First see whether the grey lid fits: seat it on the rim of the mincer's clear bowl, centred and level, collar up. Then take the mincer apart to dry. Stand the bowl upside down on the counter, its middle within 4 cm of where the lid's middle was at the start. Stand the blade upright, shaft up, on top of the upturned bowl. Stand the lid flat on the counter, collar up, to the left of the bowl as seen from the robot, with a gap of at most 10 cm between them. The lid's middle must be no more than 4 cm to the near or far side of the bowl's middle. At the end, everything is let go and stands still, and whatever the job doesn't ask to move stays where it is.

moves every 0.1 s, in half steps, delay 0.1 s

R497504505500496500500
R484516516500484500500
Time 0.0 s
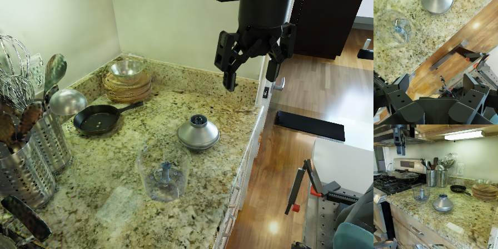C539 R531566350500600499592500540085

R468536531500466500500
R451558549500446500500
R437580561500428500500
R428596567500416500500
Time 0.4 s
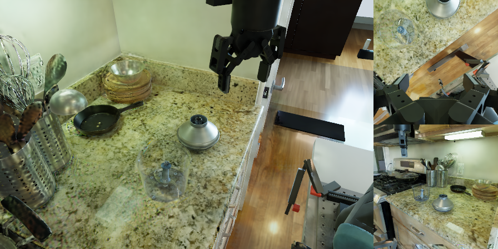C539 R528569353500600499586501551085

R427606568500410500500
R432608562501412498500
R441600552501420498500
R456580538501438498500
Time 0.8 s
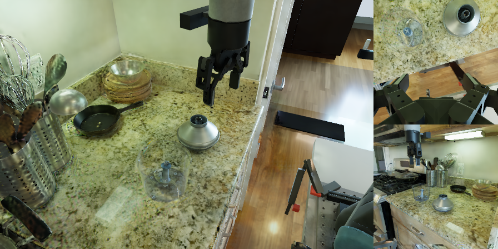C539 R519580362500600500563501577085

R472556522500458500500
R485536511500476500500
R493522503500488500500
R498514499498494499500
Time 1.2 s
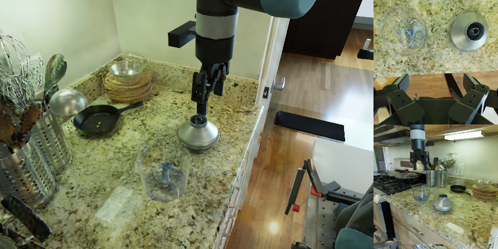C539 R514587365500600500546500589085

R500510497
R502508497
R502508497
R502506497
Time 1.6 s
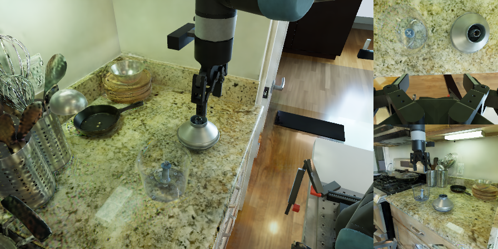C539 R514588366500600500544500590085

R501504498
hold
hold
hold
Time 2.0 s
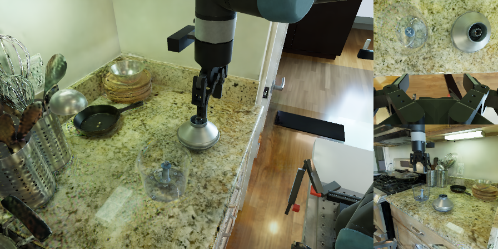C539 R514589365500600499544500590085

hold
R492514521
R478554575
R468612646
R466668704
R473646677
R486660679
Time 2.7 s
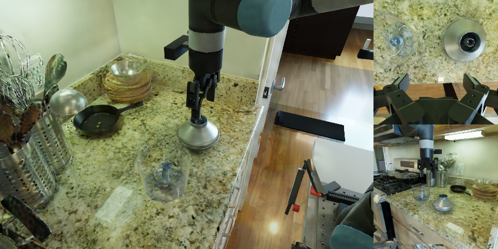C539 R511600379501600499544501590085

R496636647
R501600606
R502564570
R503534541
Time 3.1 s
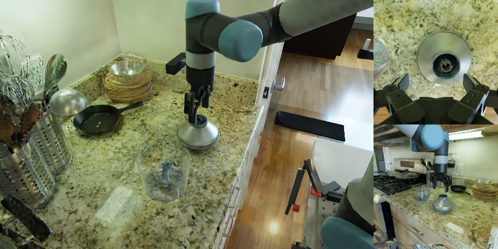C539 R510617396501600499544501590085

R500514524
R500504514
R499498509
R498496506
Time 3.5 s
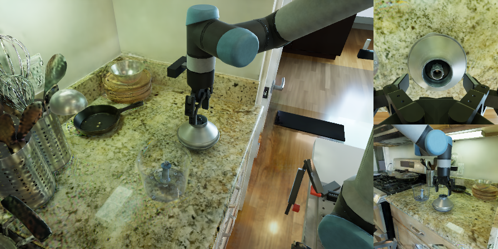C539 R510621400500600499544501590085

R499496502
R498496499
R500496497
R500498497
R501498496
R501498496
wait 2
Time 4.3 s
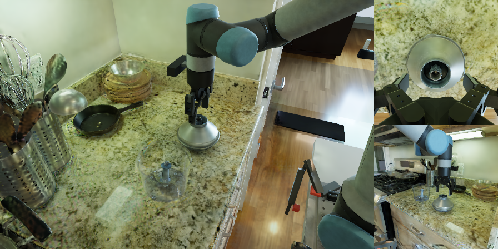C539 R510620400500600500544500590085

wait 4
R500506500
R500508500
R499510502
R499512502
R499514502
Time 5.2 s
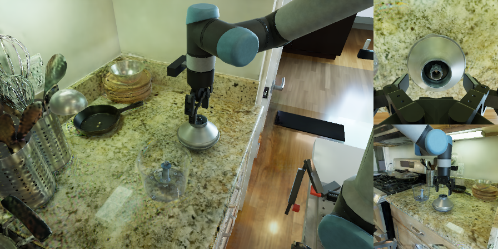C539 R510620400500600500544500590085

R499514502
R499514502
R500514500
R500514500
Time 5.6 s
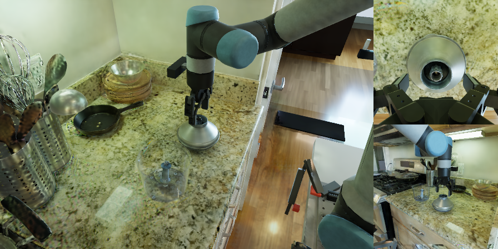C539 R510621400500600500544500590085

R500514500
R499514502
R499512502
R499512502
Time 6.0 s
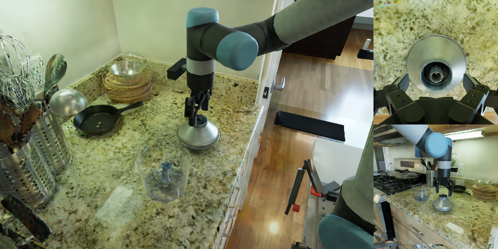C539 R510622400500600500544500590085

R499512502
R499512502
R499512502
R500510500500500500460
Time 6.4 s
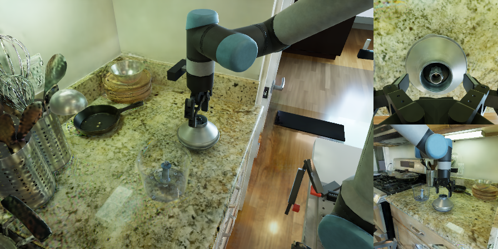C539 R510623400500600500544500590085

R500508500500500500460
R500506500500500500460
R500506500
R499506502500500500460
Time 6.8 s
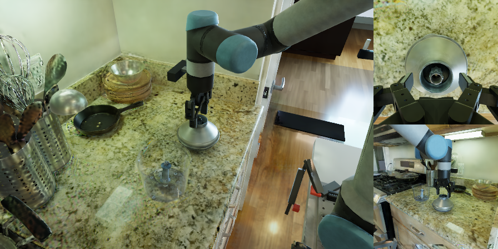C539 R510624400500600500544500590065

R499504502500500500460
R500502500500500500460
R500502500500500500460
R500502500498500499460
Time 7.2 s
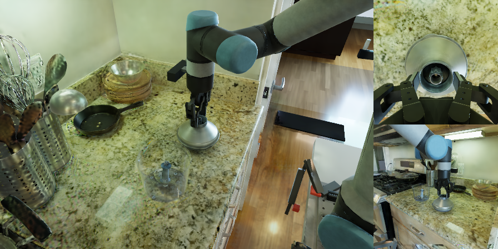C539 R510624400500600500544500590053

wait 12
R501490498
R500476497
R495446489
R491414481
R484390471
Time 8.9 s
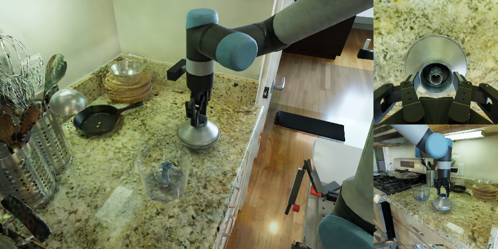C539 R510622400500600499544501590053

R479372463
R476364458
R474360454
R477378459
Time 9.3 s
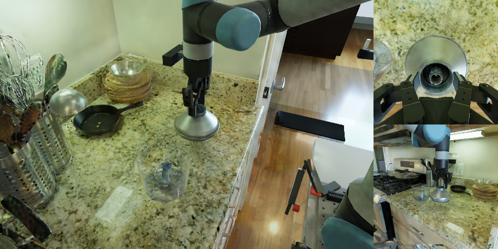C539 R508609395501600499544501590053

R480396466
R485426477
R490452486
R495470494
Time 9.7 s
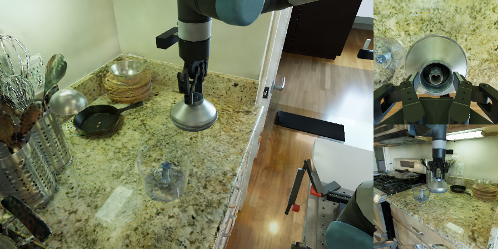C539 R506597391501600499544501590053

R497482498
R497486500
R499488502
R499490502
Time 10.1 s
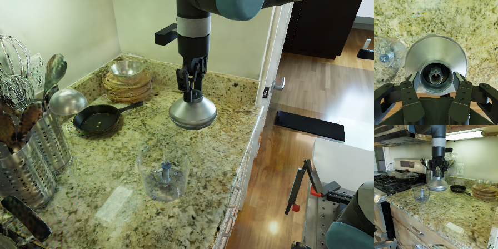C539 R505595390501600499544501590053

R499494502
hold
hold
hold
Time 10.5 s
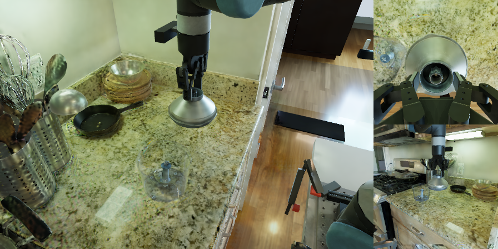C539 R505593390500600500544500590053

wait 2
R485502480
R452506429
R415508361
R390512299
R387514268
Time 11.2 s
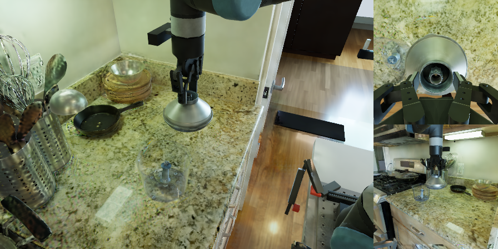C539 R500593383500600500544500590053

R413514311
R439512344
R464510399
R482510438
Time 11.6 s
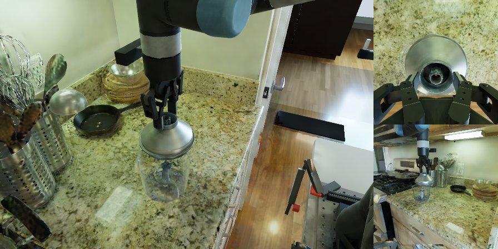C539 R488594360500600500544500590053

R491508467
R497508483
R499508492
R501508496
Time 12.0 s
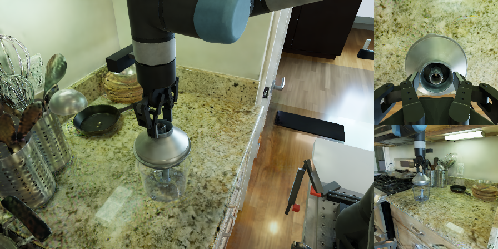C539 R487594355500600500544500590053

R501508496
R501506498
hold
hold
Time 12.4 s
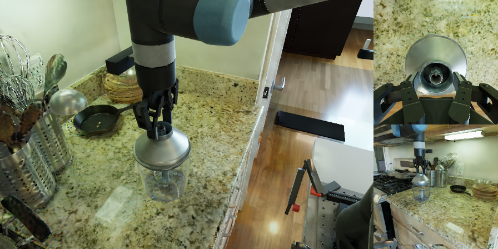C539 R487595354500600500544500590053

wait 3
R500500500
R500502500
R500504500
R500506500
R500508500
R500508500
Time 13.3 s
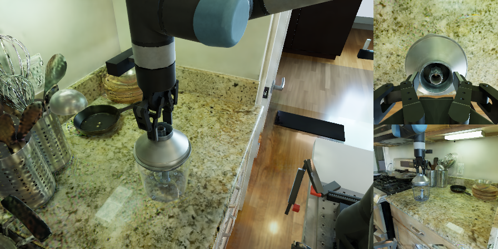C539 R487596354500600500544500590053

R500508500
R500508500
R500508500
R500508500
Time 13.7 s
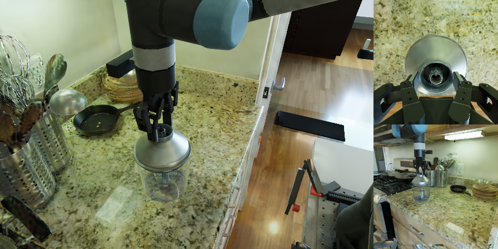C539 R487597354500600500544500590053

R500508500
R500508500
R500508500
R500508500
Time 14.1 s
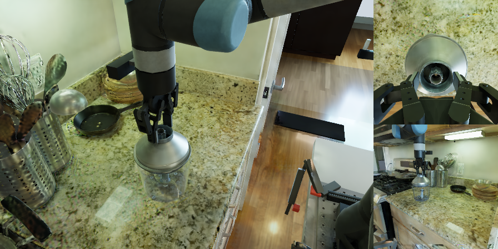C539 R487598354500600500544500590053

R500510500
R500510500
R500510500
R500508500
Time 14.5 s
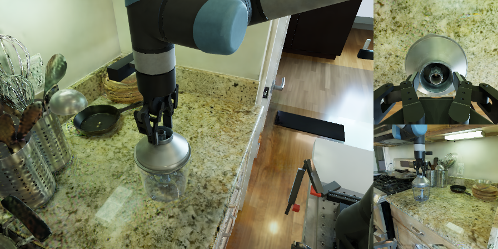C539 R487599354500600500544500590053

R500508500
R502508501
R502508501
R500508500
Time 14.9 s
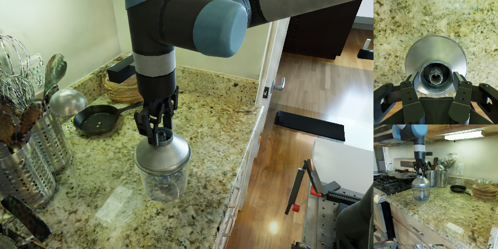C539 R487600354500600500544500590053

R500508500
R500508500
R500508500
R500508500
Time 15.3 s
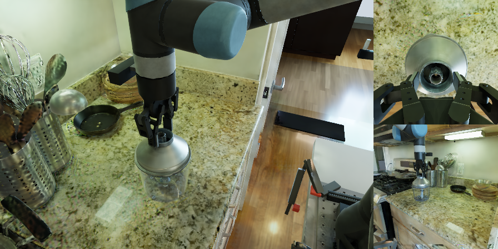C539 R487601354500600500544500590053

R500508500
R500508500
R500508500
R500508500
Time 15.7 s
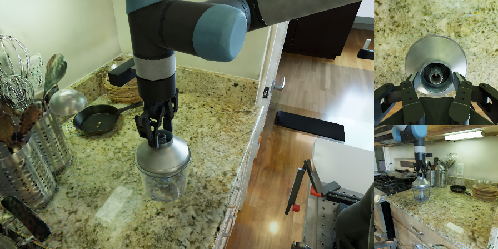C539 R487601354500600500544500590053

R500508500
R500508500
R500508500
R500510500
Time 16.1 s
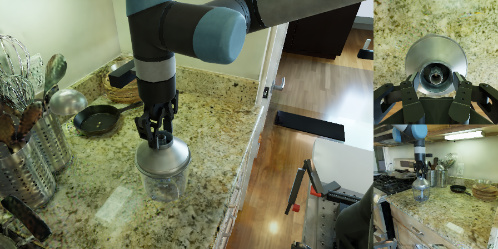C539 R487602354500600500544500590053

R501510498
R501508498
R501506498
hold
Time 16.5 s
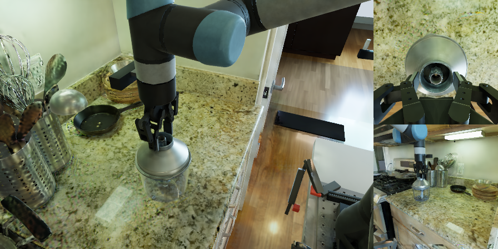C539 R487603354500600500544500590053

hold
hold
R500502500500500500515
R500502500500500500515
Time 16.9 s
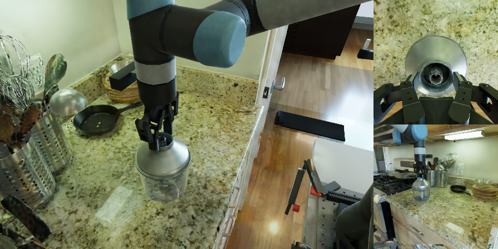C539 R487603354500600500544500590053

R500502500500500500515
R501502498500500500515
R501502498500500500512
R500500500
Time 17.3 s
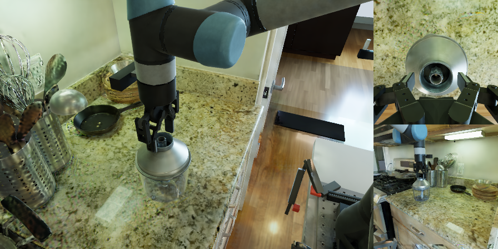C539 R487604354500600500544500590068

hold
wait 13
R501500498500500500460
R501500498500500500460
R501500498500500500460
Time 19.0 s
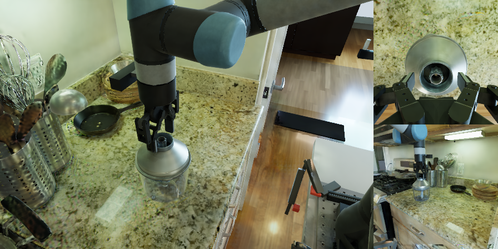C539 R486604354500600500544500590068

R501500498
R502500501500500500460
R502502501500500500460
R502502501500500500460
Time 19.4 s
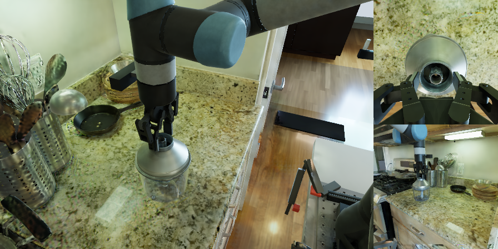C539 R486604354500600500544500590053

R501500498500500500460
R501500498
R501500498
R502500501
R502502501
R502494501
R500486500
R500468500
R500454500
R498440499
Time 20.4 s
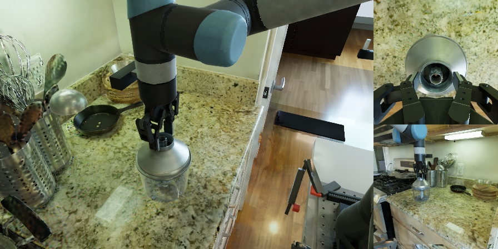C539 R487602354500600500544500590053

R498432499
R498424474
R497418452
R496410419
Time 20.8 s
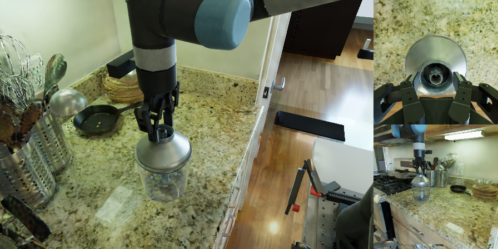C539 R487596353500600499544500590053

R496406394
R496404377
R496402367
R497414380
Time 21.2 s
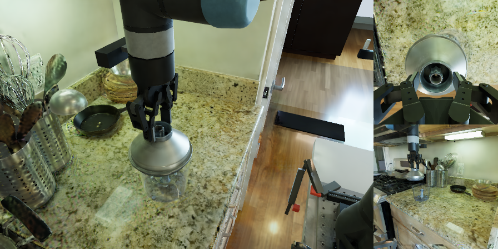C539 R487585342500600499544500590053

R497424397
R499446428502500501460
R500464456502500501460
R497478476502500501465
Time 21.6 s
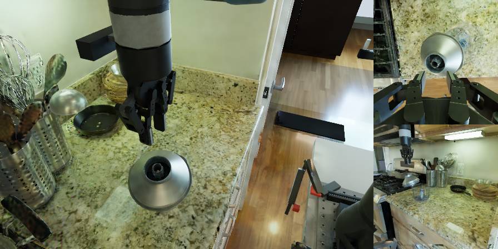C539 R487577329500600500544500590032

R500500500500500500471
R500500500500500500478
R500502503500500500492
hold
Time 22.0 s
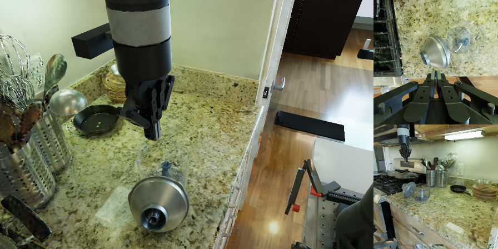C539 R487575327500600500544500590001

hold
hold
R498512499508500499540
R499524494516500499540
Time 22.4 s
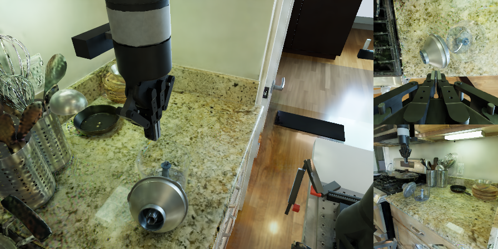C539 R487575327500600500544500590001

R497534490522500496540
R496542488527500497540
R495536489522500496540
R495538489524500497540
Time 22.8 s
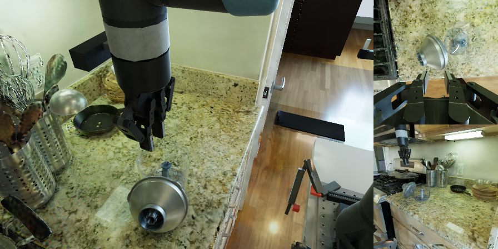C539 R487578326501600508544493589034

R495540489525500496540
R496544488528500495540
R495546487531500495533
R496538488525500496519
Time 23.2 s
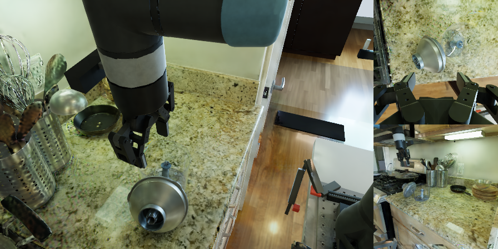C539 R486583325502598518544483588072

R496538488525500496506
R496540488525500496500
R495544487527500497500
R495546487530500496500
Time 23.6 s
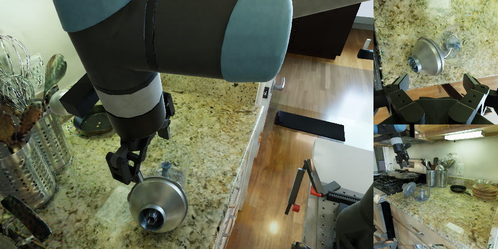C539 R486587323504596529544472586085

R495538489522500496500
R496538488525500496500
R496540488525500496500
R496544488528500495500
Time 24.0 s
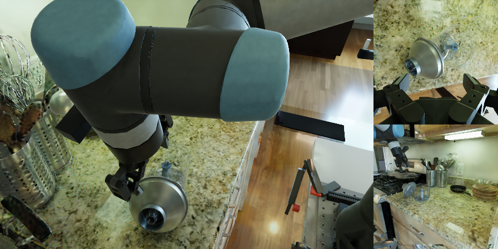C539 R485592322505592539543463582085

R496546485530500496500
R496538488524500497500
R496538488525500496500
R496540488525500496500
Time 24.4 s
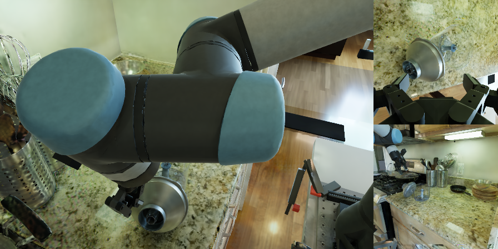C539 R485596320506587549543453577085

R495542487528500495500
R496546485531500495500
R496538488525500496500
R496538488525500496500
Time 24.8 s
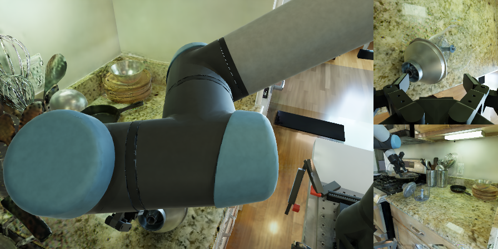C539 R485601319508581558542444572085

R496540488525500496500
R496542485528500495500
R496546485528500495500
R496538488525500496500
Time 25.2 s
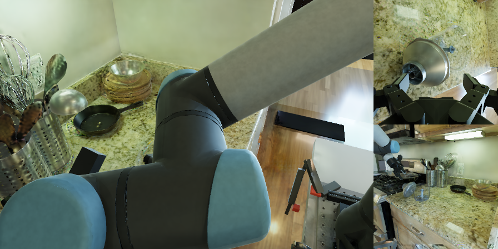C539 R484605317509574566541436565085

R496536488522500496500
R495532489522500496500
R495532489522500496500
R495530489521498498500
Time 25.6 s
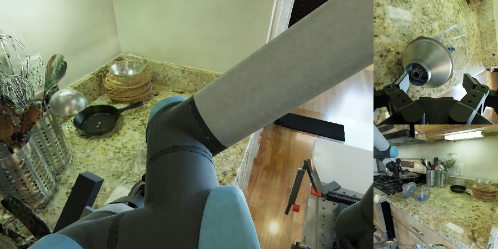C539 R484609316510567574540430558085

R495528489521498498500
R495526489518498498500
R494522491517500497500
R494522491514500498500
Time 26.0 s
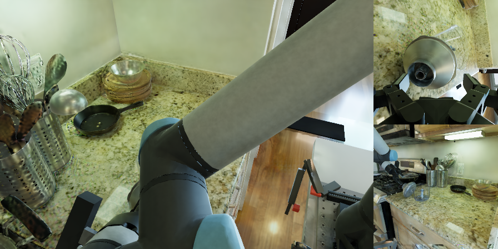C539 R484613315511560579539424552085

R495520494514500498500
R495518494511500498500
R495518494511500498500
R495516494511500498500
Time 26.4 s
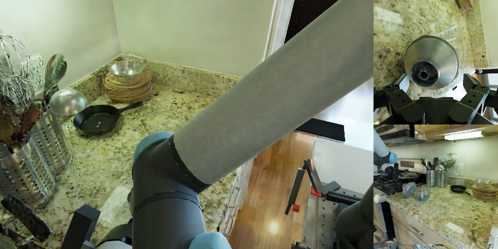C539 R484615314511556582539421548085

R495514494511500498500
R496514495508500499500
R496512495508500499500
R496512495507500497500
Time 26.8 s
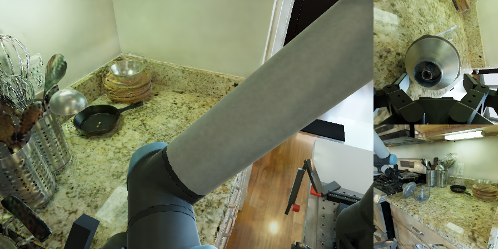C539 R483616314512552584538419545085

R496510495506500499500
R496510495506500499500
R496510495506500499500
R496510495506500499500
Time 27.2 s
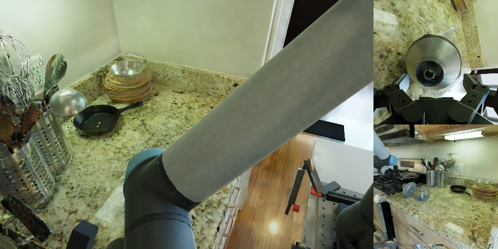C539 R483617313512550586538418543085

R495510497506500499500
R495508497506500499500
R497508498506498499500
R497508498506498499500
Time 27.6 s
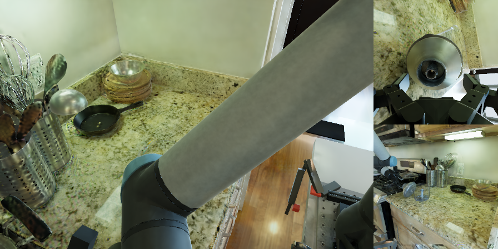C539 R483618313512548587538417541085

R498510496506498499500
R498510496506500499500
R498508496
R497506498
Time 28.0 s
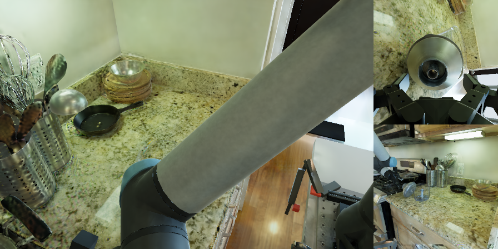C539 R483619313512546588538416539085

R497504498
R497502498
hold
hold
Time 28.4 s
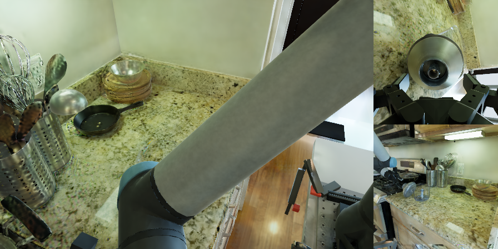C539 R483620312512546588538416538085

hold
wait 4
R501502506
R501506508
R502508511
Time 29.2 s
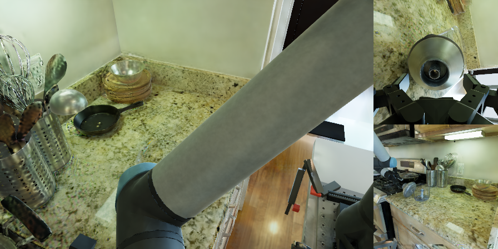C539 R483620312512545588537416538085

R502508514
R504510515
R504510515
R505508513
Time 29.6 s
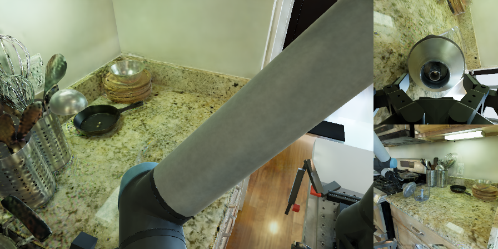C539 R482620313512545588538416538085

R504508512
R504508512501500498500
R505508511
R505508511
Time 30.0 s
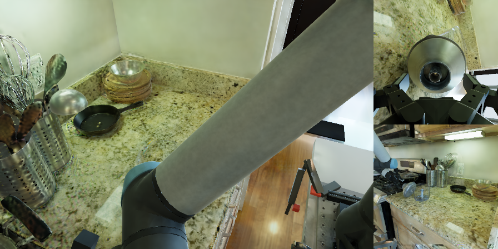C539 R482621314512545588538416538085

R505508511
R505508511
R503508510
R503506510
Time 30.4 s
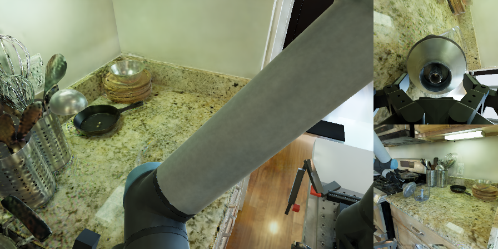C539 R483622315512545589537415538085

R503506510
R505506511
R505508511
R504506508
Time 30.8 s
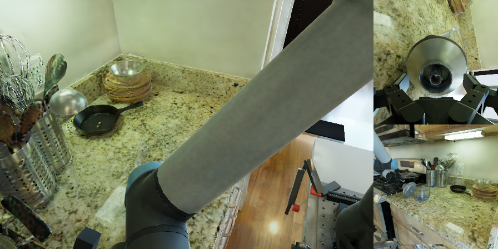C539 R483622316512545589537415538085

R504506508501500498460
R504504505501500498460
R504504505501500498460
R505504503
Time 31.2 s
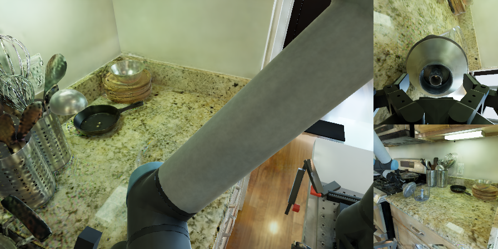C539 R483622317512545589537415538078

R505502503501502498460
R503502502501502498460
R503502502500502500460
R502502501500500500460
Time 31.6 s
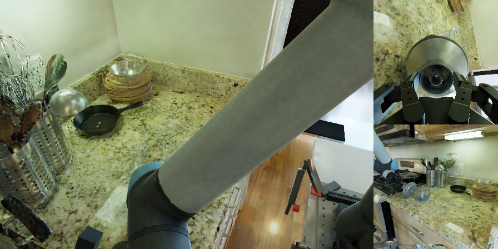C539 R483623317512544589537415537053

R500502500500500500460
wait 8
R499494494
R498488489
R498474479
R495460469
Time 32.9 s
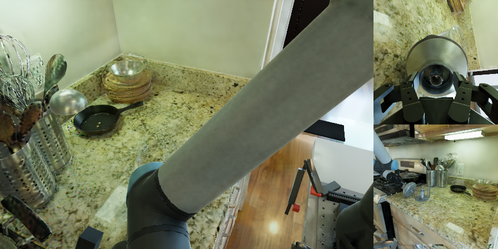C539 R483623317513544589536414537053

R494454467490500503490
R494452467484500506490
R496462470468500507490
R500472476455500508490
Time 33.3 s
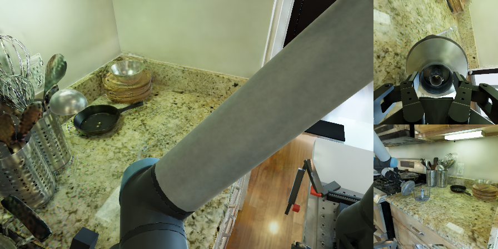C539 R483619314513546588536415539053

R501480478446500511490
R503488482439500510490
R504490483436498511490
R503492485435498513490
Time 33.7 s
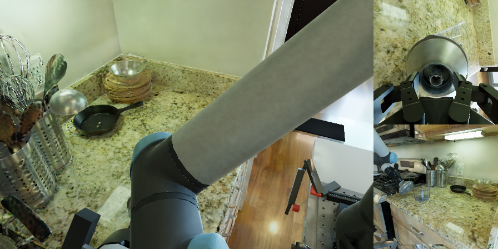C539 R484617312512563576539426555053

R501492488449498510490
R501492488451498510490
R501490488453498511490
R501490488460500508490
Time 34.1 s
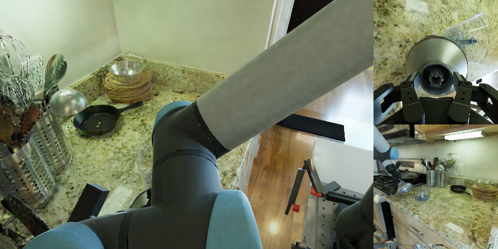C539 R485617310510580559541442571053

R503490490459500510490
R503492490460500508490
R503492490457500509490
R503492490457500509490
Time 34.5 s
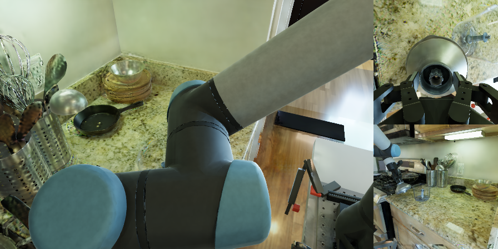C539 R485617309508589545543457579053

R501490488457498509490
R501490488457498509490
R501490488457498509490
R503490490456500510490
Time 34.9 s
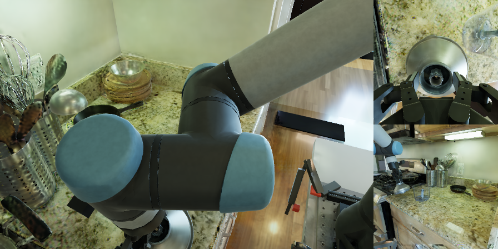C539 R486617308505596528544473586053

R501490491456500510490
R501490491459500510490
R501490491461500509490
R500490493471500506490
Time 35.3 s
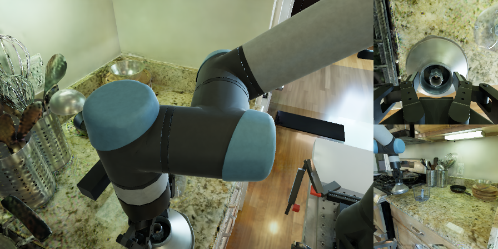C539 R487617307503599510545490589053

R499490494482500504490
R498492496490498503490
R497492498
R497492498
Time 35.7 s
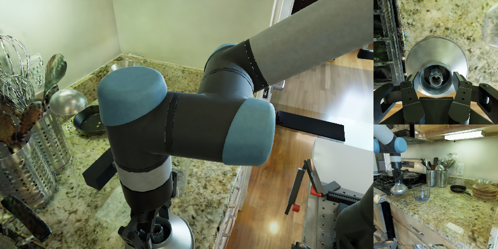C539 R487616307501600501545499589053

R497492498
R498494499
R498494499
R497496500
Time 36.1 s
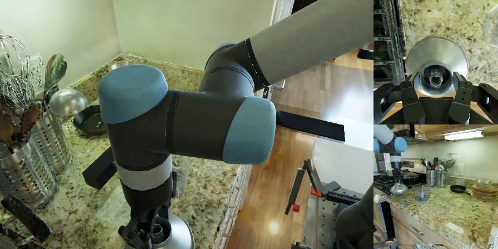C539 R487616306501600500544499590053

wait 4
R499502502
R500504500
R500510500
R500514500
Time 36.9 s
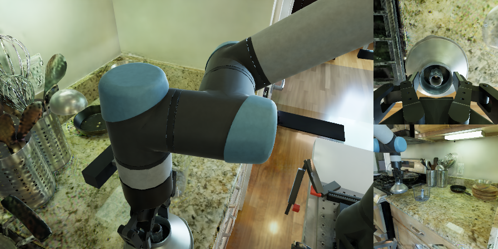C539 R486615306500600500544500590053

R500520500
R503524500
R503526500
R506526499
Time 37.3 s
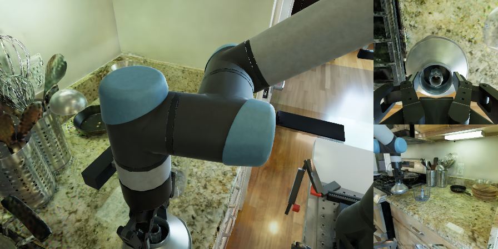C539 R486617306499600500544500590053

R506526499
R506526499
R506528499
R506528499
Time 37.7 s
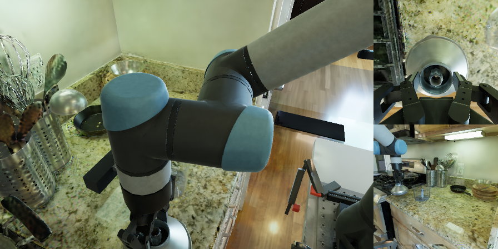C539 R486619306499600500544500590053

R506528499
R506528499
R506524499
R506522499
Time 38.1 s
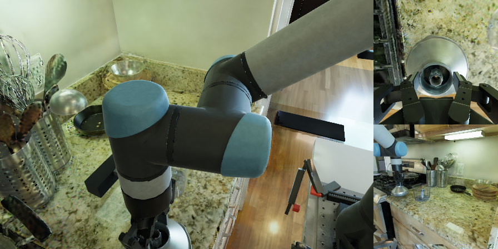C539 R486621306499600500544500590053

R506518499498502499515
R506514499498502499515
R506512499498502499515
R506510499500500497515
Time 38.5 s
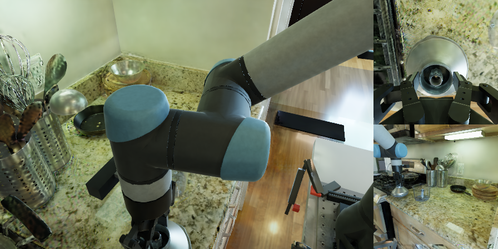C539 R486623307499600500544500590054

R507508497500500497513
R506508499
R506506499
R506504499
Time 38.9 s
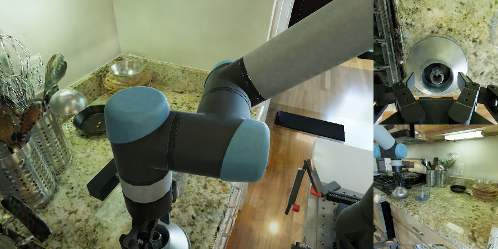C539 R486623306500600500544500590068

hold
hold
hold
hold
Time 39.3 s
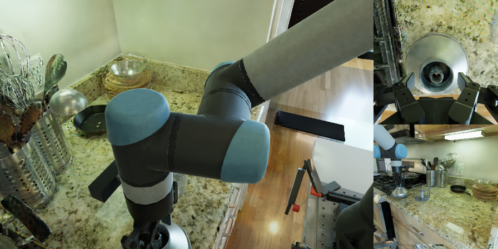C539 R487624306501600500544500590068

R497490500
R497482500
R497464500
R497446500
R496442499500500503487
R494444501500500503487
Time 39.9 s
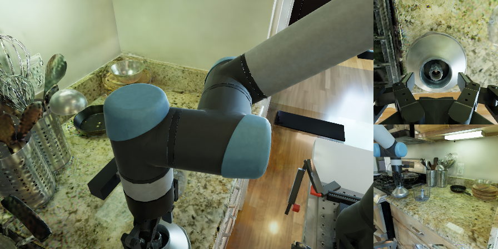C539 R487621306501600500544500590068

R494458501500500503487
R494470501
R494480501
R494486501
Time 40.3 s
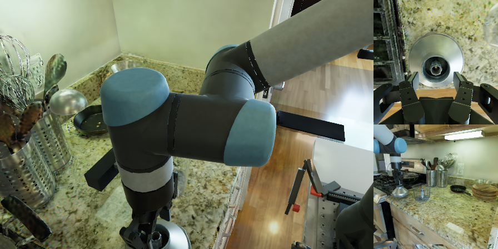C539 R487617306501600500544500590055

R494490501
R496494499
hold
hold
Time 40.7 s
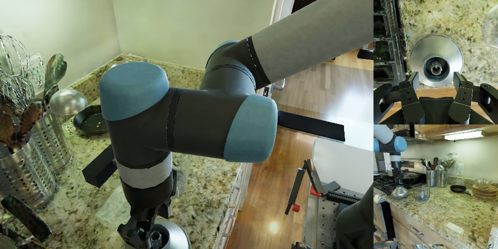C539 R487615306500600500544500590055

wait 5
R502504501
R502504501
R502504501
R502504501
hold
hold
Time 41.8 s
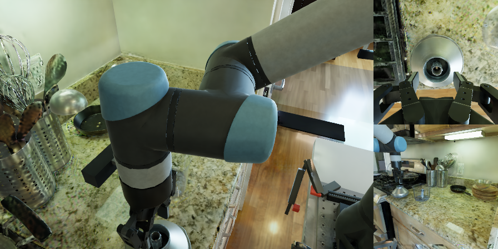C539 R486615306500600500544500590055

R495500528
R487500598
R481500690
R487500770
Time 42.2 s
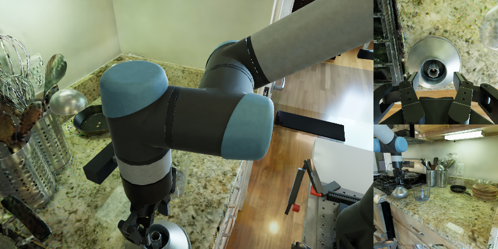C539 R486616310500600500544500590055

R492498737
R508498748
R517498708
R516498651
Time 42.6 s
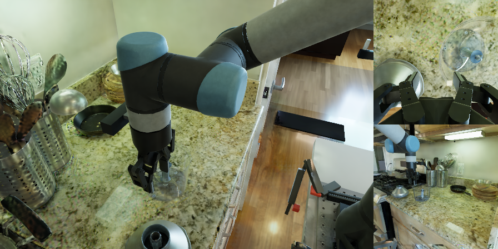C539 R485616339500600500544500590055

R511496599
R506496553
R500496527
R498496513
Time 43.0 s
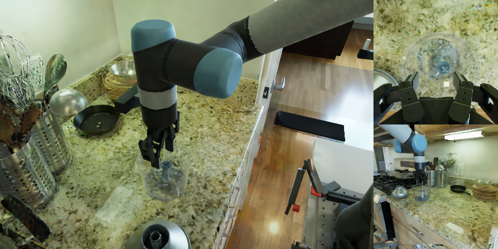C539 R487616354500600500544500590055

R497496508
R498496503
R497496500
hold
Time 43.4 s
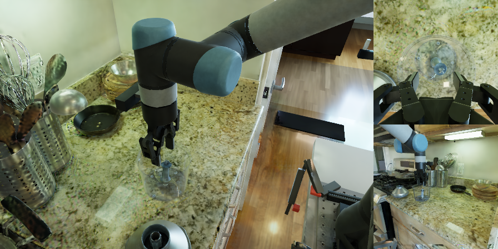C539 R487616355500600500544500590055

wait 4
R501510498
R502520501
R503528502
R503534502
R503536502
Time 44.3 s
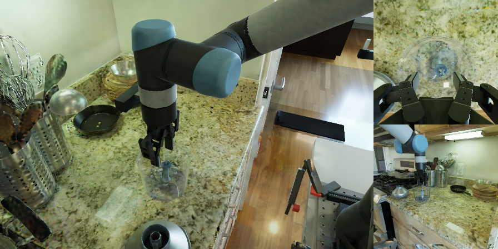C539 R486617355500600500544500590055

R505536503
R505532503
R505530503
R505528503
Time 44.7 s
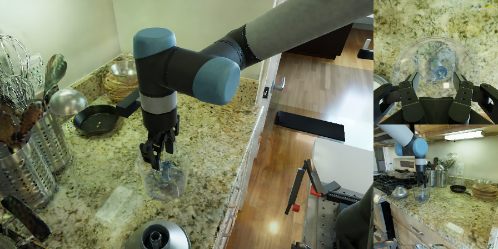C539 R486621355500600500544500590055

R503526502
R503524502
R503522502
R504520501
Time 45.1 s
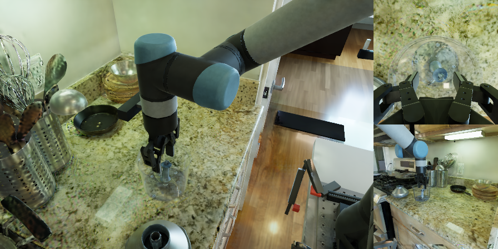C539 R487623355500600500544500590055

R506520502
R506518502
R506518502
R503516502
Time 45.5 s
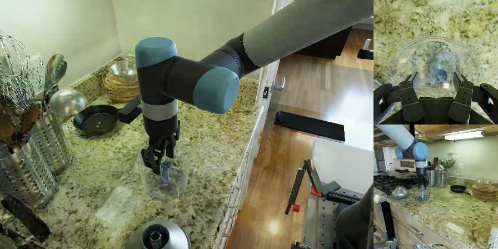C539 R487625356500600500544500590055

R503516502
R503514502
R504514501
R504514501
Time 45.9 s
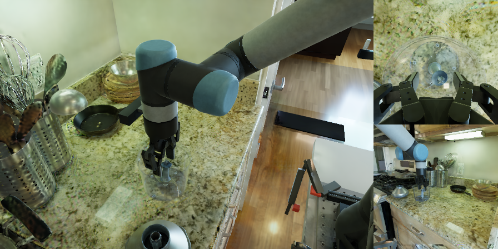C539 R487626356500600500544500590055

R504514501
R504514501
R504514501
R504514501
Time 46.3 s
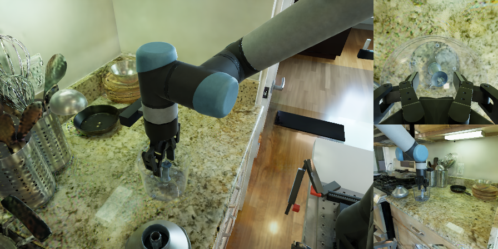C539 R487627356500600500544500590055

R504514501
R504512501
R503510502498500499460
R503508502498500499460
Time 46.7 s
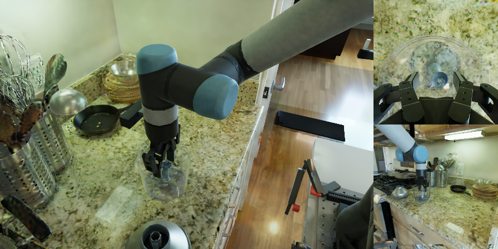C539 R487628356500600500544500590055

R504506501498500499460
R504504501
R503504500500500500460
R503502500500500500472
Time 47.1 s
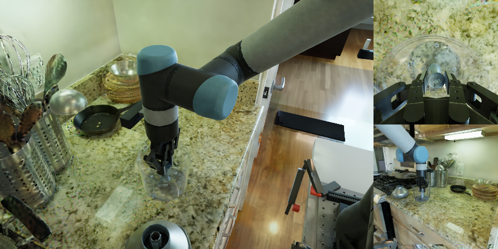C539 R487629356500600500544500590027

R503502500500500500475
R503502500500500500475
R503502500501500498475
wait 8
R501490498
R501478498
R501452498
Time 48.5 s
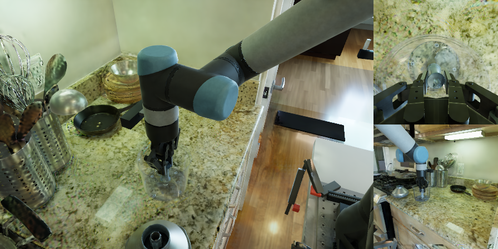C539 R487629356500600500544500590025

R500428500
R499408502
R497394500
R497388500
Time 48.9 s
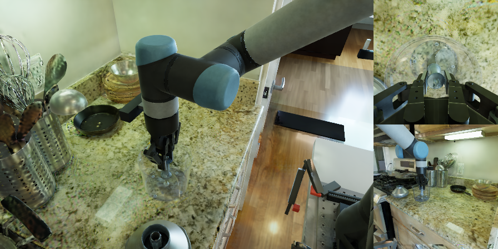C539 R488623356501600499544500590025

R497384500
R499384509
R500384514
R503388544
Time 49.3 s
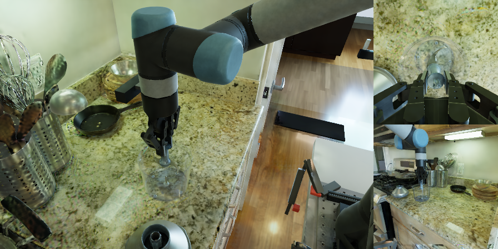C539 R488610356501600499544500590025

R507392569
R509408577
R509422577
R506444558
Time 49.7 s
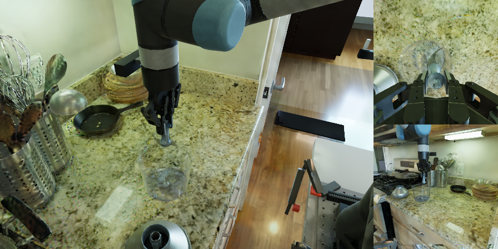C539 R488599362501600499544500590025

R502462538
R501476523
R499484512
R499488504
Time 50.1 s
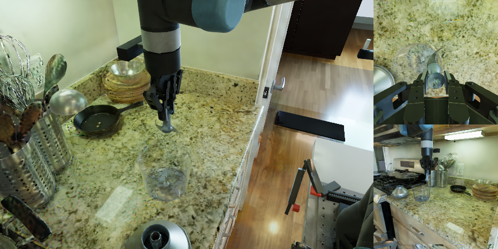C539 R489594368501600499544500590025

R500492500
R500496497
hold
R500502497
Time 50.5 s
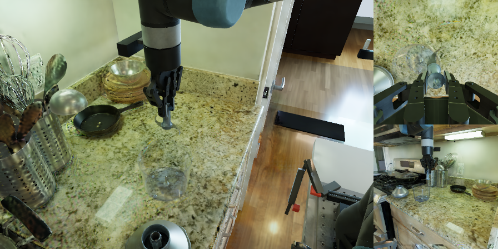C539 R489592369500600500544500590025

R500504497
R500504497
R500504497
R500504497
R501504498
R501504498
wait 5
R495512531
R486546610
R487598719
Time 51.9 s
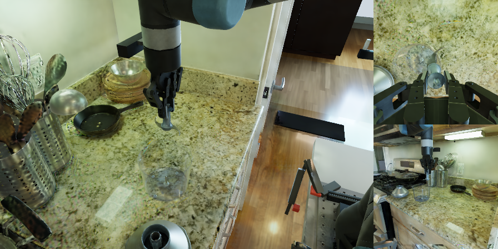C539 R489593369501600500544500590025

R489590706
R510636784
R515608721
R544646774
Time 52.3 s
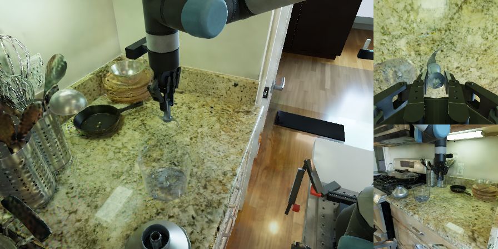C539 R488605394501600500544500590025

R541614708
R564636729
R552602669
R552592647
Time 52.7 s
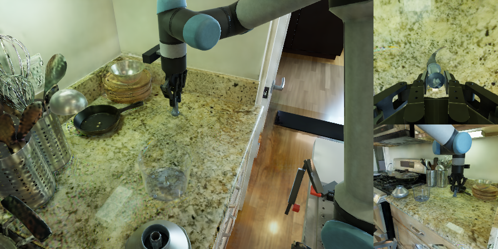C539 R493620421501600500544500590025

R537562600
R524538566
R514520539
R507508522
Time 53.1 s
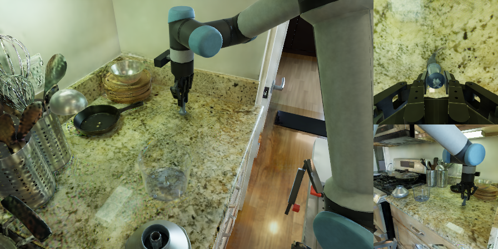C539 R498629435501600500544500590025

R504504512
R501500508
R498500506
R498498503
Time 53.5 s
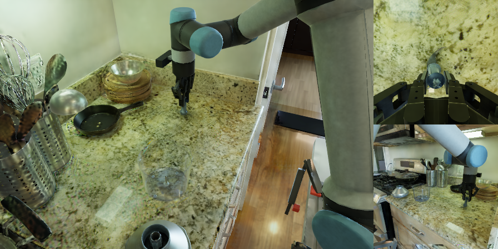C539 R498630436501600500544500590025

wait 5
R501502498
R501504498
R501508498
R501512498
R501514498
R501514498
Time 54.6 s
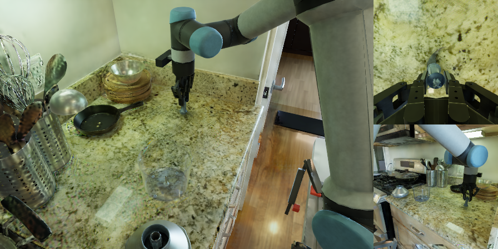C539 R498630437500600500544500590025

R501512498500500500523
R502510497500500500523
R502508497499500502523
R502506497497500500523
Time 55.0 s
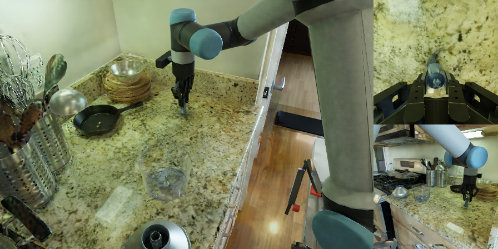C539 R498631437500600501544499590028

R502506497498500499517
R501504498
R501504498
hold
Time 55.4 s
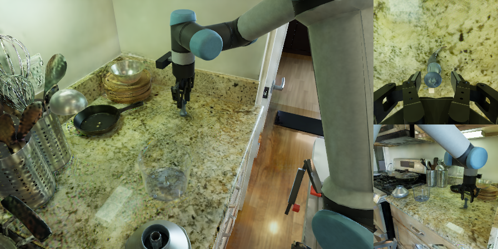C539 R498632437500600500544500590048

hold
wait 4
R499486502
R499476502
R500454500
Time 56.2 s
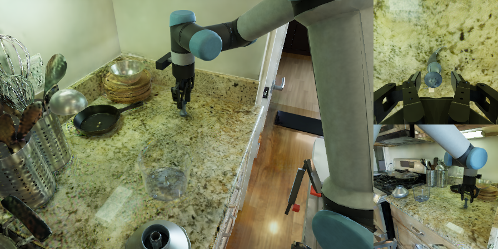C539 R498632437501600500544500590048

R500434500
R506418487503490495500
R511408474505482489500
R520404455508472479500
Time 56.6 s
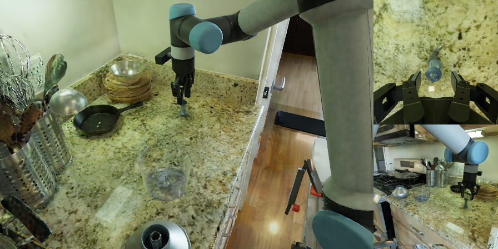C539 R498626436502600499543500590048

R527402441511462471500
R531402432511456466500
R533404425512454462500
R537406421512452462500
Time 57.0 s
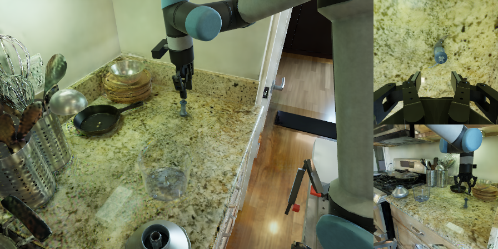C539 R501615430512599504530492595048

R536406418512450459500
R534418428510456465484
R529428438509462470484
R521450456507474480484
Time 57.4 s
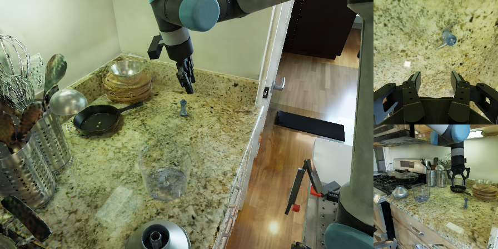C539 R505605421526596513509485598048

R514468470504484488490
R510482483502492494500
R505490489
R505494493
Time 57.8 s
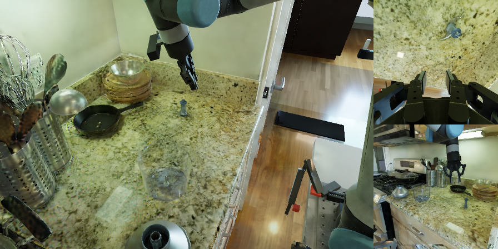C539 R507600417531593517500482598032

R502496497
R502496497
hold
hold
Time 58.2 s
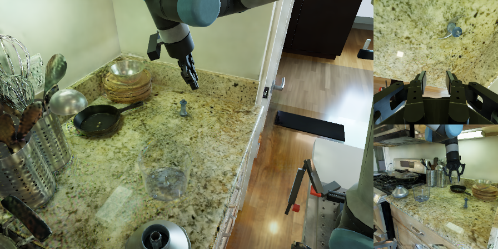C539 R507600416532593517499482598032

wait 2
R491506491501494496500
R472520463501480481500
R443536421502458462500
R414552373506434440500
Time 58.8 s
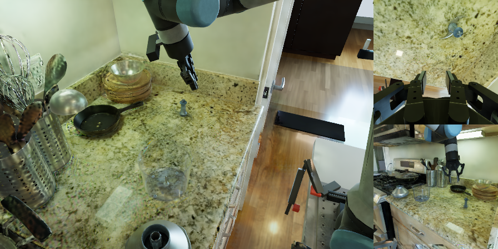C539 R506600415533592518496482598032

R383560329511410422500
R363560295519392411500
R390546334518412429500
R383540322524406429500
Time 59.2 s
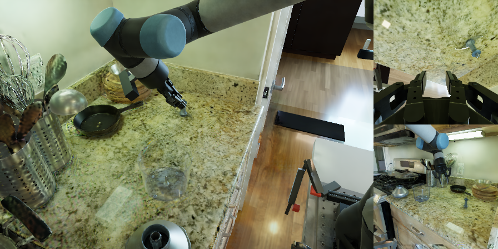C539 R494607396550579535459485590032

R386532321526408432500
R390528324527410438500
R405522350524426449500
R433516394517448466500
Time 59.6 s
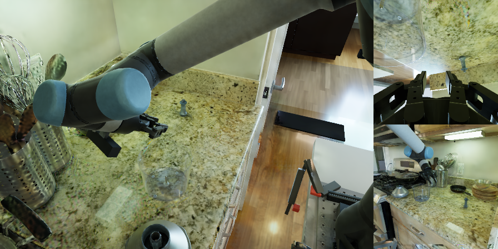C539 R481611375551560562426494567032

R457510436511468478500
R475508465505484489500
R486506485503492495500
R492504494
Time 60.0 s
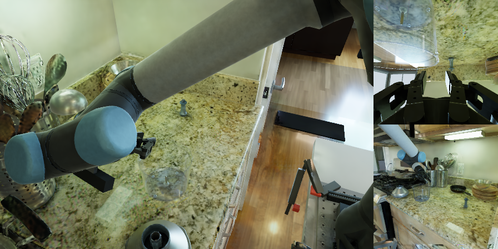C539 R475612365546551573415500553032

R494504498
R496504499
R497502500
hold
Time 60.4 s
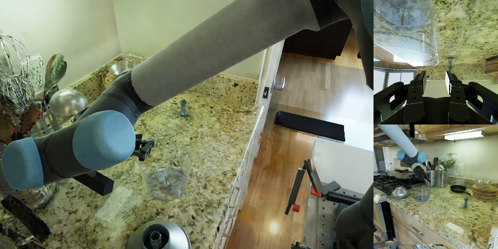C539 R475612364545550574414500552032

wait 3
R500506500
R500510500
R500514500
R502516501
R502518501
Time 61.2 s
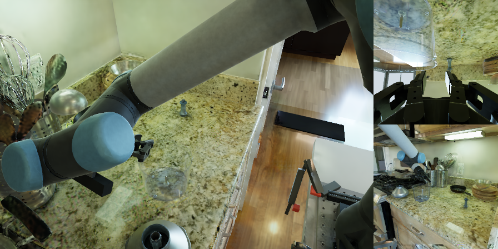C539 R474613364545550574415499552032

R503518500
R504518501
R504516501
R506516499
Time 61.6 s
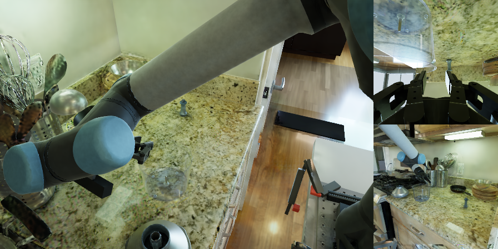C539 R474614365545550574415499552032

R506514499
R506514499
R506514499
R506514499
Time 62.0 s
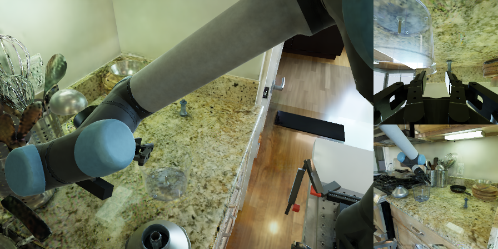C539 R474616365545550574415499552032

R504514501
R504512501
R504512501
R506512499
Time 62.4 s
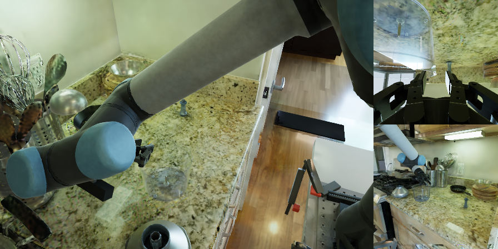C539 R474617365545550574415499552032

R506512499
R506512499
R506512499
R506510499498500499468
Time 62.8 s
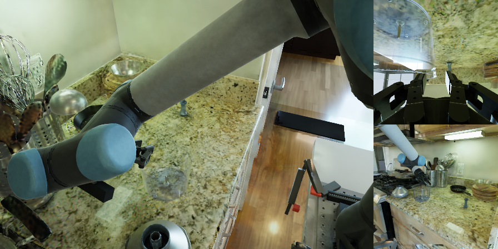C539 R474618365545550574415499552032

R506508499498500499468
R506506499498500499468
R504506501
R504504501500500497481
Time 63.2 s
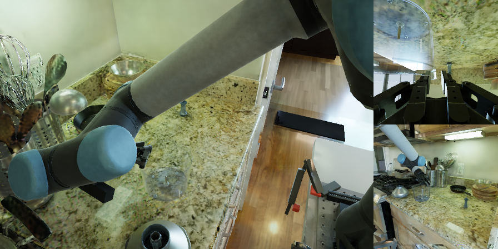C539 R474618365545550574415499552012

R504504501500500497494
R503504500500500497495
R503504500500500497495
R503504500
R503504500
R503504500
R503504500
R503504500
R503504500
R503504500
R503504500
R503504500
R503504500
R503504500
R503504500
R503490500
R503478500
R512454504
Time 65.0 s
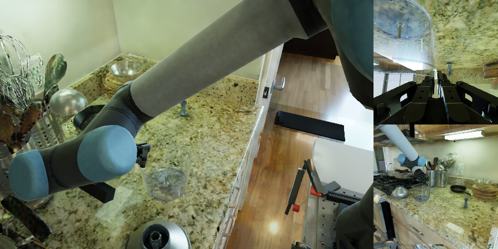C539 R474618365545550574414500552005

R520428509
R543412523
R563404535
R582404546
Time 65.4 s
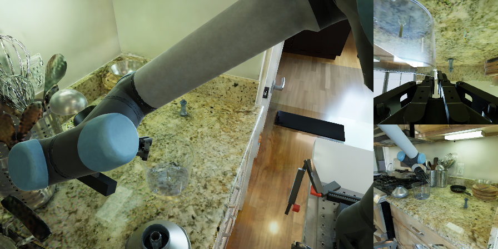C539 R477612366545550574415501552005

R593404551
R587416547
R576428542
R554448528488486482495
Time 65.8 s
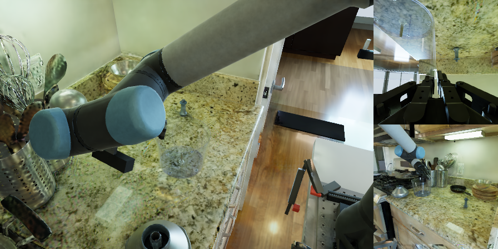C539 R487602371545550574415501552005

R533466519478474462495
R517478510456452430495
R508486506441434404495
R505490503428420383495
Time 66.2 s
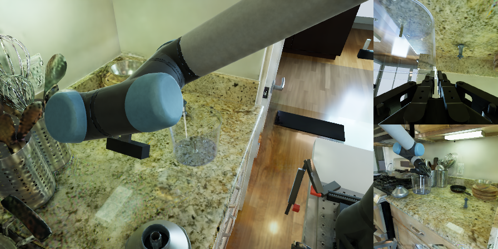C539 R491598374545550574411518543005

R503492502420410370495
R502492501415406361495
R503494500412402354495
R501494498408398349495
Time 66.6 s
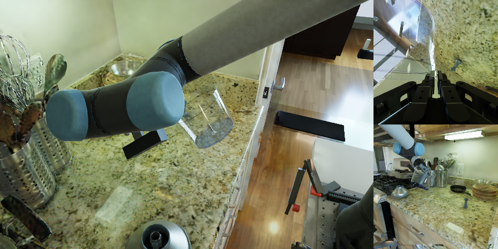C539 R492597374545550574425566501005

R500494500406394345495
R500492500402390340495
R500492500399386335495
R500492500395384330495
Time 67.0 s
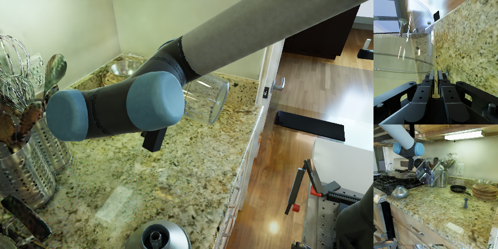C539 R492597374545550574482586452005

R500492500392380323495
R500494500390378319495
R500494500389374318495
R500494500393380326495
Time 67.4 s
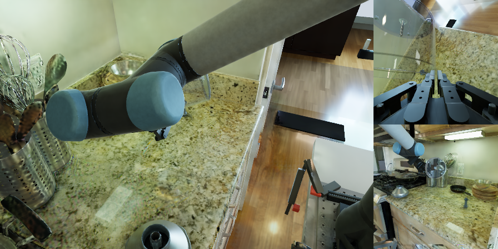C539 R492597374545550574536565433005

R500494500399386335495
R500494500417408365495
R500494500436428393495
R500494500454448423495
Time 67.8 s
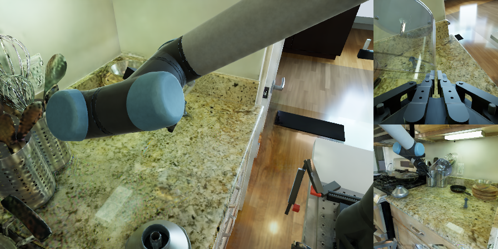C539 R492597374545550574580513442005

R500492500472468453495
R500492500486482475495
R500492500494492488495
R500492500498496496495
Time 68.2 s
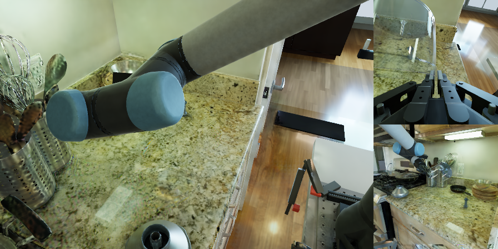C539 R492597374546550574589483457005

R500492500
R499492502
R500494500
hold
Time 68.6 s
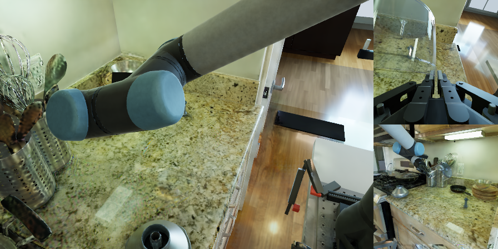C539 R492597374545550574589481458005

hold
hold
hold
hold
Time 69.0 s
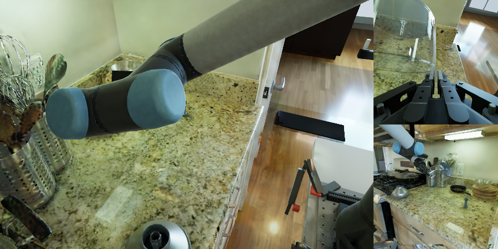C539 R492596374545550574589482458005

hold
R502506501
R510518507502506497495
R520534514505514493495
R534556524508522489495
R547574534512530484495
R562588541517536480495
R573596546520540475495
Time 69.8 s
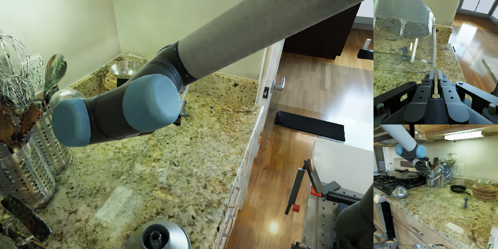C539 R496602376552546572585481450005

R583600549524542473495
R589600548526540470495
R591598548529538469495
R591592545530534468495
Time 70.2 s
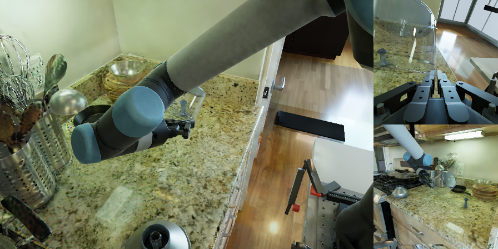C539 R505613382568533565573478435005

R586582541529528469495
R578572538526524470495
R568560531523518475495
R556548528518514478495
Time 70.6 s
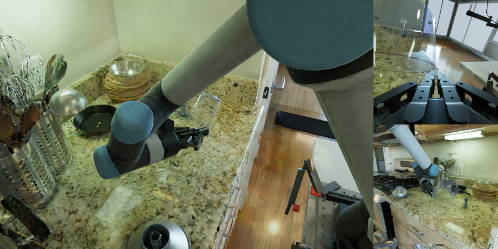C539 R515623387579516559561478424005

R542536520514508483495
R527524514508506489495
R516516509505504493495
R507510505
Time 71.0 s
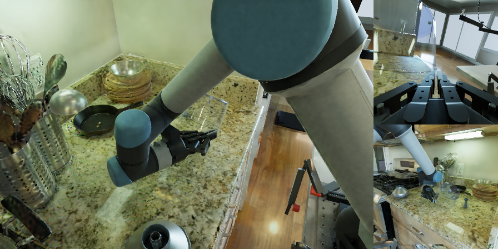C539 R521628389583507556556480420005

R503506502
R500504503
R502504501
hold
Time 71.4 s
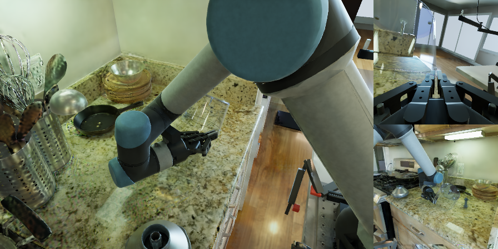C539 R522628389583506555555480419005

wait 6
R500500500
R500502500
R500506500
R500510500
R500514500
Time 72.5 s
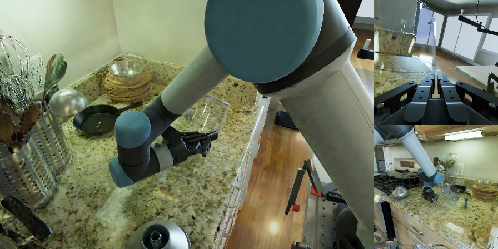C539 R522629390583505555555479419005

R500518500
R500516500
R500514500
R500510500500498500517
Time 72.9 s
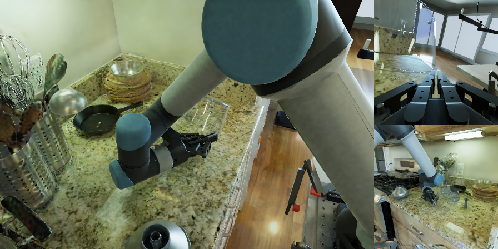C539 R522631390583505555555479419005

R500508500500498500517
R500504500500498500517
R500504500498500499517
R501502498498500499507
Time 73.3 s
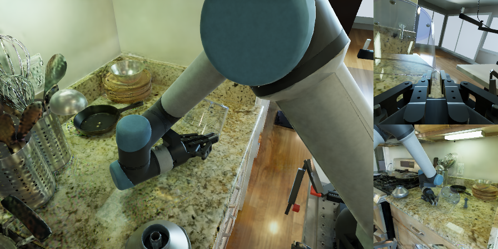C539 R522631390583506555555480419018

hold
hold
hold
hold
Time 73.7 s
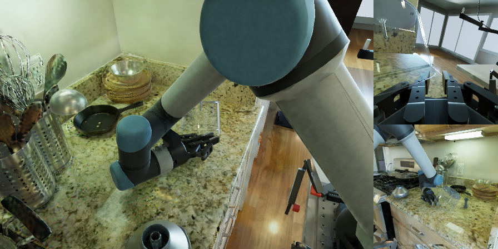C539 R522632390583506555555479419022

hold
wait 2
R497502498500500503500
R496506495500500507500
R491512489498500513500
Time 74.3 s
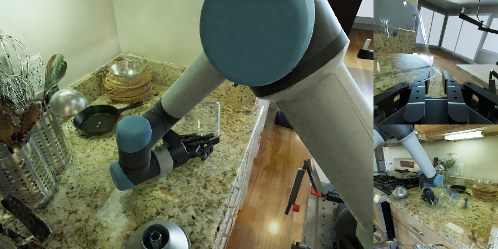C539 R522632389583506555555479419022

R487518484495502521500
R485520480494502525500
R482522477494502530500
R482522477494502530500
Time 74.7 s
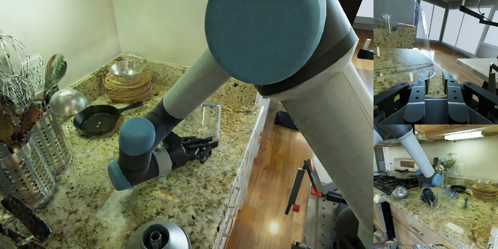C539 R521634388583512555556481419022

R480522476492502531500
R480522476492502531500
R480522476492502531500
R484516481495500524500
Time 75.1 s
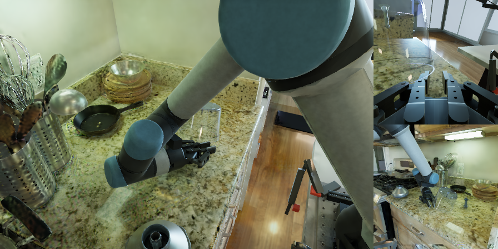C539 R519638385581524553557486419022

R484510481497500522500
R484506481497500518500
R484502484498500513500
R486500482499502512500
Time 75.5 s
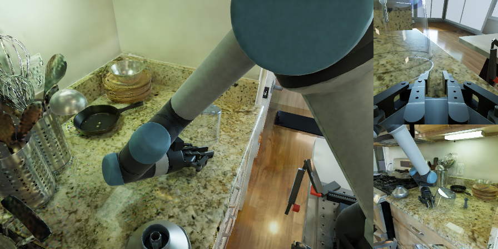C539 R517640382579533552558489419022

R486498482500502510500
R486496482501502508500
R488494486501502506500
R488494486
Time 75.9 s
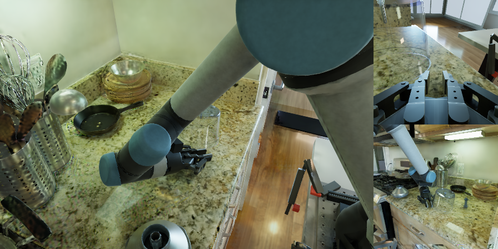C539 R516640380578536552558491419022

R486494488501500506500
R486494488501500506500
R485494490501500506500
R485492490501500506500
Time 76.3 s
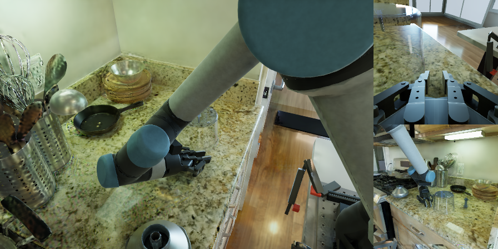C539 R515641378578537551558491419022

R487492491501502506500
R486492492501502506500
R487492494501502506500
R489492495
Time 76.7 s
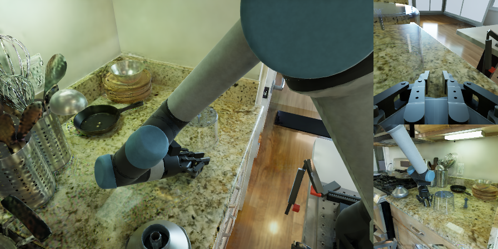C539 R514641376577538551557492419022

R489494495
R489494495502500504500
R489494495
R491494496502500504500
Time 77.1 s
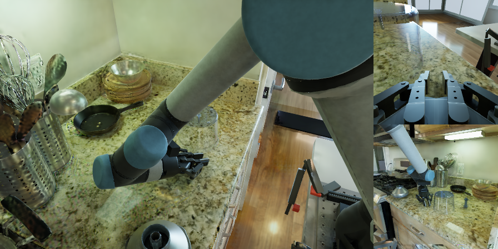C539 R513641375577539551557493418022

R491492496
R491492496
R491492496501500506500
R490492497
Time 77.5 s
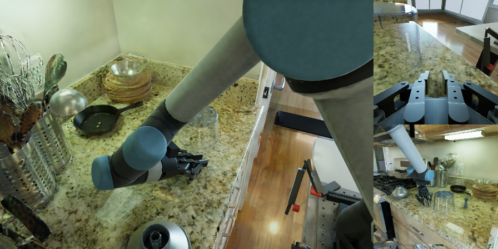C539 R512641375577539551557493418022

R490494497
R491494496
R492494497
R493494500
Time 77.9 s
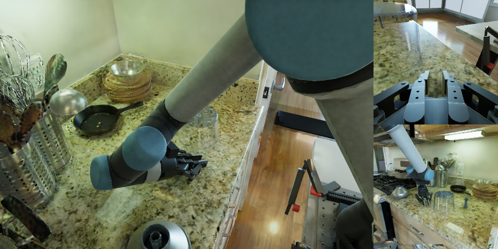C539 R512640374576540551557494418022

R494494501
R493494503
R496494502
R496494502
R497496500
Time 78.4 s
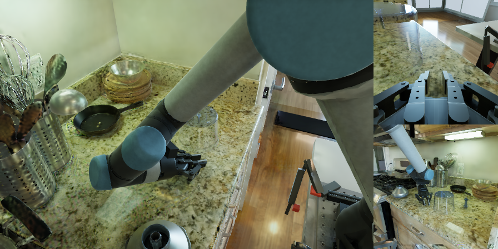C539 R511640374576540551557494418022

hold
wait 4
R502490501497502508500
R500478500494502513500
R500456500487502525500
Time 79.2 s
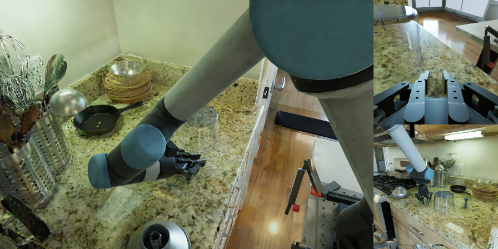C539 R511639374576541551557495418022

R501436498480504535500
R501420498476504544500
R501410498473504549500
R500406503470502552500
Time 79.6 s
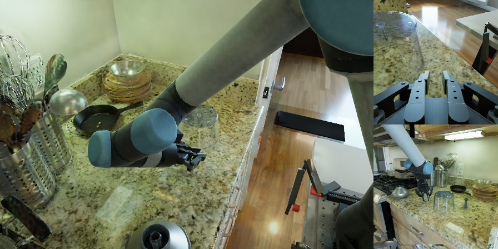C539 R510632374570554546557497418022

R499404509470502552500
R495408535469496547500
R489410561471490541500
R485416587471482534500
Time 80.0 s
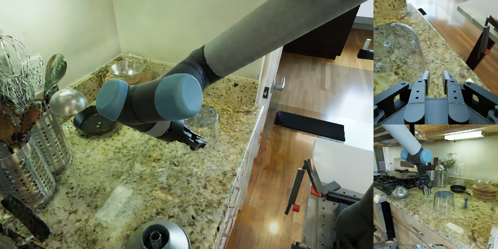C539 R510621375557573538556499417022

R482418605472478529500
R480420615472474526500
R477420623472474526500
R476420628472474526500
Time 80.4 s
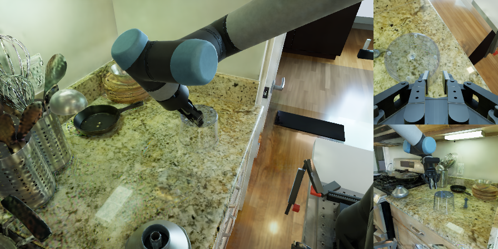C539 R508611386544584532563496423022

R475420629472474526500
R479428613477476523533
R482438598481480521533
R489458568488486514533
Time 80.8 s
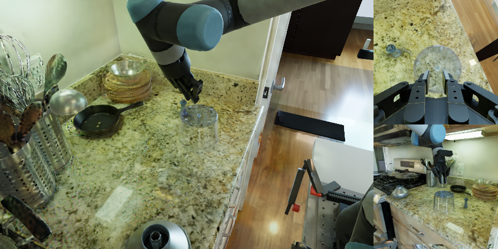C539 R505602401532591525571495430022

R494474543491492509533
R497486525497496505520
R499494512499498502506
R500498507
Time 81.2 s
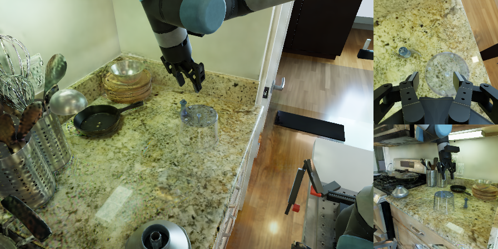C539 R503598407526594523575495434055

R501500506
hold
hold
R496514512494496501500
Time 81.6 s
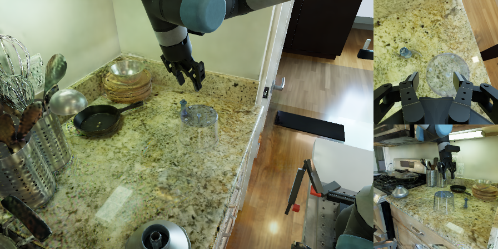C539 R503597408526594523575496434055

R486546541483490507500
R473588584471478516500
R464628627459468527500
R463652655455460536500
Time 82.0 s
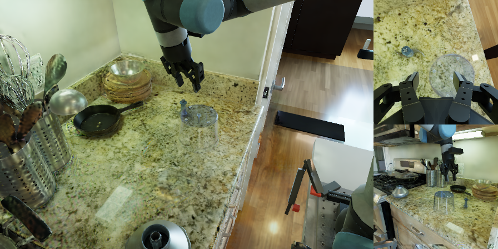C539 R502602412523596518578494437055

R470656663458458542500
R481630638468466538500
R488592597480476528500
R494556560488486516500
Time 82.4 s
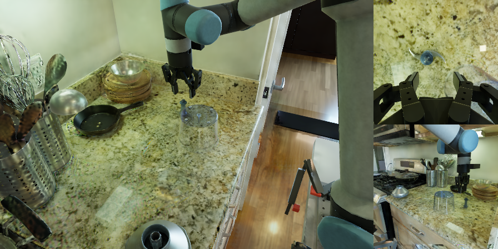C539 R498619430506600504587497451055

R496530529494492508500
R498516513497496505500
R499510504
R499506502
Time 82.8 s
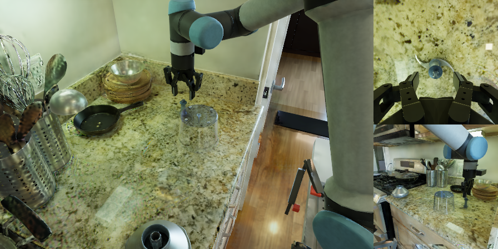C539 R498624436500600500590500456055

R498504499
hold
hold
hold
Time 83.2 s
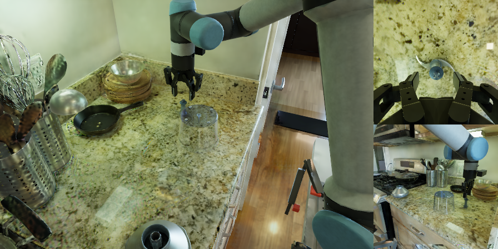C539 R498624436500600500590500456055

hold
R501506498
R501512498
R500518497
R500522497
R500522497
R500522497
R501520498
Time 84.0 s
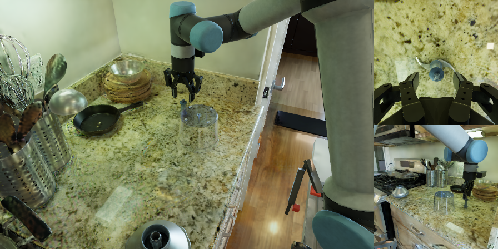C539 R497627436500600500590500456055

R501518498
R501518498
R502516497
R502514497
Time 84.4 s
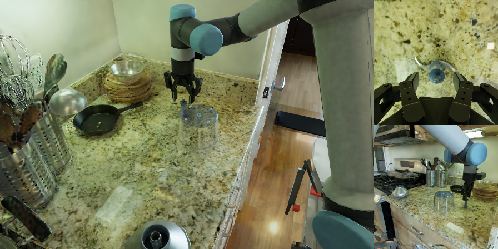C539 R497629436499600500590500456055

R502514497
R501512498
R501512498
R501512498
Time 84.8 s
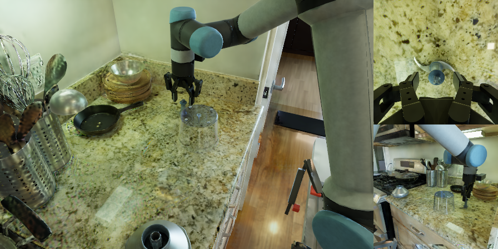C539 R497630436499600500590500456055

R501512498
R500510497
R500510497
R500510497
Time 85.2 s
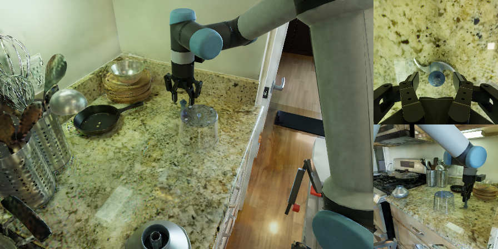C539 R497631436499600500590500456055

R502510497
R502510497
R502510497
R501508498500500500460
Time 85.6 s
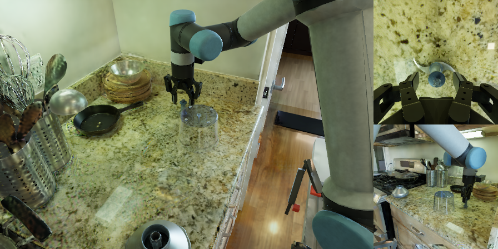C539 R497632436499600500590500456055

R501506498500500500460
R501504498500500500460
R501504498
R501504498498500499460
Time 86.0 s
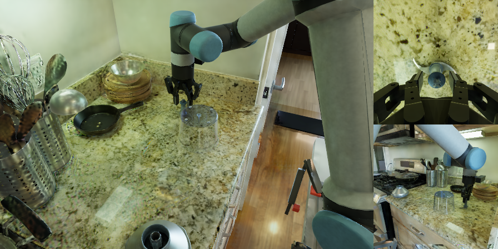C539 R497632436499600500590501456035

R501502498498500499472
R501502498498500499475
R501502498498500499475
R501502498498500499475
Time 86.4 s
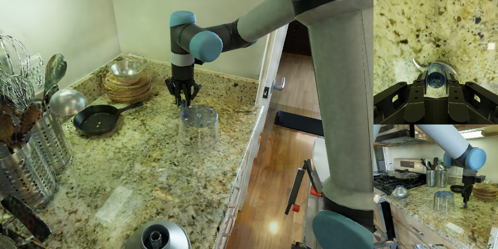C539 R497633436500600500590500456025

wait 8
R501484498
R501466498
R501424498
R500386500
R499352502
R499332502
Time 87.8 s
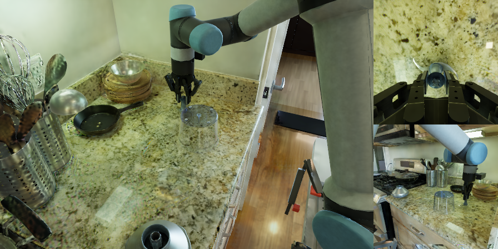C539 R498626435500600499590499456025

R499344502
R499360502
R499398502
R499432502
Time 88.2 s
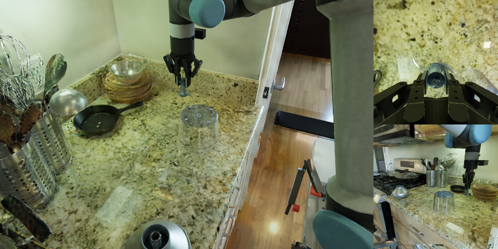C539 R498609435500600499590499456025

R499458502
R499474502
R499480502
R499484502
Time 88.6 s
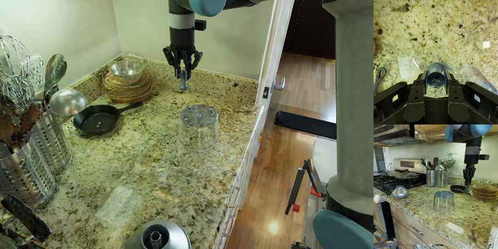C539 R498604435500600499590499456025

R499486502
R500490500
R500496500
hold
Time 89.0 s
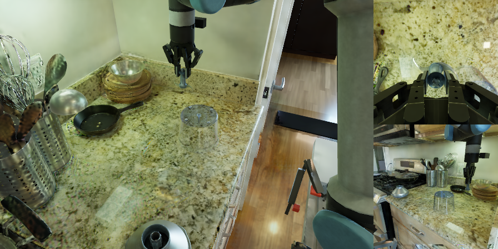C539 R497602436500600499590500456025

hold
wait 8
R507500480
R522498430
R546496366
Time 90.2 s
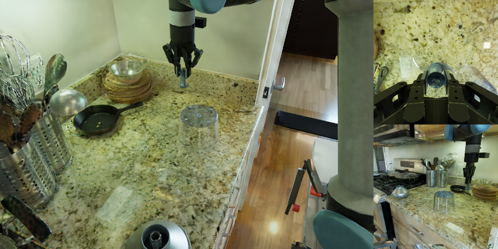C539 R498602435500600499590500456025

R566498309
R579504284
R573508307
R555508360
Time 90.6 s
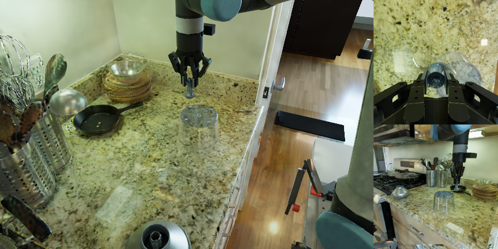C539 R504603416500600499590499456025

R535504412
R518500454
R509498477
R504496491
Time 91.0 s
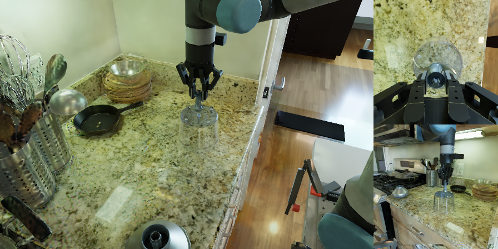C539 R510604402500600499590499456025

R502496497
hold
hold
hold
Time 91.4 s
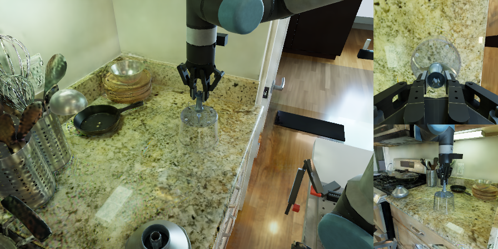C539 R510603401500600499590500456025

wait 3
R499502502
R499504502
R500508503
R500512503
R500516503
R500520503
R502520501
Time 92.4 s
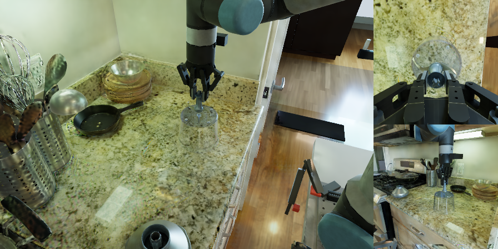C539 R510604402500600500590500456025

R502518501
R503514500500500500530
R503510500500500500530
R501508498500500500530
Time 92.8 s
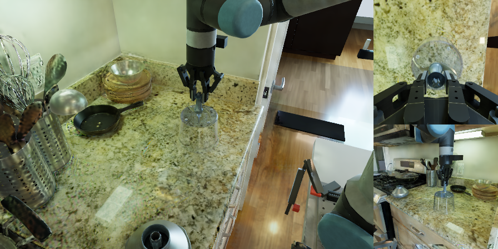C539 R510605402500600500590500456025

R501508498500500500530
R501506498498500499523
R501506498498500499509
R501504498
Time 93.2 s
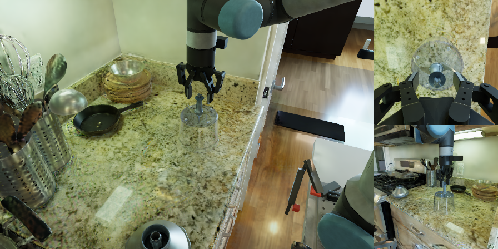C539 R510606402499600500590501456055

hold
hold
hold
hold
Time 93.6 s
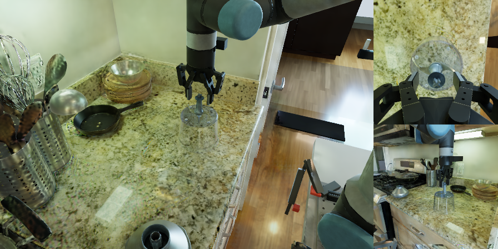C539 R510606402500600499590500456055

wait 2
R499488502
R499480502
R499458502
R499440502
R499436502502500501525
R499438502502500501525
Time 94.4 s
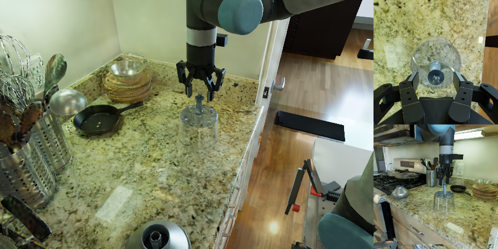C539 R510603402500600499590499456055

R499454502502500501525
R499468502502500501525
R499478502502500501512
R499486502
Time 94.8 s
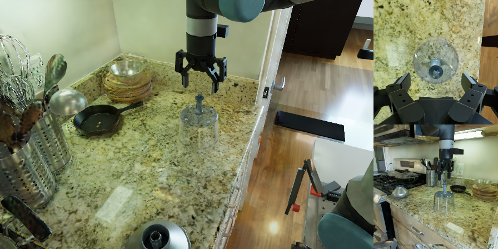C539 R510598402500600499590499456080

R499490502
R500494500
hold
hold
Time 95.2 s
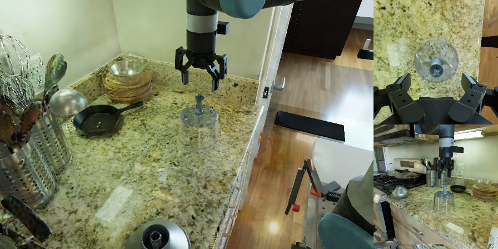C539 R510596402500600500590500456080

hold
R500504500
R500504500
R500504500
R500504500
R501504498
R501504498
R501504498
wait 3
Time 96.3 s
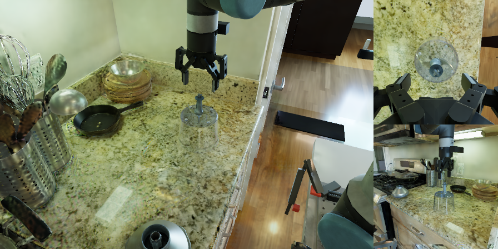C539 R510596402500600500590500456080

R490504490
R467512460
R434526409
R401542349
R377556286
R400548316
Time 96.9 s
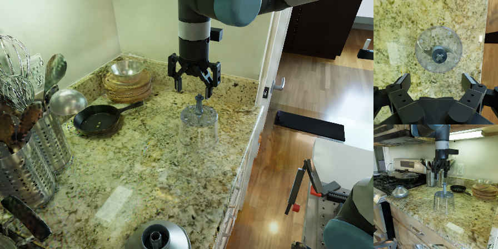C539 R504599393500600500590500456080

R398556274
R408562239
R430550284
R440556249
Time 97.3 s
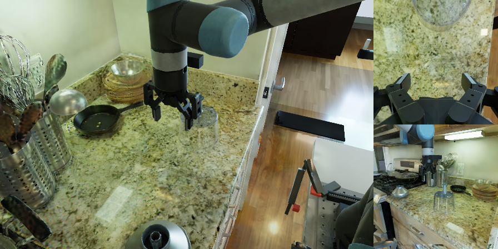C539 R491606366500600500590500456080

R459560229
R474548281
R490550268
R505548278
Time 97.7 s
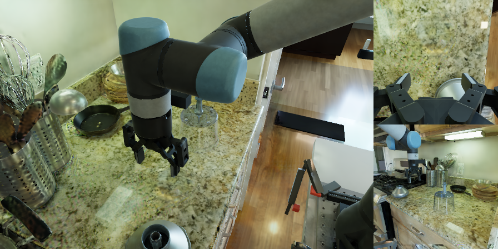C539 R485613337500600500590500456080

R515544292
R518536329
R516524384
R511514429
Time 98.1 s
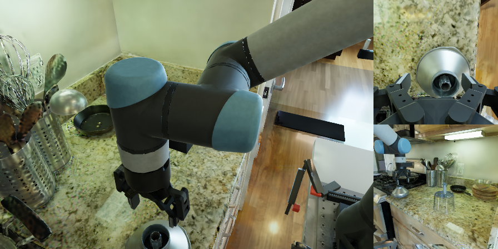C539 R485618313500600500590500456080

R507508463
R503504482
R501502491
R501500496
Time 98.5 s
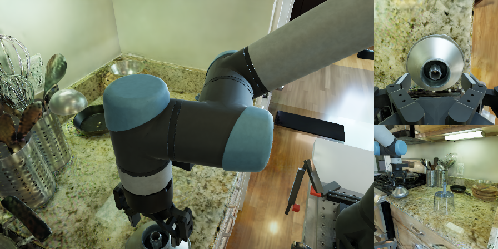C539 R486619307500600500590500456080

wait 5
R499502502
R499506502
R500510503
R500512503
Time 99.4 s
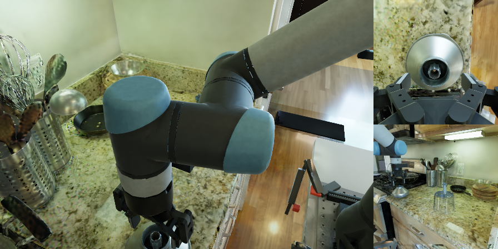C539 R487620306500600500590500456080

R500514503
R499512504
R499512504
R499512504
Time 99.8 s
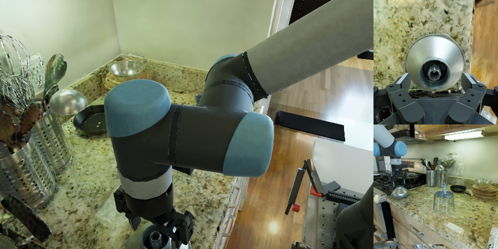C539 R487621306500600500590500456080

R500510503
R500510503
R500510503
R500510503
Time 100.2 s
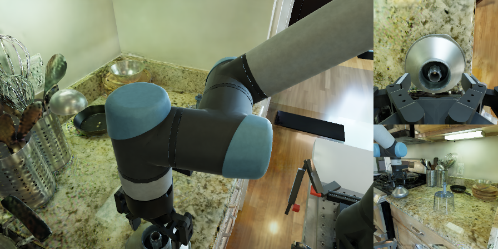C539 R486622306500600500590500456080

R500510503
R500510503
R499510504
R499510504
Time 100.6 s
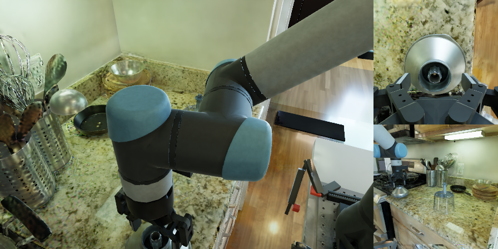C539 R487623306500600500590500456080

R499510504
R500508503501500498460
R500506503501500498460
R499504502500500500460
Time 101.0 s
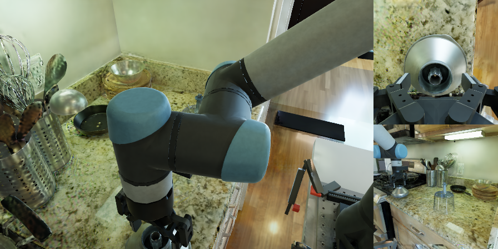C539 R486624307500600500590500456080

hold
R500500500500500500460
R500500500500500500460
R500500500500500500460
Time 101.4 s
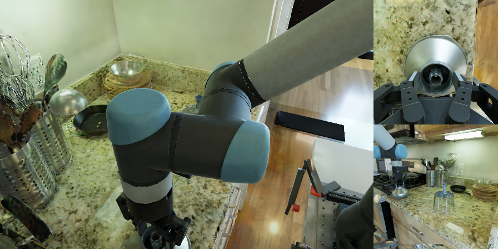C539 R486624307500600500590500456053

R500500500500500500460
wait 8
R500490500
R500482500
R502472501
R500464500
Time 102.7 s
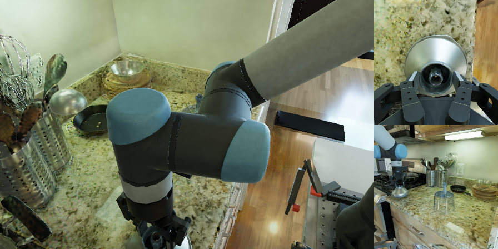C539 R487624307500600500590500456053

R497468500
R497474500
R497482500
R496488502
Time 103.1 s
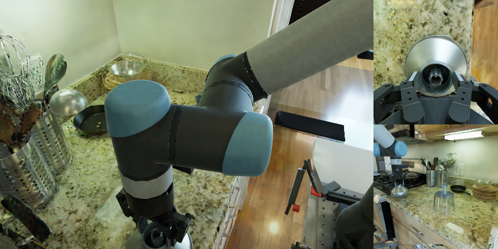C539 R487621307500600500590500456053

R496490502
R494490501
R494492501
R497494500
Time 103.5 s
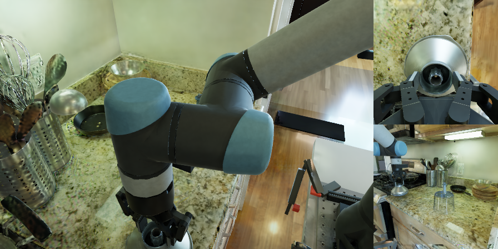C539 R487620307500600500590500456053

R497496500
hold
hold
hold
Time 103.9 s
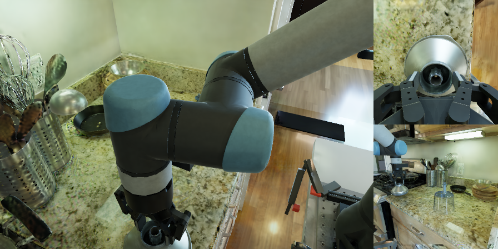C539 R486619307500600500590500456053

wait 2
R498504523
R493506583
R491510665
R500514745
R502512715
R520514745
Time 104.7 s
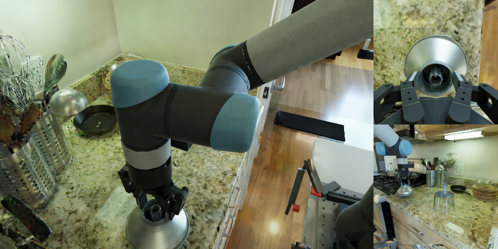C539 R485620323500600500590500456053

R537514739
R539512709
R533510654
R523508595
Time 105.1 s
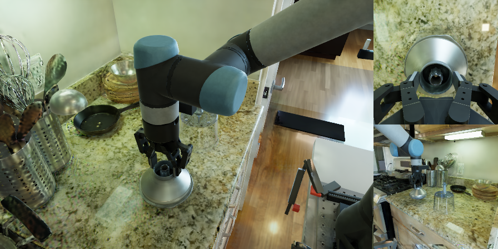C539 R488621351500600500590500456053

R513506551
R505504523
R502504511
R499502504
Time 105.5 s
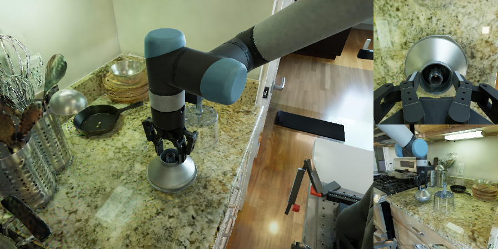C539 R491622359500600500590500456053

hold
hold
hold
hold
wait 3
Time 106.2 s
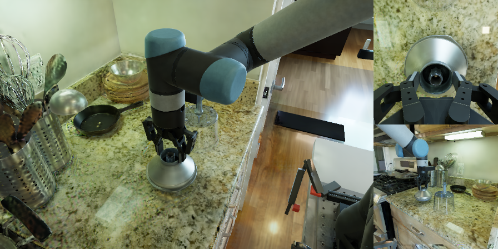C539 R491622360500600500590500456053

R500502500
R500504500
R502508501
R502512501
R502514501
R503514500
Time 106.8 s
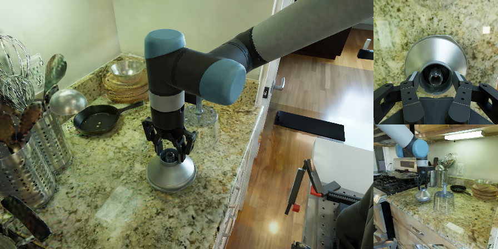C539 R490622360499600500590501456053

R503512500498500499522
R504510498498500499522
R504508498498500499522
R504506498498500499522
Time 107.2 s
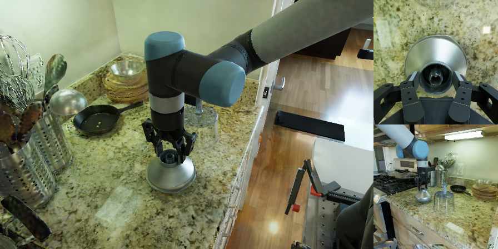C539 R490623360499600500590501456055

R506504499498500499518
R506504499
R504504501
R503502500
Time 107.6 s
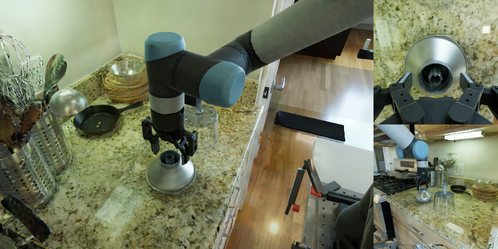C539 R490624360500600500590500456075

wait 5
R499490502
R499482502
R499462502
R497444500
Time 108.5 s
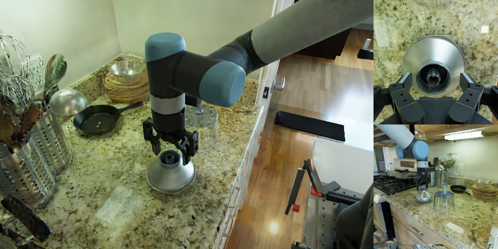C539 R491624360500600499590499456075

R507424497
R517410493
R537398482
R556388473
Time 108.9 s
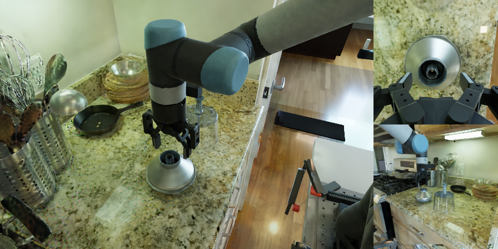C539 R492617359501600499590499456075

R570382466
R579380461
R574396464502500501510
R564412469502500501510
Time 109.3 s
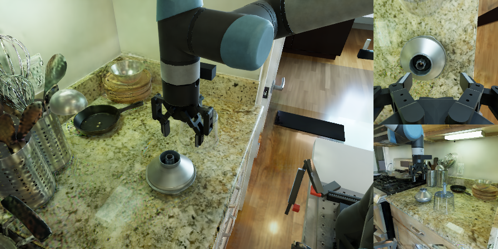C539 R500603355500600499590499456075

R545440478502500501510
R529462486502500501510
R516478492
R510488497
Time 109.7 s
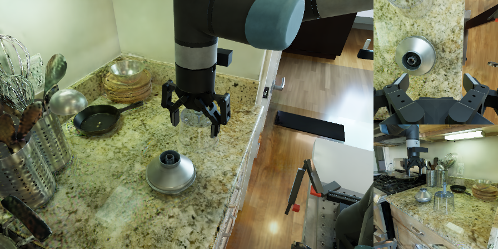C539 R506595352500600499590500456085

R504494498
R503496500
hold
hold
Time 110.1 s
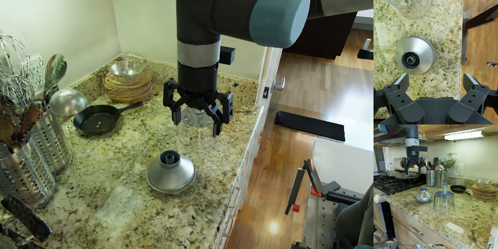C539 R506594352500600500590500456085

hold
hold
hold
hold
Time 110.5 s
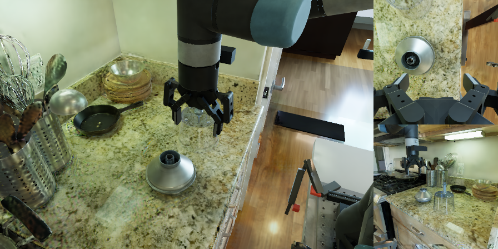C539 R506594352500600500590500456085

hold
hold
hold
hold
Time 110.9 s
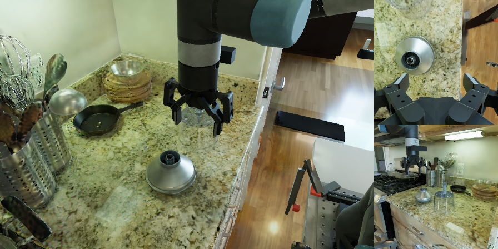C539 R506594352500600500590500456085

hold
hold
hold
hold
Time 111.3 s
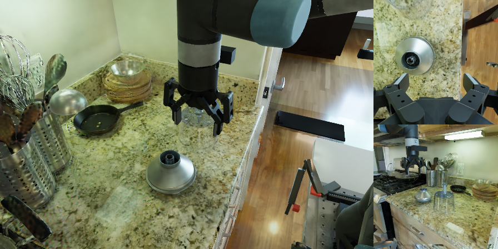C539 R506594352500600500590500456085

done
